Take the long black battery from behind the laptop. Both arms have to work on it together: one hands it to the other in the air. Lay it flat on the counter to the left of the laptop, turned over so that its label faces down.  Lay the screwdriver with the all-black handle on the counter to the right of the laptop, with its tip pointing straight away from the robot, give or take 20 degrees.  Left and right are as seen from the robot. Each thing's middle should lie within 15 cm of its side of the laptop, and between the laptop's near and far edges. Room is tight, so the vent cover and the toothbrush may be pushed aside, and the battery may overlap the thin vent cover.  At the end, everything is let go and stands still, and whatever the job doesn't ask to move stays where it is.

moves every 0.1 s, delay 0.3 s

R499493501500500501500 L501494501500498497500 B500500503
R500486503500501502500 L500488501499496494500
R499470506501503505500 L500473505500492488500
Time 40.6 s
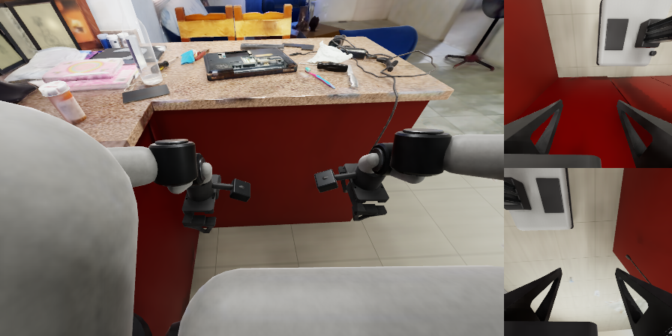C546 R561612323502600505501495600089e614525266 L469615317501600497501497400089e413527264

R496458507501503508500 L500465506500488484500e498468475
R496451508501503508500e497466482 L498459508501486482500e501463470
R497451507501504508500e494465481 L496454511501485482500
R497448512502504508500 L495451514502484482500
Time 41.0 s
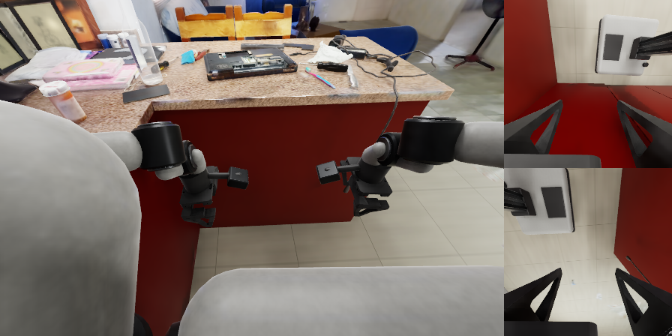C546 R559602324494600504504496600089e614521263 L472605318519598497510495401089e412521259

R500447514503505508500 L496453512501485482500
R498449510501504509500 L497454511501485481500
R498450508501504509500 L497453512501485481500
R499450510501505509500 L497453512501485481500
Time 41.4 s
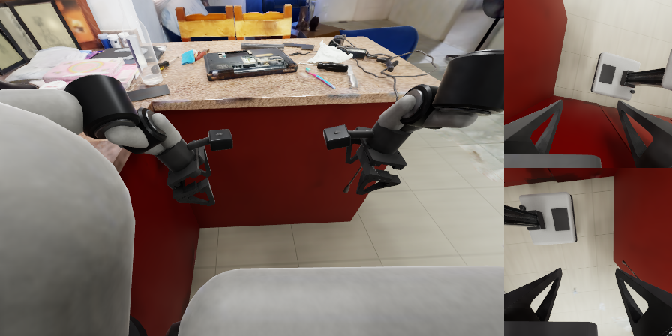C546 R554582326481598503508498600089e613510257 L474587321546589503528489405089e413510248

R498450509501505509500 L497452513501485481500
R498458508501504507500e493485490 L498452512501485481500
R498465506501503506500e493487492 L498452512502485480500
R498478505501501503500 L498452511502485480500
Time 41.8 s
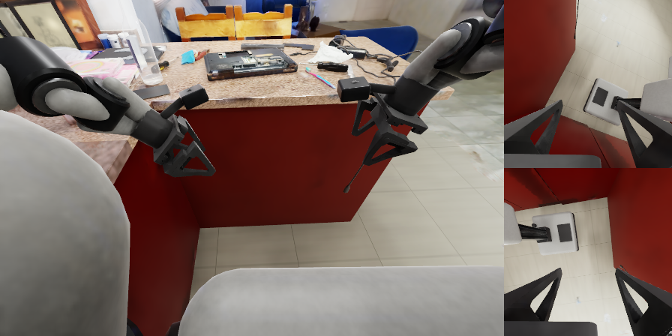C546 R552563328468595504513501599089e612504252 L475568325568572515542478412089e415503238

R498488504 L498453511501485481500
R500496503 L498459509500486482500
R501497503 L498463508500488484500
R502497503 L497477505500492490500
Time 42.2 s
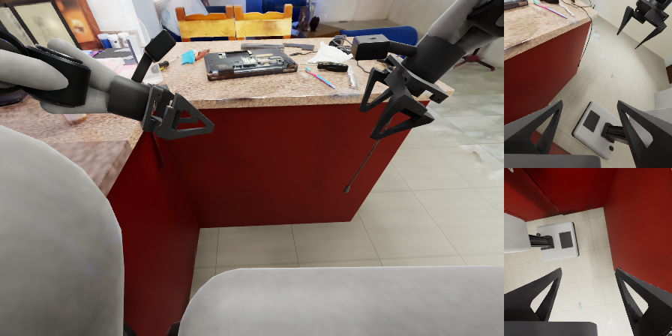C546 R551554329463593505515501599089e610501250 L476548330581549532551466421089e418500231

R502497503 L497486504501495495500
R502498503 L497495502500497497500
R502498503 L497498500
R501498502 L497500500
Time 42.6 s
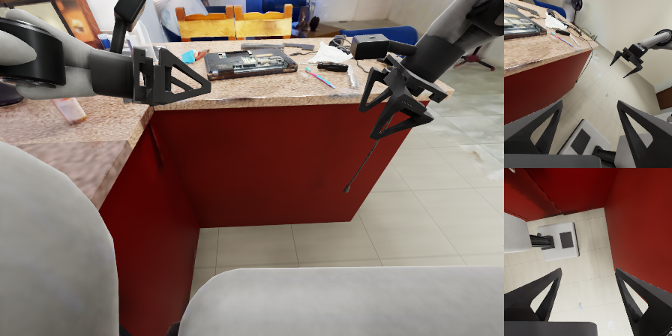C546 R551554329463593505515501599089e610501250 L476538332584536541554458427089e419499228

L497500500
L498500500
L498500500
L498500500
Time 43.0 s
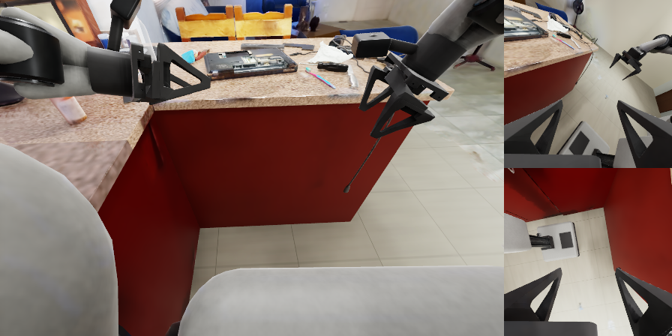C546 R551554330463593505515501599089e610501250 L476537333584535542554457428089e419499227

hold
hold
hold
hold
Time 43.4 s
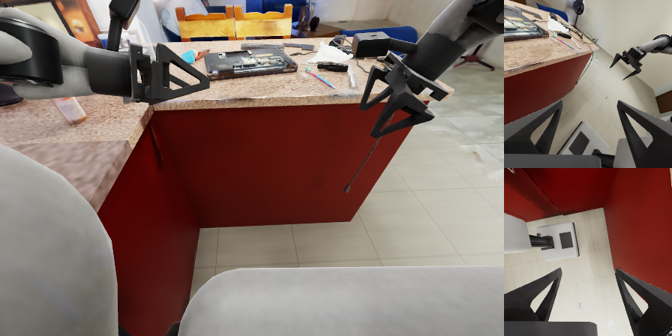C546 R551554330463593505515501599089e610501250 L476537333584535542554457428089e419498227

R500493500e500493499 L500493500e500493500
R500486500e500486499 L500486500e500486500
R499482499e501481500 L501487499e499482501
R498481498e502477500 L501485498e498479502
R500480499e501476500 L503473500e499477502
R499480498e502477500 L502479499e498479501
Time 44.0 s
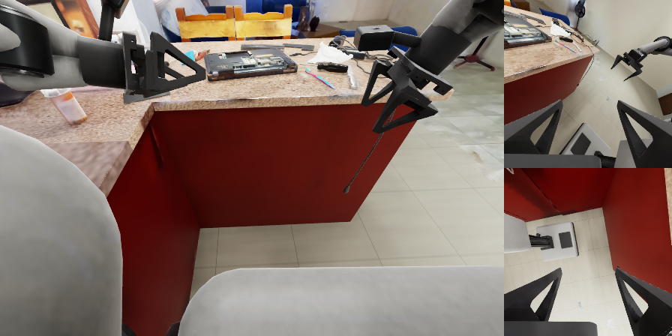C546 R552550331463593506516500599089e610498250 L474535333583534544555456429089e420496226

R499479499e503476501 L502485498e497478502
R500479499e502476500 L504474500e498476502
R500480498e501477498 L504474500e499477501
R500481497e502477499 L502484498e498479501
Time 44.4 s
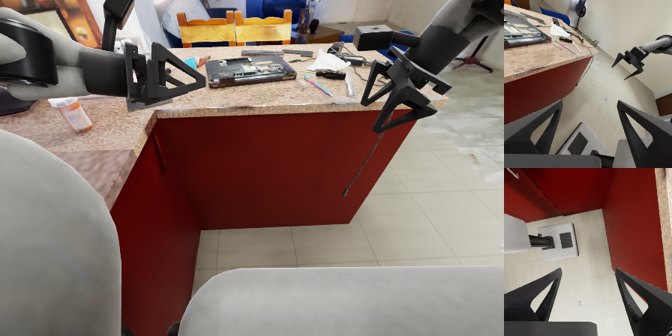C546 R553551331463593506516500599089e612500250 L476536333583534544555456429089e421498227

R500480499e502476500 L502486498e498478502
R501479499e502476500 L504473500e499476501
R500480498e502476500 L503480498e498478500
R499479499e503475500 L501487497e497478502
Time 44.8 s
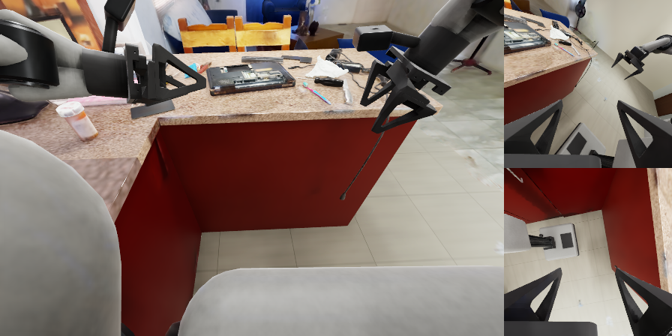C546 R553552332463593505515500599089e612500253 L475535335583535544556457429089e421498228

R500480498e502475500 L503474500e498477502
R500478498e501476498 L504473500e499477501
R500480498e502477499 L502482498e499479501
R500480499e503476500 L502485498e498478502
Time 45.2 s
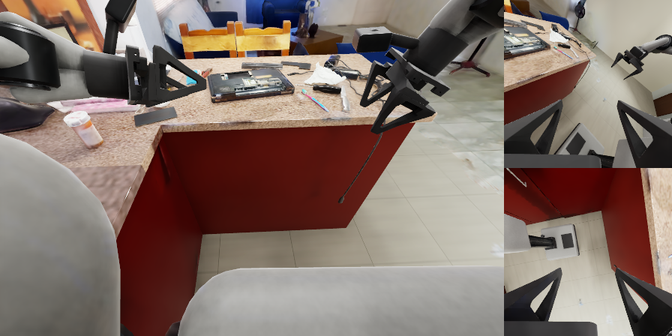C546 R549549336463593505515500599089e608497256 L472532338583534544556457429089e418495231

R501483499e502480500 L504477500e499480502
R500491498e502488499 L503492498e498489501
R500497498e502493500 L502501498e498494503
R500501497e501497499 L503493501e499497502
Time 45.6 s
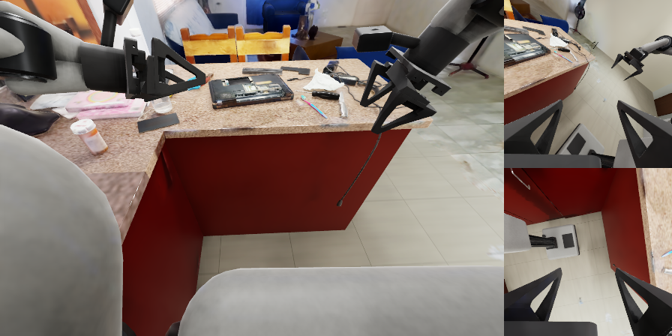C546 R555553334463593506516500599089e613503253 L479535337583534544555459427089e423500231

R501502498e501499498 L503497500e499499502
R501502498e501499498 L503498500e499500502
R501502498 L503499500
R500501498
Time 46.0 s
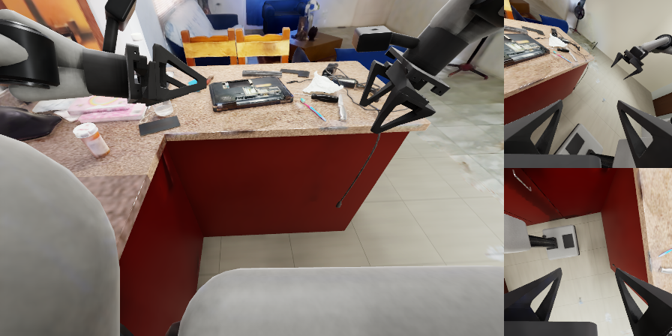C546 R553552330463593506517500599089e611501249 L477537333584534543554456428089e420499227

hold
hold
hold
hold
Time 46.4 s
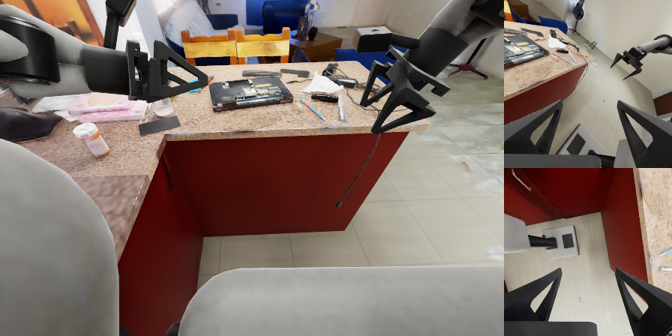C546 R554553330463593507517500599089e611501249 L477536333584534542554457428089e420499227

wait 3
B505500500
B510501500
B515501500
B518502500
B520502501
B520503501
B520503501
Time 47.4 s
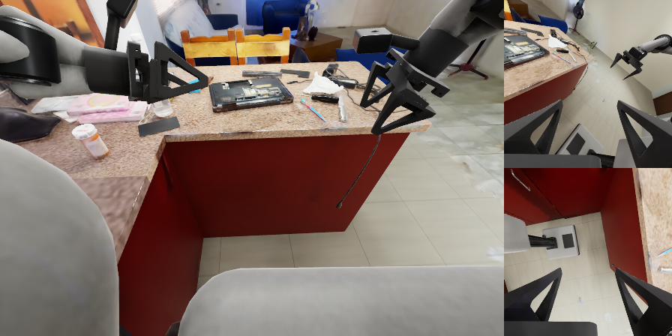C546 R554553331463593506517500599089e611501250 L477537334584534542554457428089e420499229

B520503501
B519503501
B519503500
B519504500
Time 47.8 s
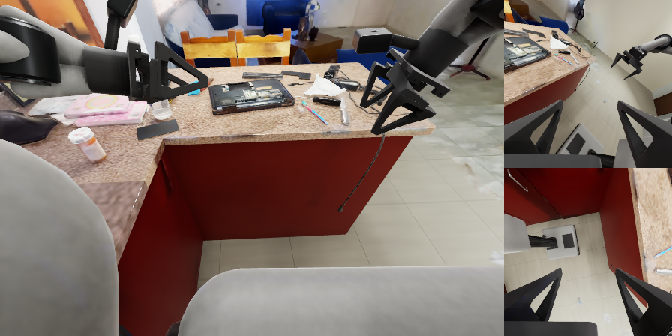C546 R554552332463593506516500599089e612500251 L478536334584534543554457428089e421498228

B519504501
B520504501
B520503501
B520503501
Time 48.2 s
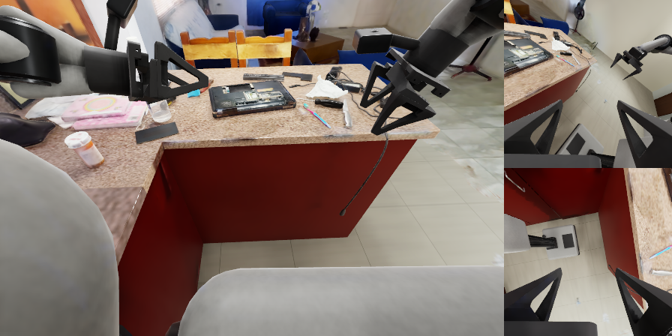C546 R552554334463593506516500599089e611502254 L476538337584534543554457428089e420500231

B519503500
B519503500
B519503501
B519503501
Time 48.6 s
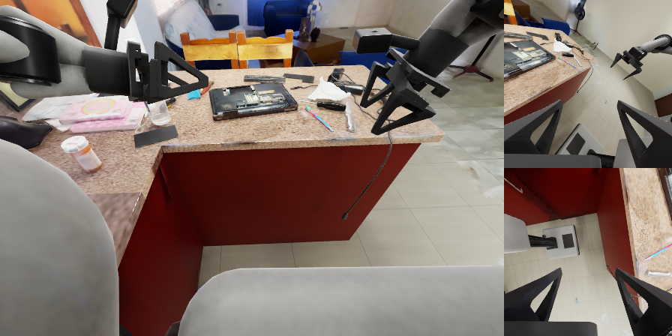C546 R554552335463593506516500599089e612501254 L478536338584534542554457428089e421499232

B520503501
B520504501
B520504501
B520504501
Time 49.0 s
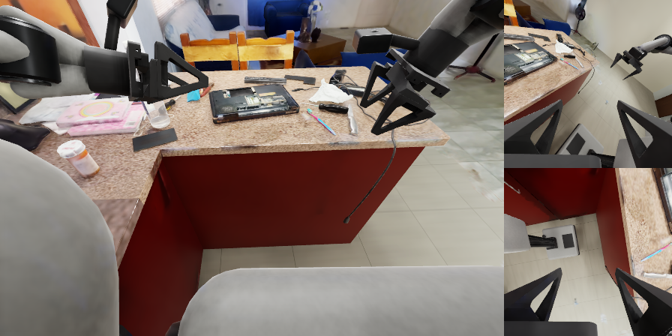C546 R552551333463593506515500599089e611499253 L475535335583534543555457428089e420497228

B519503500
B519503500
B519503501
B519503501
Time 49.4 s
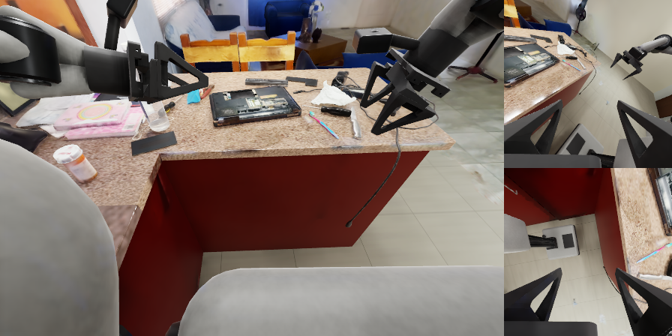C546 R553552334463593506516500599089e612500253 L477535337584534543554457428089e421498231

B520503501
B520503501
B520503501
B520503501
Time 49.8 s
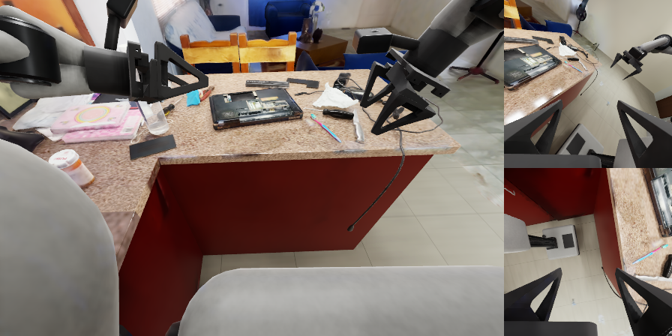C546 R554552333463593507518500598089e610500251 L478536338585534541553457427089e419498233

B520504500
B519504501
B519504501
B519503501
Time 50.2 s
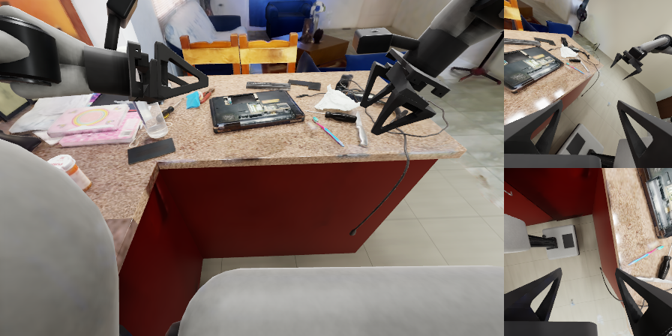C545 R554551335463593506516500599089e612499254 L478535338584534542554457428089e421497232

B519503500
B520503500
B520503501
B520503501
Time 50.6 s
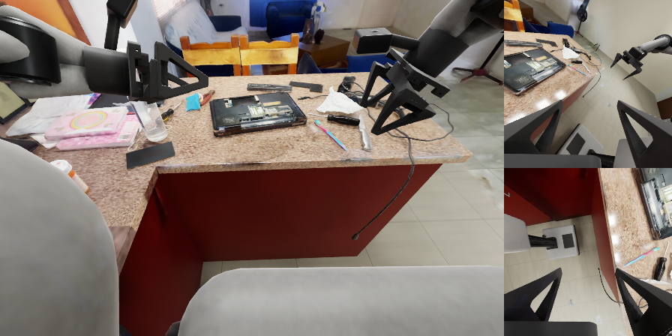C546 R553550331463593506516500599089e612499250 L477534333584534543554457428089e421497228

B520503501
B519503501
B519503501
B519504500
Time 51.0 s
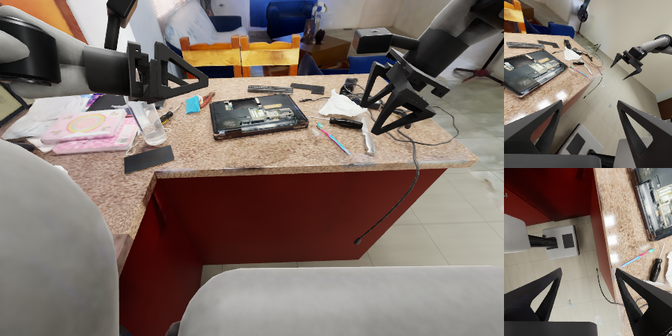C546 R555553334463593506516500599089e613501253 L478536336584534543555457428089e422499230

B519504500
B520504501
B520503501
B520503501
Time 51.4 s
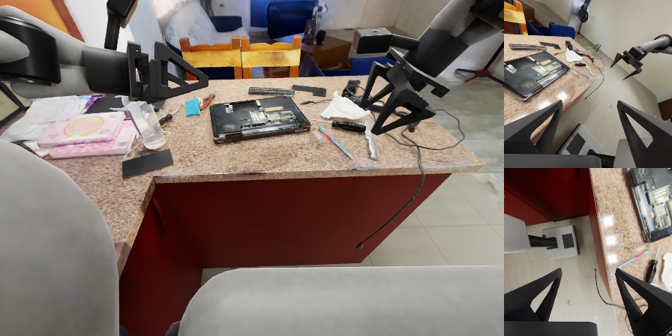C546 R554554334463593506515500599089e613502253 L477538336583534543555457428089e422500229

B520503501
B519503501
B519503500
B519503500
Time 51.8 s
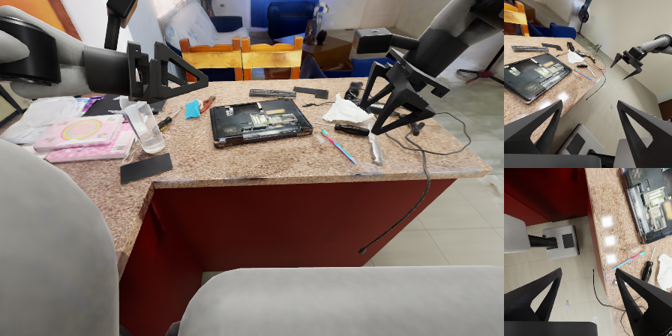C546 R556551332463593506516500599089e615499252 L480535335584534543555457428089e424497229

B519503501
B520503501
B520504501
B520504501
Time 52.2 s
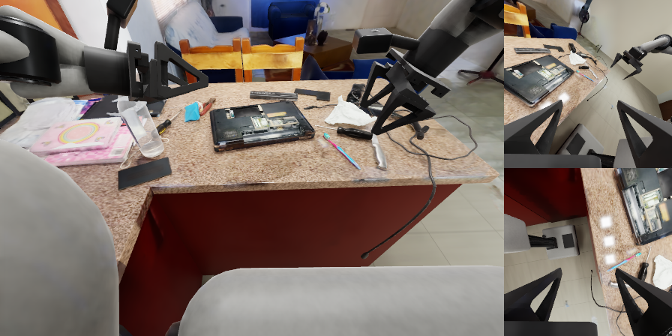C546 R553553335463593506516500599089e611501254 L477537338584534542554457428089e420499232

B520504500
B520503500
B519503501
B519503501
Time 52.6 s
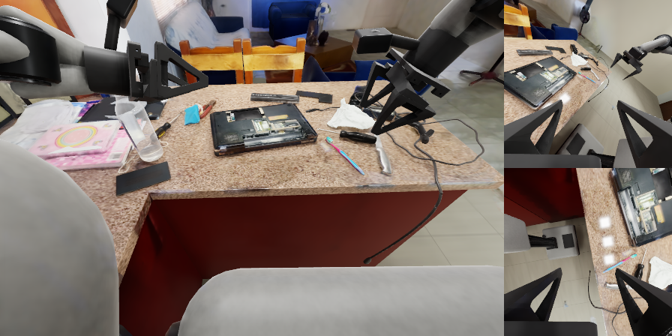C546 R553554335463593506516500599089e612502254 L477538337584534543555457428089e421500231

B519503501
B519503501
B520503501
B520503500
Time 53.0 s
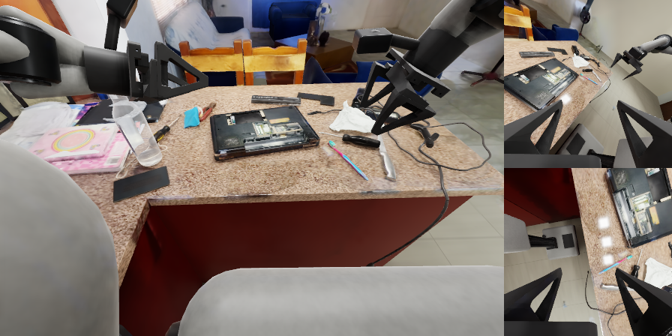C545 R554551334463593506515500599089e613499253 L478535336583534543555457428089e422497230

B520503500
B520504501
B519504501
B519504501
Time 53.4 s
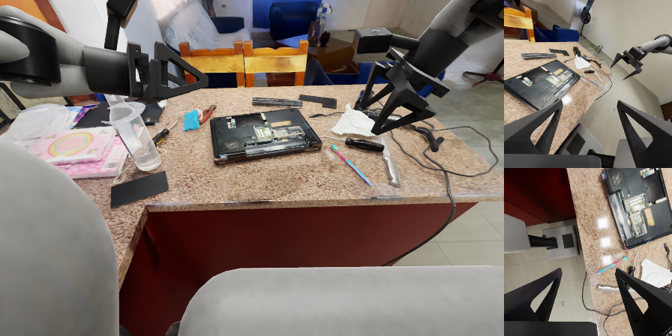C546 R554552333463593506516500599089e612500252 L477536335584534543555457428089e421498229

B519503501
B519503500
B520503501
B520503501
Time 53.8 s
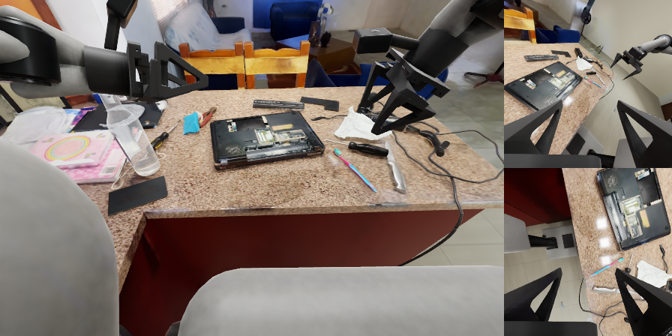C546 R553552336463593506516500599089e612501255 L477536338584534543554457428089e421499232

B520503501
B520503501
B520503500
B519503500
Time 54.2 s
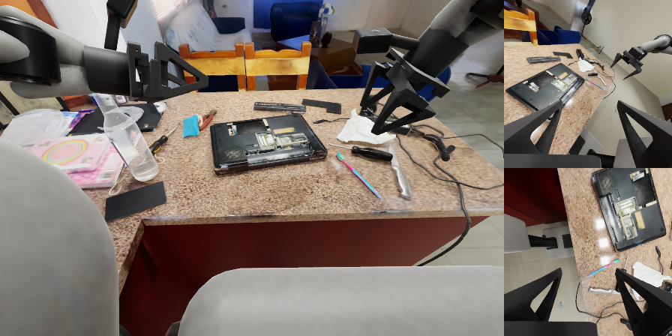C546 R558551332463593506516500599089e616499252 L482534335584534542554457428089e425497229

B519503501
B519504501
B519504501
B520504500
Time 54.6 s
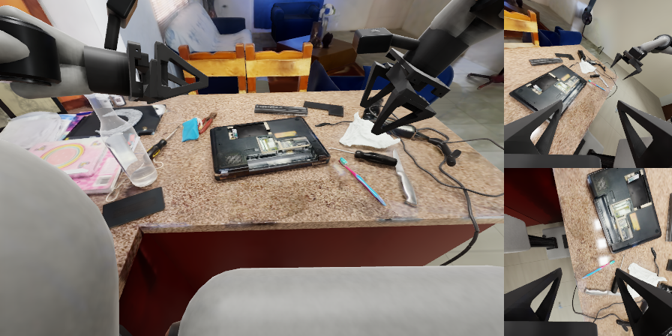C546 R553557331463593506516500599089e611506251 L476541333584534543555457428089e420503227

B520503501
B520503501
B520503501
B519503501
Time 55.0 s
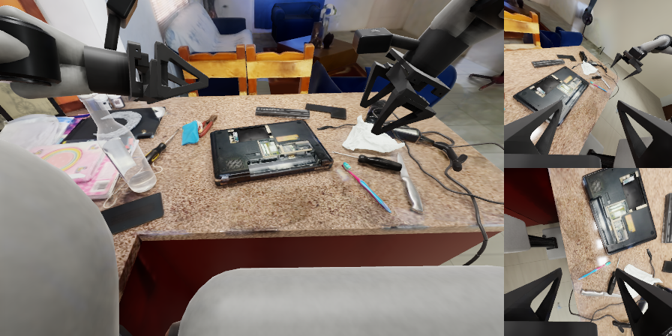C546 R554552334463593506516500599089e612500253 L477536336584534543555457428089e421498230

B519503501
B519503501
B519503500
B520503500
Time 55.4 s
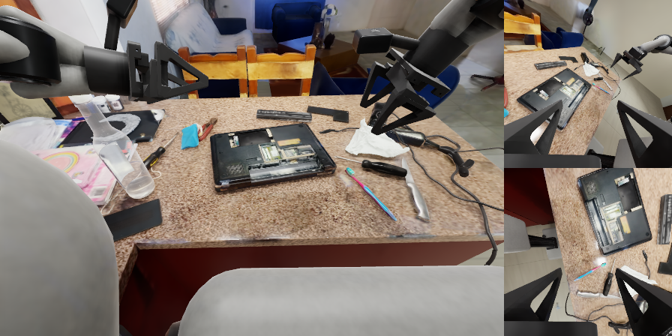C546 R554555338463593506515500599089e613504258 L477539340583534543555457428089e422502234

B520503501
B520504501
B520504501
B519504501
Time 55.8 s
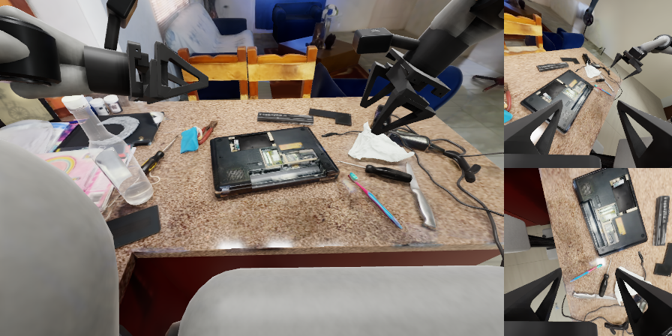C546 R553551332463593507517500598089e610499251 L477535336584534541553457427089e419497230

B514503500
B509502500
B505501500
hold
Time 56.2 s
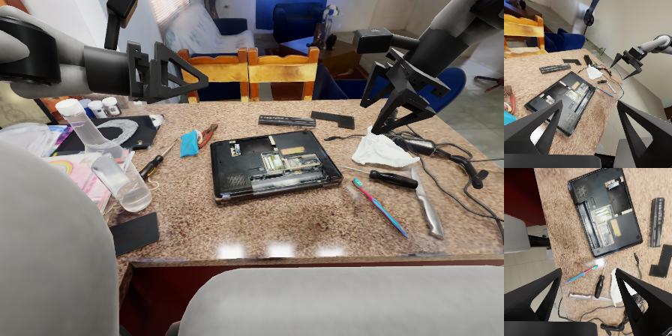C546 R552554335463593506515500599089e611502255 L475537337583534543555457429089e420500230

hold
hold
hold
R500499503e500500501
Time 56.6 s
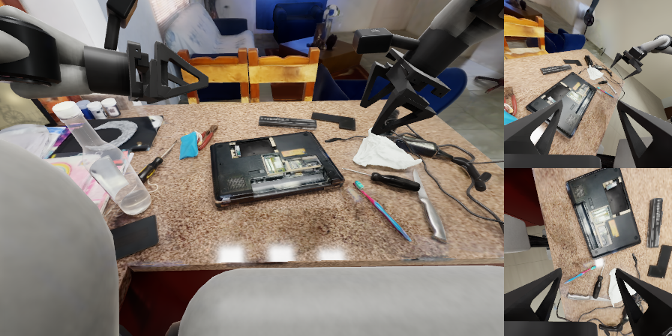C546 R555559334463593506515500599089e614508255 L479543336583534543555457429089e424505229

R499499509502498499500e500501508
R497499518504496498500e500504516
R494497529506494497500e499507526
R490495538507492496500e498511535
R485495544508491496500e496516541
R480496549509491498500e494521545
R477496552510491499500e491526547
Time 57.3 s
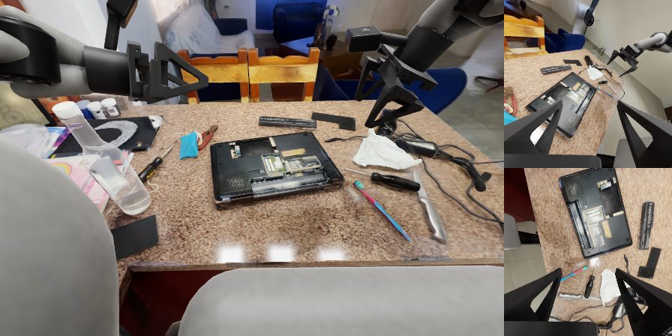C546 R554559344467594510509492599089e614511263 L479543336583534543555457429089e424505229

R474496554510491500500e487531548
R472497555510493501500e483536548
R472499555509495503500e478541547
R473502553508497504500e474545544
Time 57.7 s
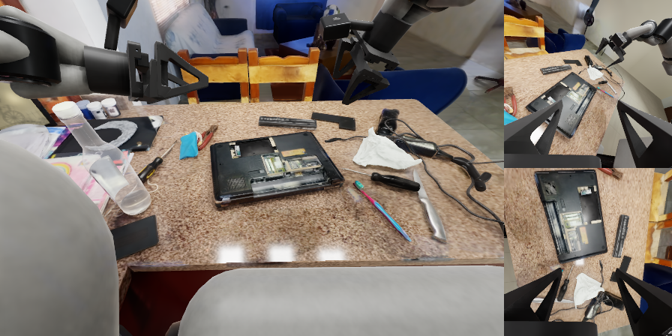C546 R547556365469593521498477597089e610521280 L479543336583534543555457429089e424505229

R477507550506500506500e470547539
R479513546504502507500e467548534
R484520541501504507500e464547528
R488527535498506508500e462546523
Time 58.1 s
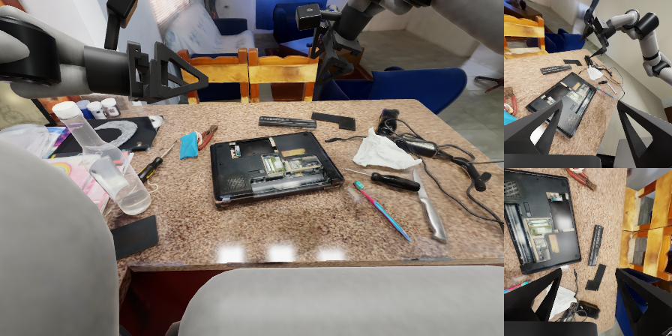C546 R538556388464587533497464593089e600537297 L479543336583534543555457429089e424505229

R490534530496507508500e461544517
R493540524493507508500e461540512
R492545516491507507500e462535508
R492546510490506506500e464530505
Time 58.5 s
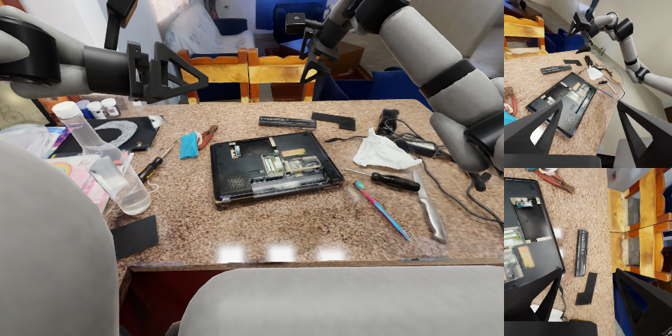C546 R535565404460584537510464593089e586555306 L479543336583534543555457429089e424505229

R491545504490505506500e467526502
R492541500490505505500e472520500
R492535498491503504500e478515499
R492525497494502503500e483510499
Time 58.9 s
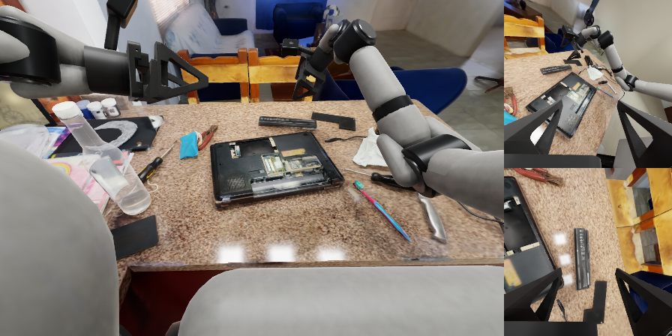C546 R534583409457585531522477595089e573567309 L479543336583534543555457429089e424505229

R495513498497501502500e490506499
R498504499e495502500
hold
hold
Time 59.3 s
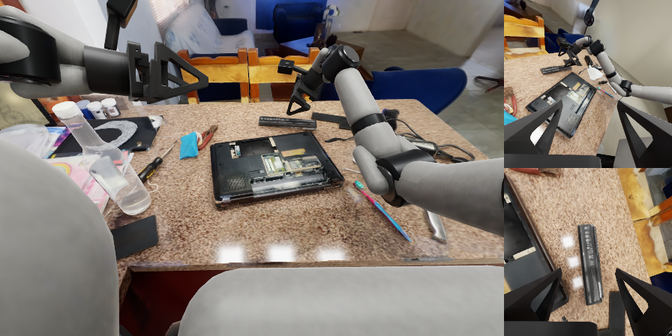C546 R532594408455586524526487596089e566572309 L479543336583534543555457429089e424505229

hold
hold
hold
hold
R498505503499500500482
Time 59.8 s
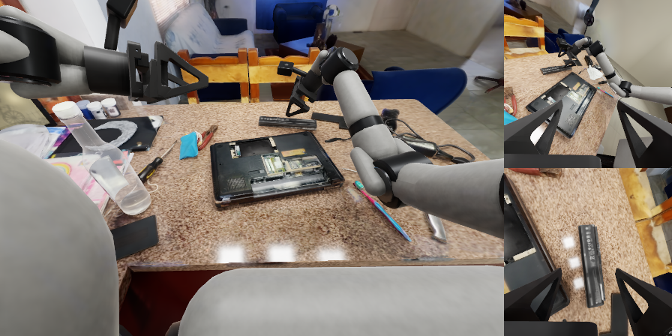C546 R532594408454586524526487596089e565573308 L479543336583534543555457429089e424505229

R495511506499500500482
R491521511500501500491
R488526516e491483507
R488528514e491482507
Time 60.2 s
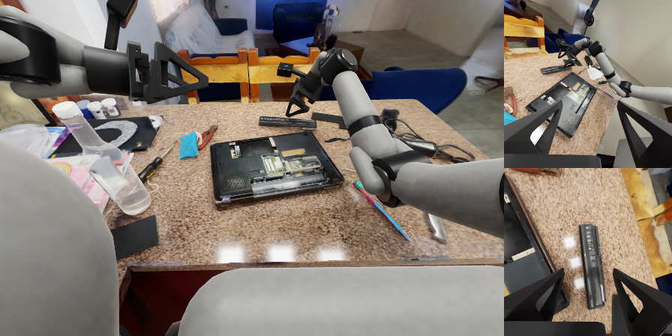C546 R531598409454586522526489596070e564572309 L479543336583534543555457429089e424505229

R492525510
R494516506
R497510503
R499505502
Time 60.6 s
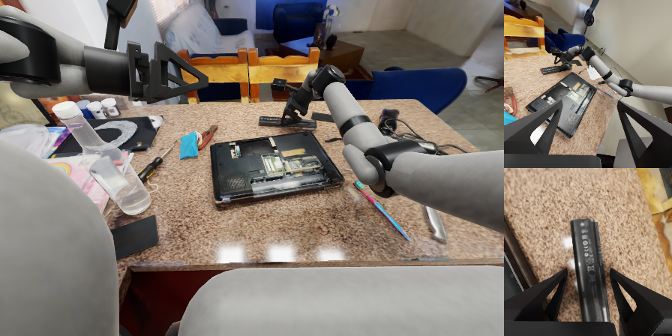C546 R528611413454586523527489596070e560568311 L479543336583534543555457429089e424505229

R500505501
R500504500
R500504500
R501504500500501499460
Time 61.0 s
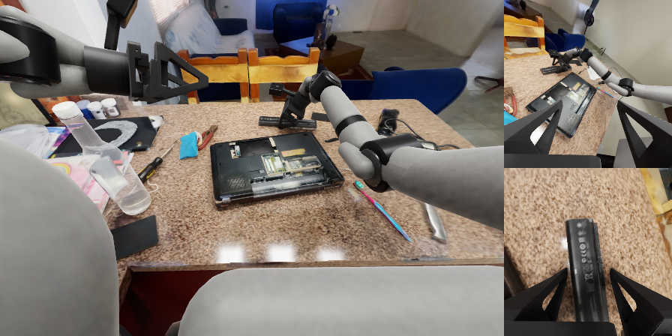C546 R527613414454586524527488596070e559566312 L479543336583534543555457429089e424505229

R501505500500501499460
R501504499499501500460
R501504499499501500460
R501504499499501500460
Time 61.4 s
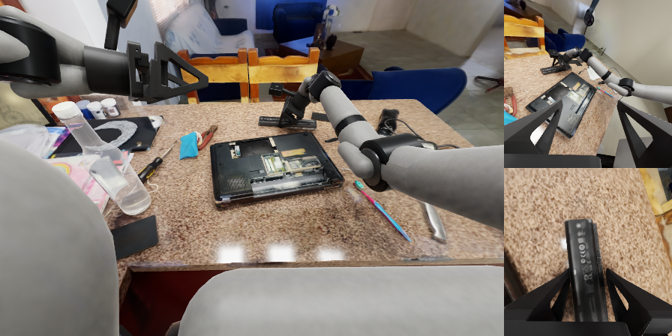C546 R527613415454585524527487595052e558566312 L479543336583534543555457429089e424505229

R501504499500501500460
R501504499
R501503498
R501503498
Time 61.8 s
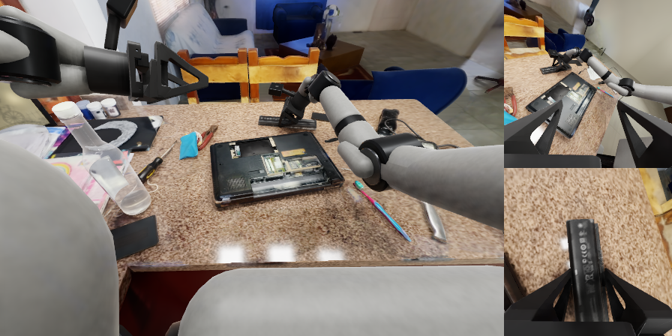C546 R527613415454585525527487595052e558566312 L479543336583534543555457429089e424505229

R500503498e501496501
R502503499e501495501
R503503499
R504503499
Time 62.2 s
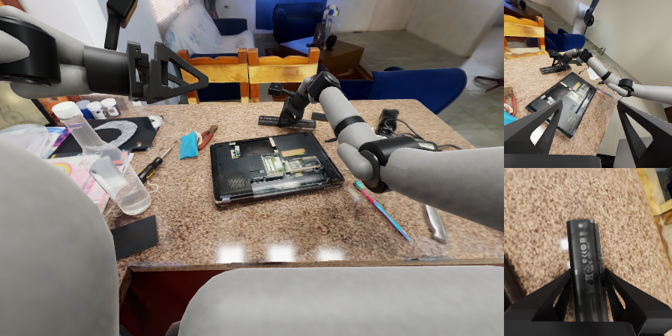C546 R526613415454585525528487595052e558567311 L479543336583534543555457429089e424505229

R504503498
R504503499
R504490498e504499500
R503478497
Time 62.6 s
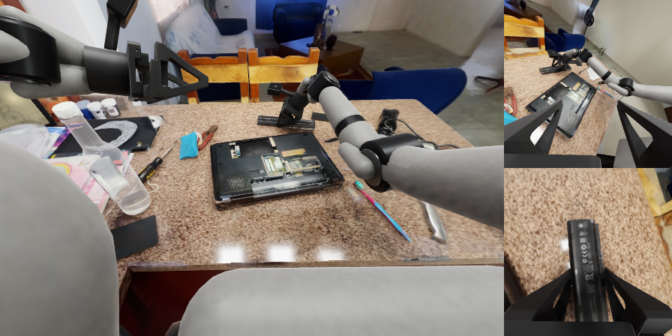C546 R525613415453585525527487595052e559566311 L479543336583534543555457429089e424505229

R503472497
R500465502
R497469504503499500490
R495475505503498500490
R496481504503499500490
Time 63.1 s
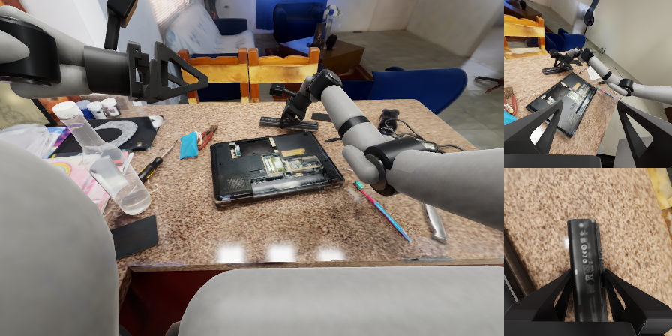C546 R528611412455587521529492595052e561567311 L479543336583534543555457429089e424505229

R496484504503499500490
R496485504503499501490
R496485504503499501490
R497486504
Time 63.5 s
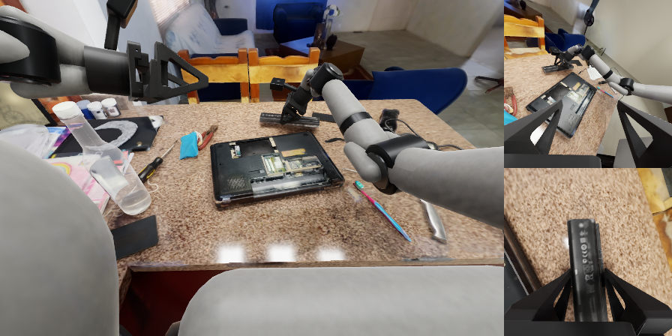C546 R528609412455587522529491595052e562567311 L479543336583534543555457429089e424505229

R498490503
R499494501
R499498500
hold
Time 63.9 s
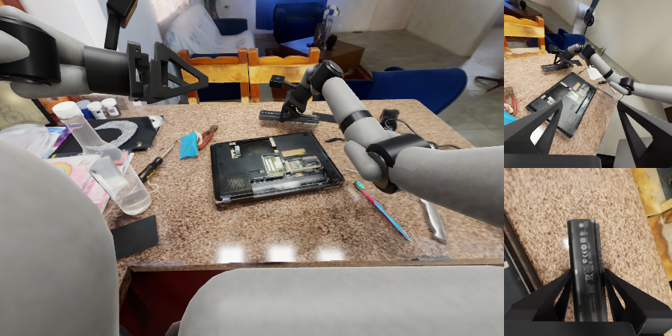C546 R527606413455586523528489595052e562566311 L479543336583534543555457429089e424505229

hold
hold
R500501499e500498500
R498499499499499501490e501498500
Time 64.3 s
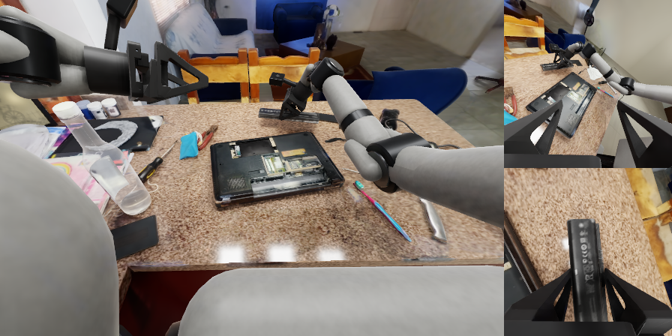C546 R527605413454586524528489595052e562566311 L479543336583534543555457429089e424505229

R496497498500498503490e502498500
R491493498500497505490e504498500
R490491497500497505490e505498500
R487489496501496507490e506498500
R484486494501495508490e508498499
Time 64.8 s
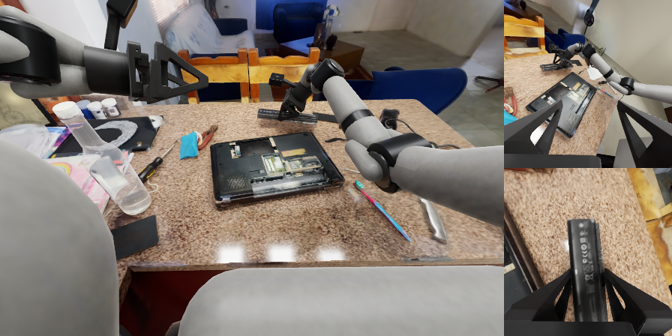C546 R525605412450584521526491596052e563566311 L479543336583534543555457429089e424505229

R485484494501495509490e509497499
R483483492500494510490e509496499
R482479490500494511490e510496499
R480476488500493512490e511496498
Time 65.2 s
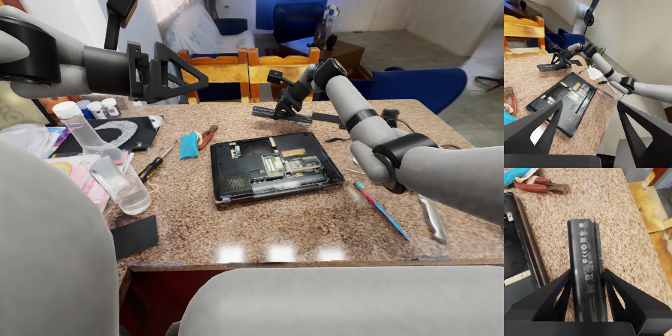C546 R519602409439578517521496598052e565566311 L479543336583534543555457429089e424505229

R480476486500493513490e512496498
R481475484499493514490e513496498
R482474482498493515490e513496497
R483472481498493515490e513495497
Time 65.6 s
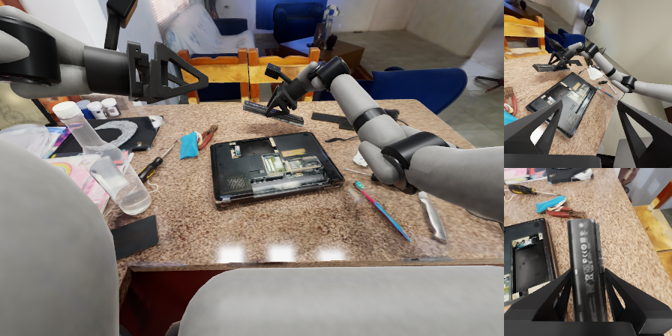C546 R510594403425565508512501599052e569565310 L479543336583534543555457429089e424505229

R484471479498492515490e513495497
R485469478497492516490e513494497
R488468478496493516490e513494497
R490468477495494516490e514494496
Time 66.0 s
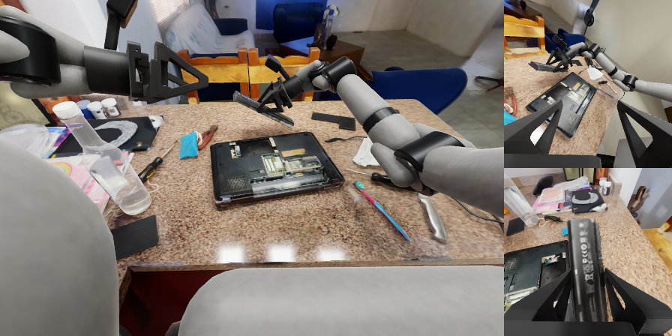C546 R503585394412547496500508600052e574564309 L479543336583534543555457429089e424505229

R492467477495494516490e514494496
R495467478494494516490e513494496
R498466480493495516490e512494496
R500466481493495515490e513494496
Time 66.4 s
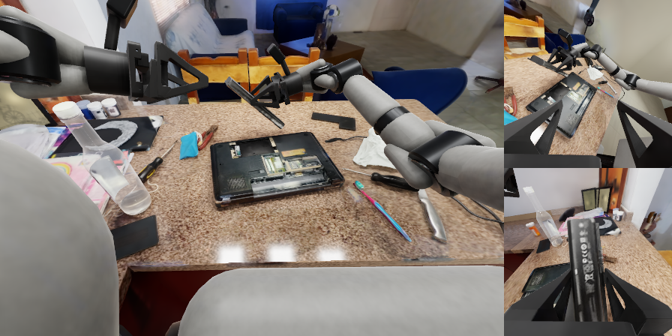C546 R498573384404524484488516598052e580563308 L479543336583534543555457429089e424505229

R501467482493495515490e512493495
R503467483493496515490e512493495
R505469486492497514490e512494495
R507471489492498513490e511494495
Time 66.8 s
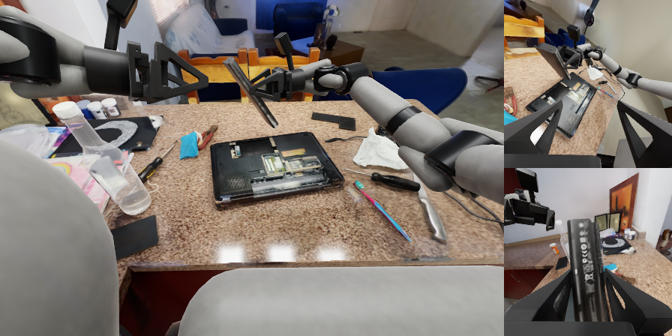C546 R498561376403500475476524594052e584561306 L479543336583534543555457429089e424505229

R508472491492498513490e510494495
R508474492493498512490e509494496
R509477494494499511490e508494496
R509479496494499510490e508495496
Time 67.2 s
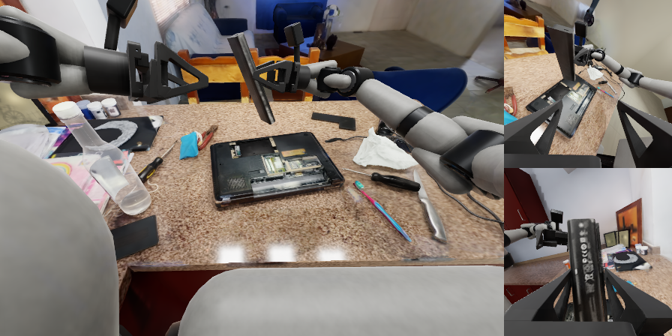C546 R500550371406477473467531589052e589560304 L479543336583534543555457429089e424505229

R508481497494499508490e506495497
R507483498495500507490e505496497
R505486498497500505490e504496498
R504490499498500504490e503497499
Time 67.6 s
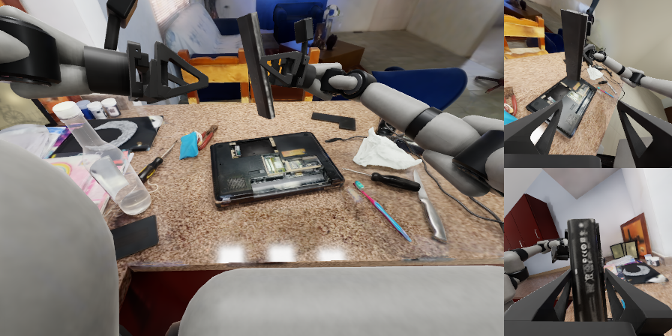C546 R504543369411462475461535585052e591558303 L479543336583534543555457429089e424505229

R503492499499500503490e502497499
R501494499e501498500
R500495500
R500495500
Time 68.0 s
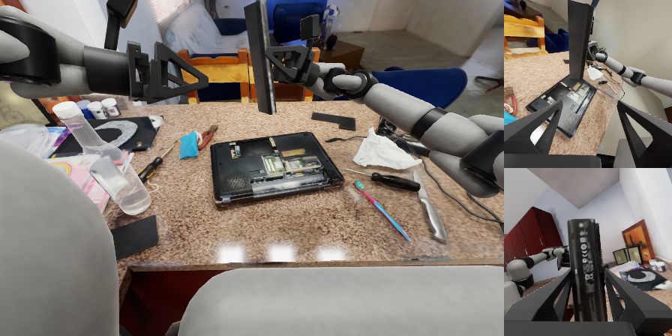C546 R505540369413457476459536584052e593558302 L479543336583534543555457429089e424505229

R500495500
R500495500
R500495500
R500496500
R500497500
R500498500
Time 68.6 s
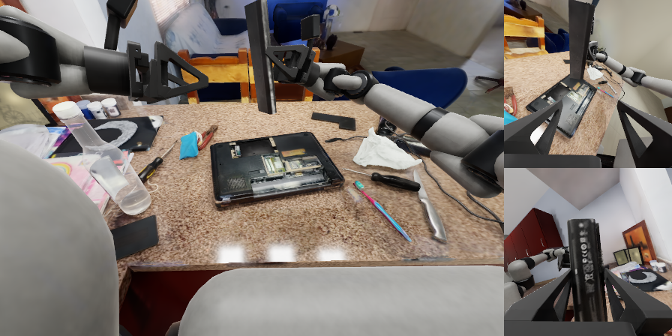C546 R505540369413456476459536584052e593558302 L479543336583534543555457429089e424505229

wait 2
L502496503501500499500e499500502
L506489510504500495500e497503507
L512480519508500490500e495506514
L518474527511499487500e495508521
L522473532512499487500e498506528
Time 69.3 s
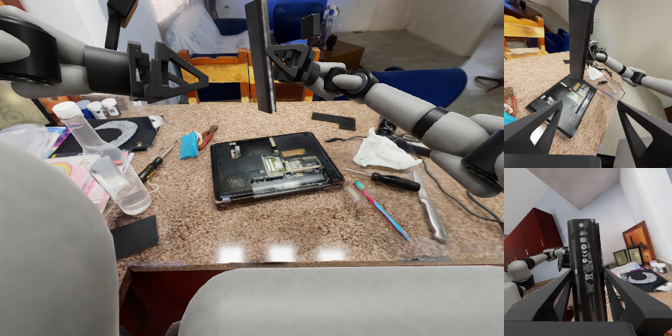C546 R505539369413456476459536584052e593557302 L480542337584531544554457428089e423506231

L525477534512499489500e502502533
L527479534512498493500e508495534
L529480531512498497500e514489533
L525485527511498500500e517486529
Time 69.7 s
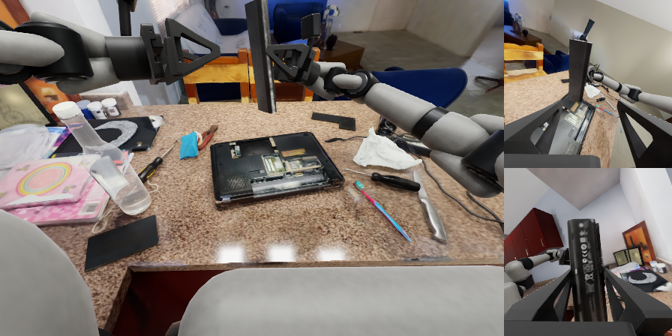C546 R505539369413456476459535584052e593557302 L485534350586509550549458423089e423508240

L519490523510497503500e518485524
L514492518508497504500e516487517
L509493511505498503500e511491510
L504495504e505495504
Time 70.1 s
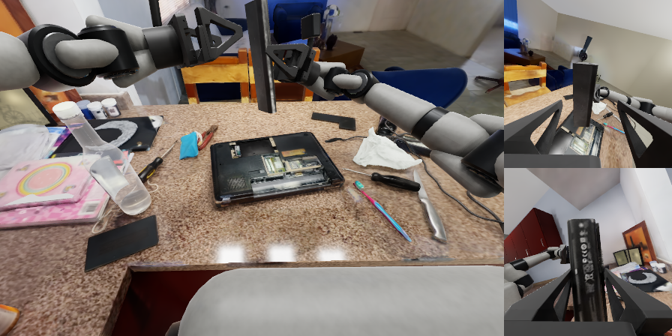C546 R505539369413456476459535584052e593557302 L493530361584500554552469420089e427505251

L500498501
hold
hold
L499499502
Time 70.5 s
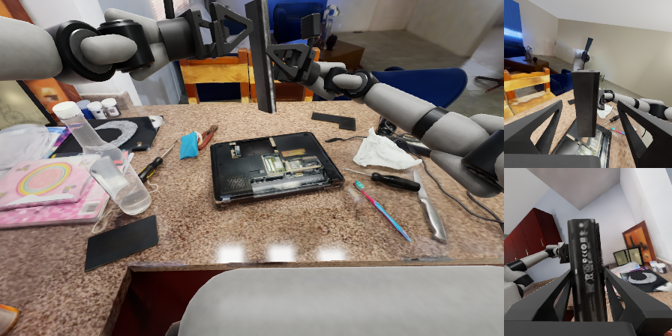C546 R505539369413456476459535584052e593557302 L496529363583500555553474420089e430503254

hold
hold
hold
hold
L507499505
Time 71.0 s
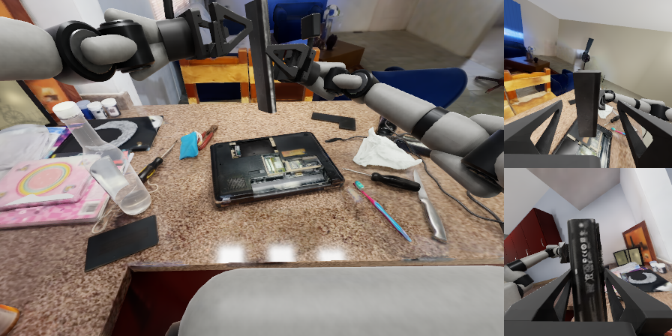C546 R505539369413456476459535584052e593557302 L496529364583500556554474420089e430503255

L514500510499501501500
L524501514
L529500518499502501500
L525502514
L518501509
L509501504499500500460
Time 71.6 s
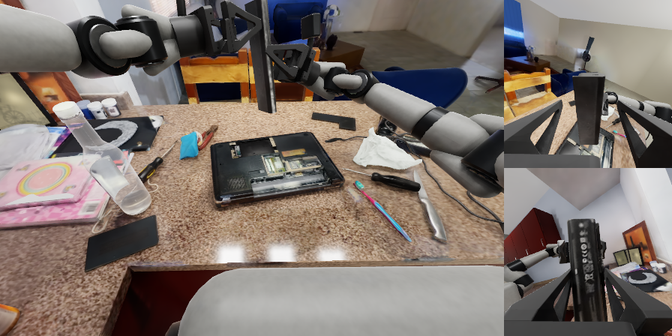C546 R505539369413456476459535584052e593557302 L502529369583501556554474420089e433502260

L504499502500500500460
L501498501500500499460e495504502
L502498500500501499460e495504502
L502499498500501500460
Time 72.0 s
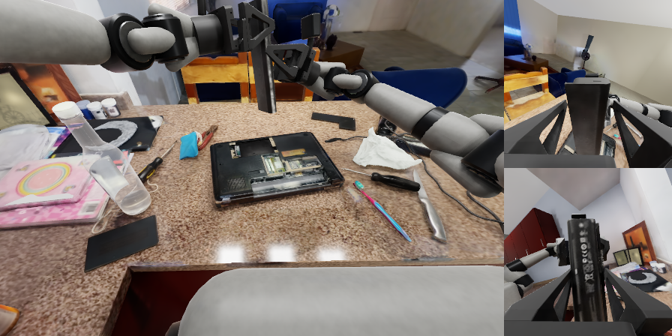C546 R505539369414456476459535584052e593557302 L507530372583502555554474420064e435502265

R499502499 L501499498500501500460
R499502499 L501499498500501500460
hold
hold
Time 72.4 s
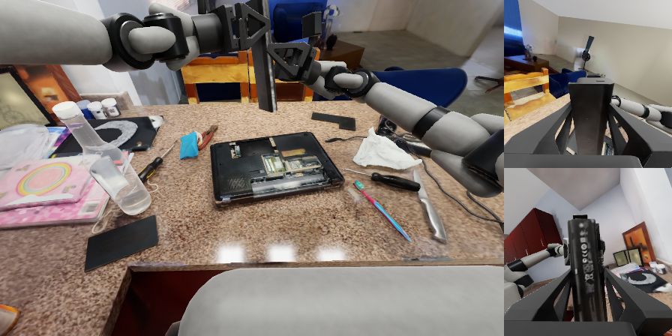C546 R506539369414456476459535584052e593557302 L507529373583502556554474420051e434503266

L501499499
L501499499
hold
hold
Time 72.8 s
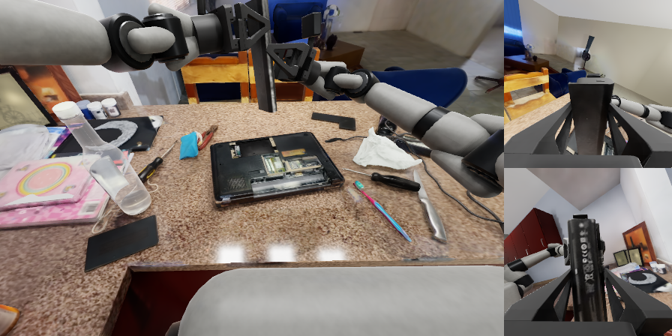C546 R506539369414456476459535584052e593557302 L506529372583502556554474420051e434503266

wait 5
R500500500499500500521
R500500501499500500521
R503499502500500500519
R507500504 L498496503
R520503508500500499500 L493496500
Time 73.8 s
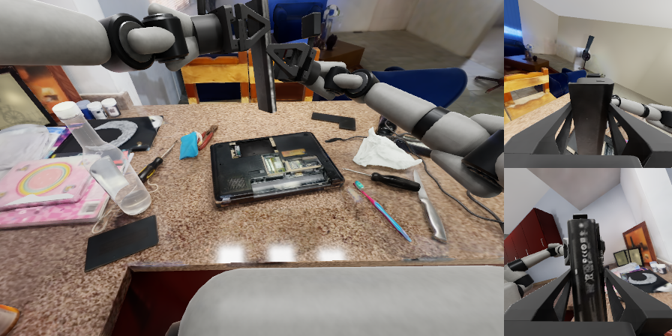C546 R505539369414456476459535584067e593557302 L507530372584503555554474420051e434504266

R533507513500501497500 L489497497499499500490
R544514508502503491500 L481506492495498504490
R551520500504504486500 L476514488492497507490
R555527489505505480500 L475523487488495512490
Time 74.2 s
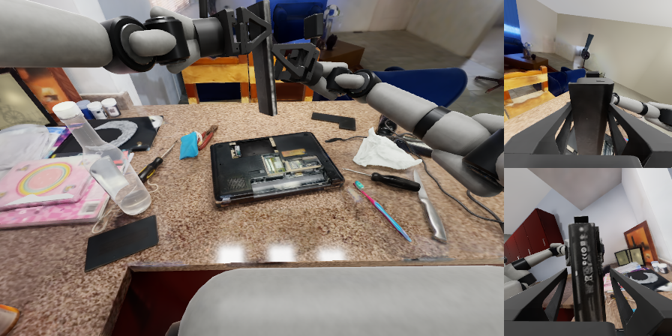C546 R511540370414456475458535583070e595556300 L506531371583503555554474420051e433503264

R554530480505505476500 L475530489485494516490
R554532476506505475500 L476533489484494517490
R556531478506506476500 L475530491485493517490
R555531478506506475500 L473533492484492517490
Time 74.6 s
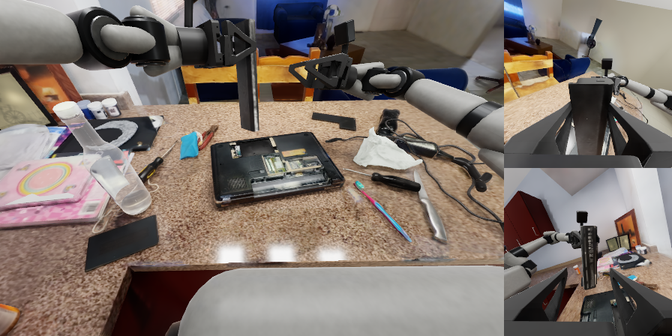C546 R530551367404481479473539588070e606549292 L498542366579527556562468428051e433501259

R554531478506505475500 L475533491483493517490
R552528479506505475500 L478535490483495517490
R551528480506506476500 L478534491483494517490
R548526480506506476500 L477535490483494517490
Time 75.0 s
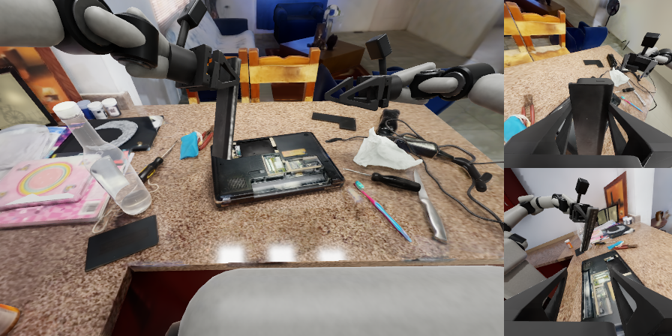C546 R551565358402516485492537593070e616538278 L488557361564557552575468442051e435499257

R547526481506506475500 L478535489483494517490
R546524482506506475500 L477536489483494517490
R546523482506505476500 L476539489482494517490e509506527
R546524481506505476500 L475542488482494517490e508510530
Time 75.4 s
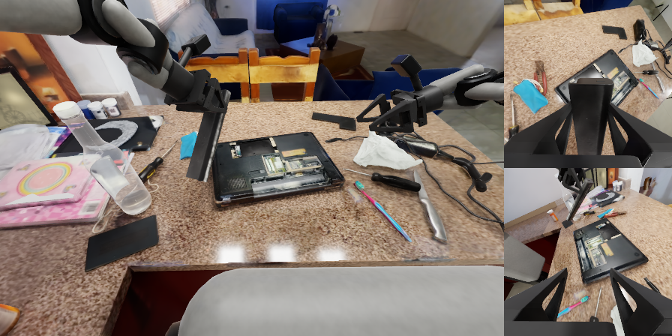C546 R570577351413549496511528595070e620527266 L479571356544581539586475456051e438498263

R546524481506506475500 L475544488482494516490
R543521482505505477500 L477541489483495515490
R541519483505505479500 L476541488483495516490
R530513488504504485500 L479534488486495513490
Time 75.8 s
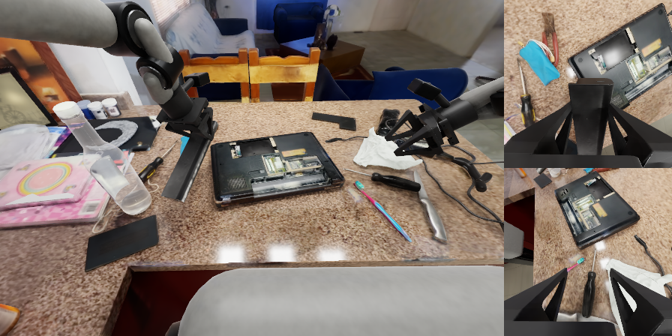C546 R588589344435576507525513596070e621519256 L469587352520596520594487468051e442501273

R519508491502502490500 L485527490489497510490
R510502497501501495500 L492513495494499505490
R504500498 L496504498498499502490
R503499499 L497500498
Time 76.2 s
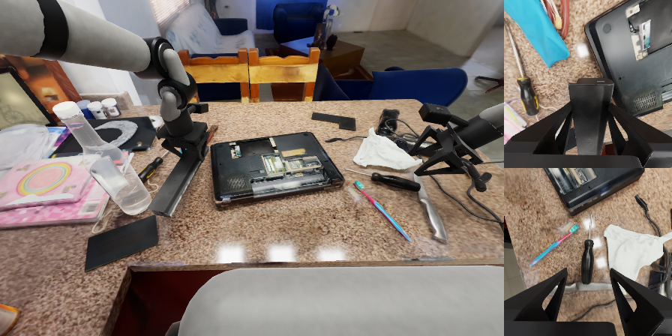C546 R600595339454588514531501595070e620515249 L461601348503600502597498475051e447506283

R503499499 L497500499
R502499499 L497500499
R502499499 L497499499
R502499499 L497499499
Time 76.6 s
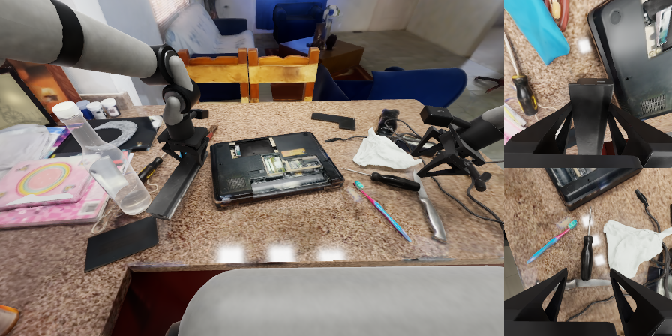C546 R600595339455588514531501595070e619514249 L461602348502600501597498476051e448507285

L498499499
hold
hold
hold
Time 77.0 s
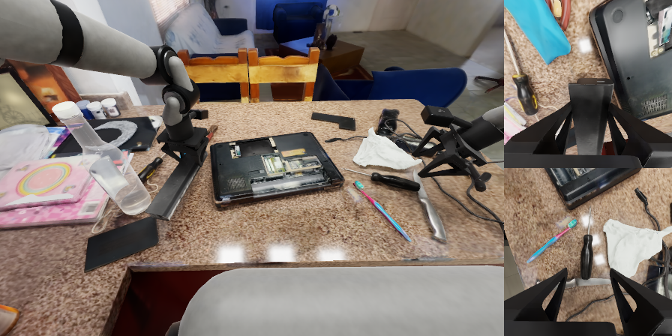C546 R601595339455588515532501595070e619514249 L460602347501600500597499476051e448507285

R499506499500501500492 L499506500
R498513499500502500492 L499513500
R495527498500504500494 L499523501
R493536499500505500500 L499531500499501501490
R491538497498502501500 L499527499e505510511
R492532499499500502500 L500520499e506506508
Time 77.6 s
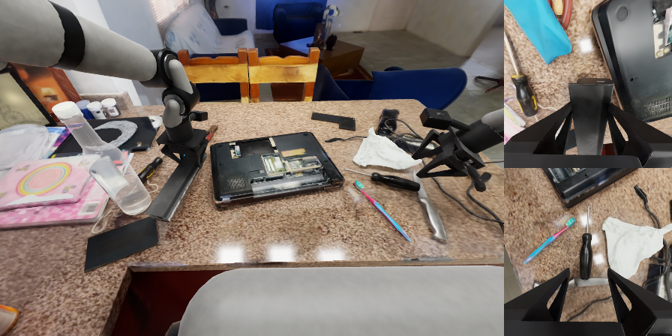C546 R602599339457589519536498593062e620515249 L460606348501600501597499477051e448509286

R496521501 L503510501
R499515500 L505506502
R500508501 L504504500
R499505502 L503504499
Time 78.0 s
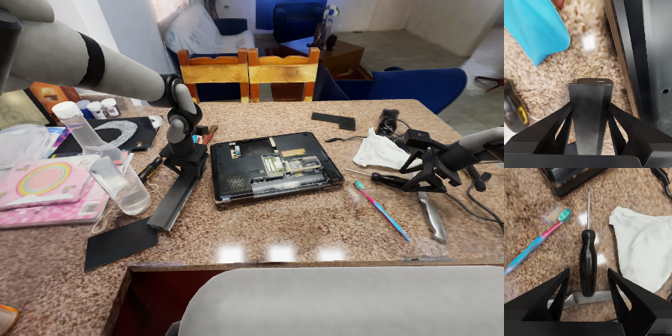C546 R598611338456588518537500593062e621519252 L458614348498600500597502476051e449512289

R499503501 L503503499499500498514
R499502501 L503503499499500498513
R500502501500500500460 L503495498500500499512
R500502501500500500460 L503487497
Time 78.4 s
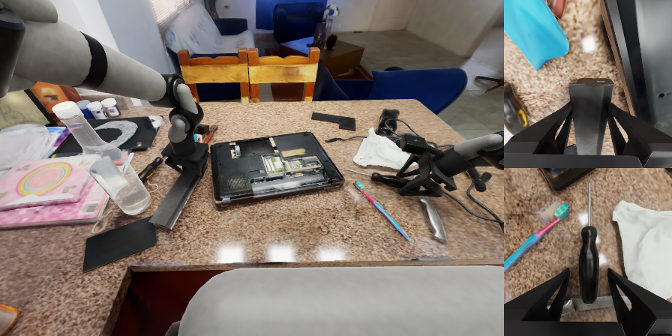C546 R598613338456588518538500593062e621520253 L458614348498600500597502476051e449512289

R499502501500500500460 L504468497500502499500
R499502500500500500467 L503454499500502499500
R499501500500500500467 L506444500501504499500
R499502500500500500467 L509442501501507499500
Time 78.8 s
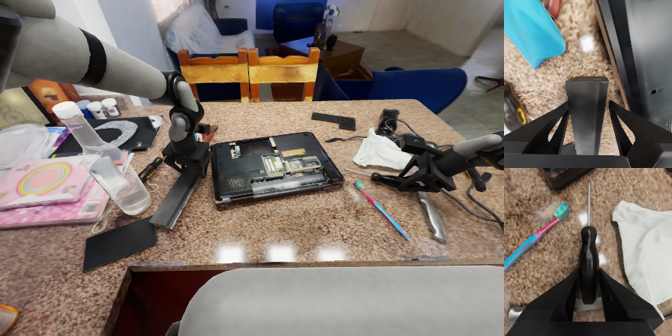C546 R598613338457588518537499593033e621520253 L459610347499600499597501475062e450509287

L507457499501505499500
L504473500501503499500
L502490498
L502497499
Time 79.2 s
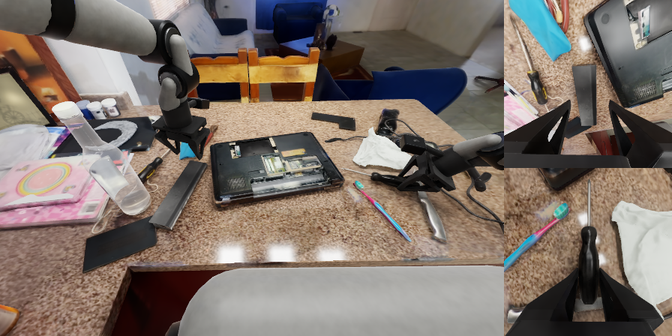C546 R598613339457588519538499593033e621521253 L461591347499600499595501469062e451502282

L502499499
L502498499
L502498499
L501498499
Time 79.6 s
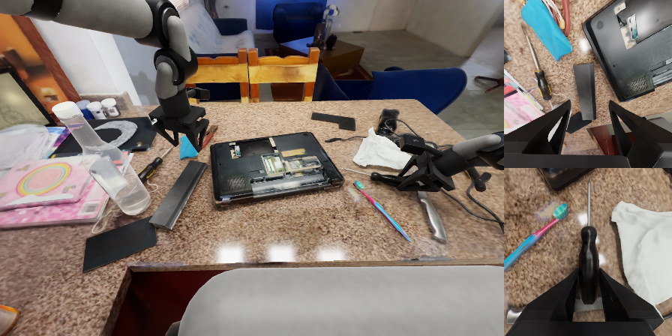C546 R598613339457588519537499593033e621521254 L461587347499600499595501468062e451500280

hold
hold
hold
hold
R500494499
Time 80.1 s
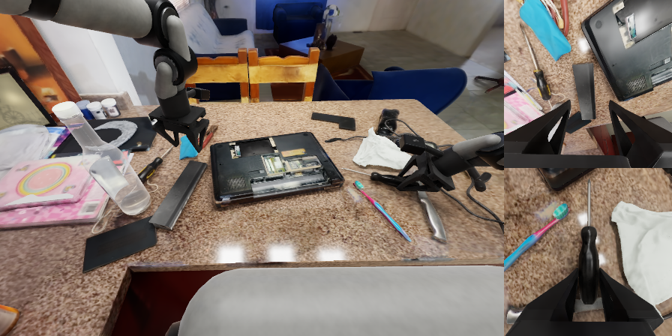C546 R598613339457588519537499593033e621520253 L462587346500600499595500467062e451500280

R500487499
R498474500499502501490
R499463502499505501490
R492466507499511502490
R487474512499517503490
R480485513499521504490
R476489515498522505490
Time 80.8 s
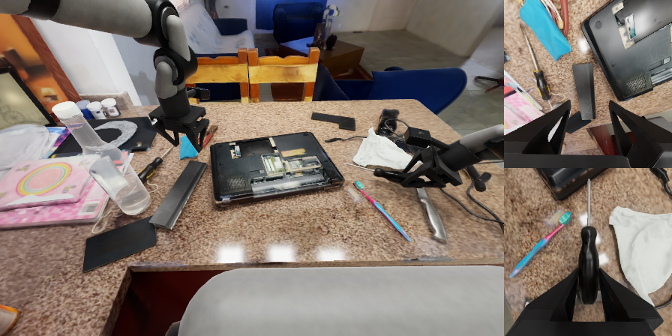C546 R598606338457588519546503589033e620518252 L462587346500600499595500467062e451500280

R473491514497522506490
R474492514497522506490
R474491514498522506490
R474492514498522505490
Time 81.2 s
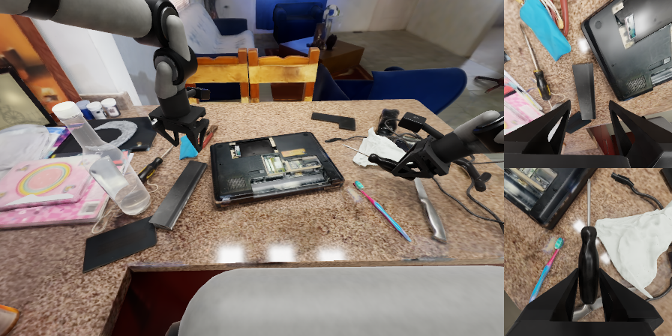C546 R592603342459587528569509572033e620518253 L462587346500600499595500467062e451500280

R476493513497523505490
R476494513497523506490
R478497511497521505490
R482500512498520504490
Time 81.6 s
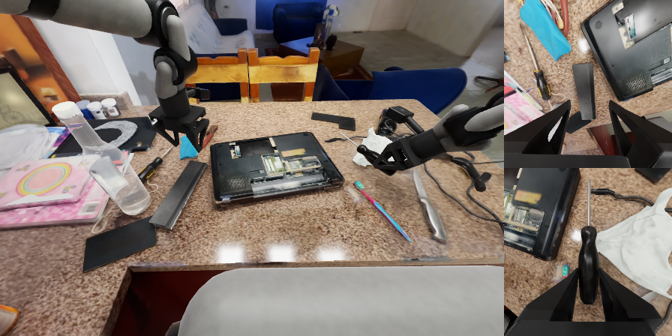C546 R581602348465586538590519540033e620522259 L462587346500600499595500467062e451500280

R488509510499513503490
R492518507500507503490
R498521503500504501490
R499521499e496502507
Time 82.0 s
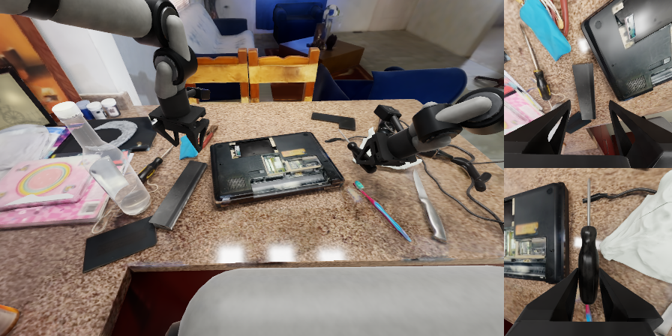C546 R573603351470585543595526515033e620526264 L462587346500600499595500467062e451500280

R500510502e495496505
R500499506
R500497505
R500499502
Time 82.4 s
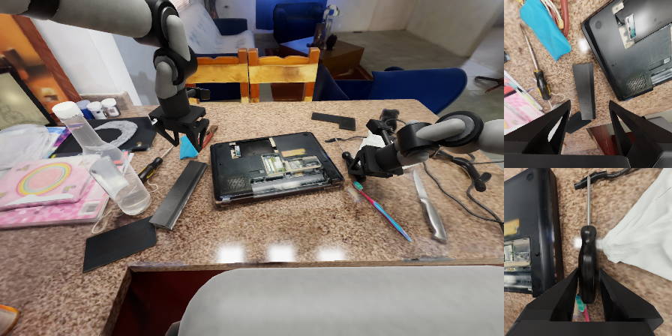C546 R573613350471586542596527511034e619529267 L462587346500600499595500467062e451500280

R500498502
R500498502
R500498502
R501497502
R501498501
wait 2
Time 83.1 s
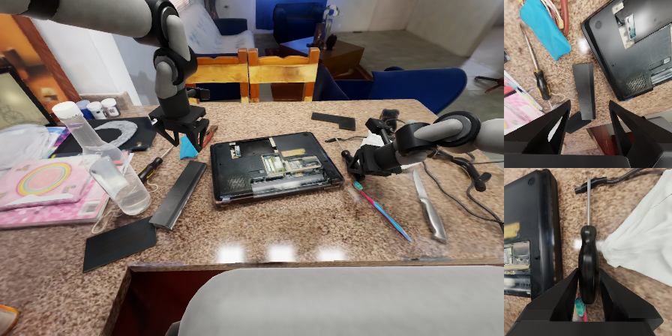C546 R573613352471585543596527511033e618529268 L462587346500600499595500467062e451500280

R501498500500500500514
R501499500500500500512
R501495499500500500511
R501491499
R501476498500499500500
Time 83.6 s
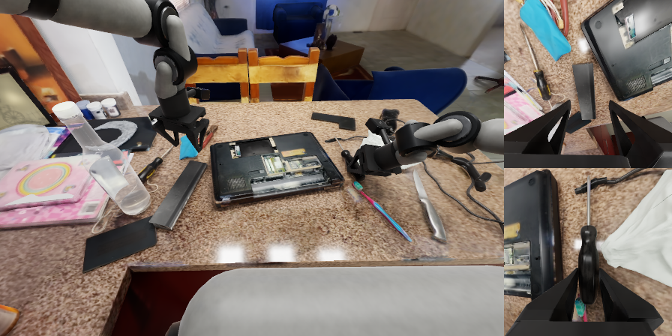C546 R572613352471585543596527512041e618528268 L462587346500600499595500467062e451500280

R504462497e495474488
R509447495501495500500e494466478
R512438493502490500500
R520445495502492499526
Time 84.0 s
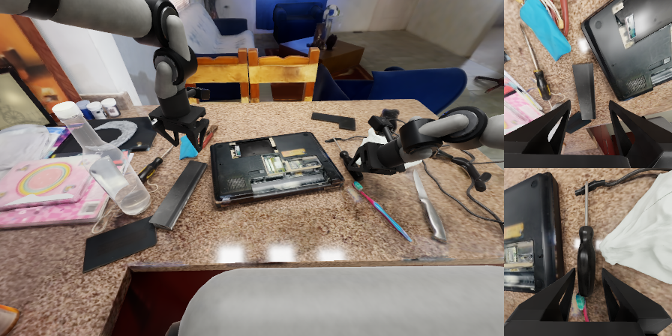C546 R574609351471586542596527511043e618526266 L462587346500600499595500467062e451500280

R517457494502494499526
R508477496501496500516
R504490498
R500495500
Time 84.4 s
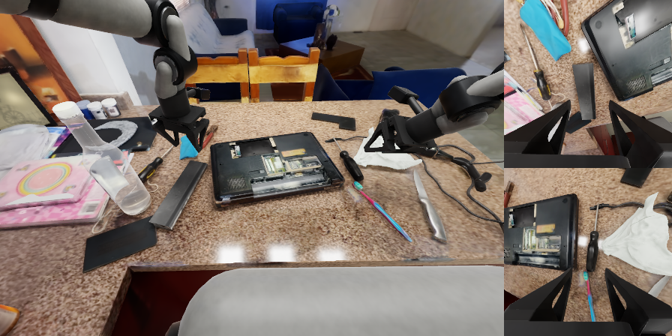C546 R578587347465585539593527524067e617515257 L462587346500600499595500467062e451500280

R500496501
R500496501
R500496501
R500497500
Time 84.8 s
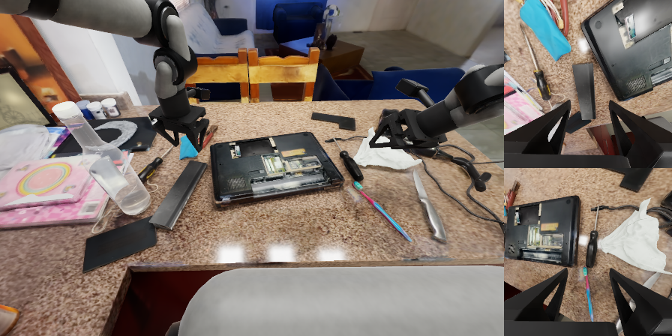C546 R579586347464585538593527525069e617514255 L462587346500600499595500467062e451500280

hold
hold
hold
hold
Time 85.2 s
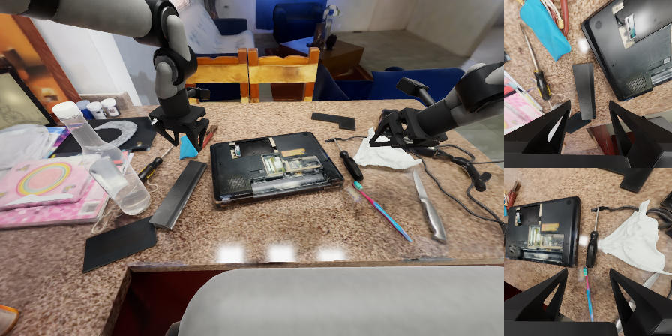C546 R579586347465585539593527525069e617514255 L462587346500600499595500467062e451500280

hold
hold
hold
hold
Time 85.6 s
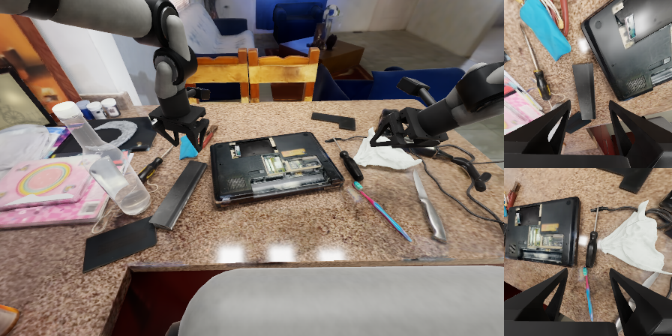C546 R579586347465585539593527525069e617514255 L462587346500600499595500467062e451500280

hold
hold
hold
hold
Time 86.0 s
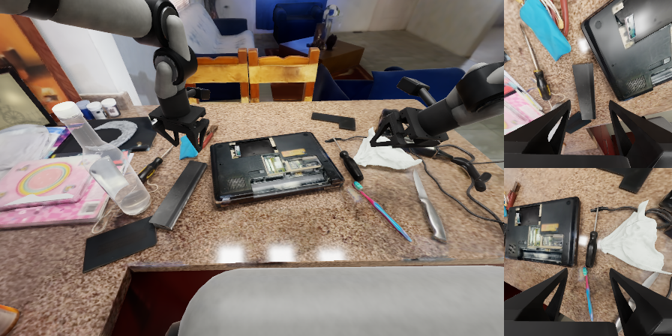C546 R579586347465585539593527525069e617514255 L462587346500600499595500467062e451500280

hold
hold
hold
hold
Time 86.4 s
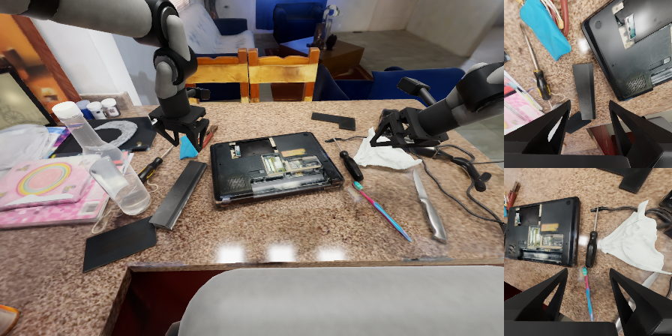C546 R579586347465585539593527525069e617514255 L462587346500600499595500467062e451500280

done
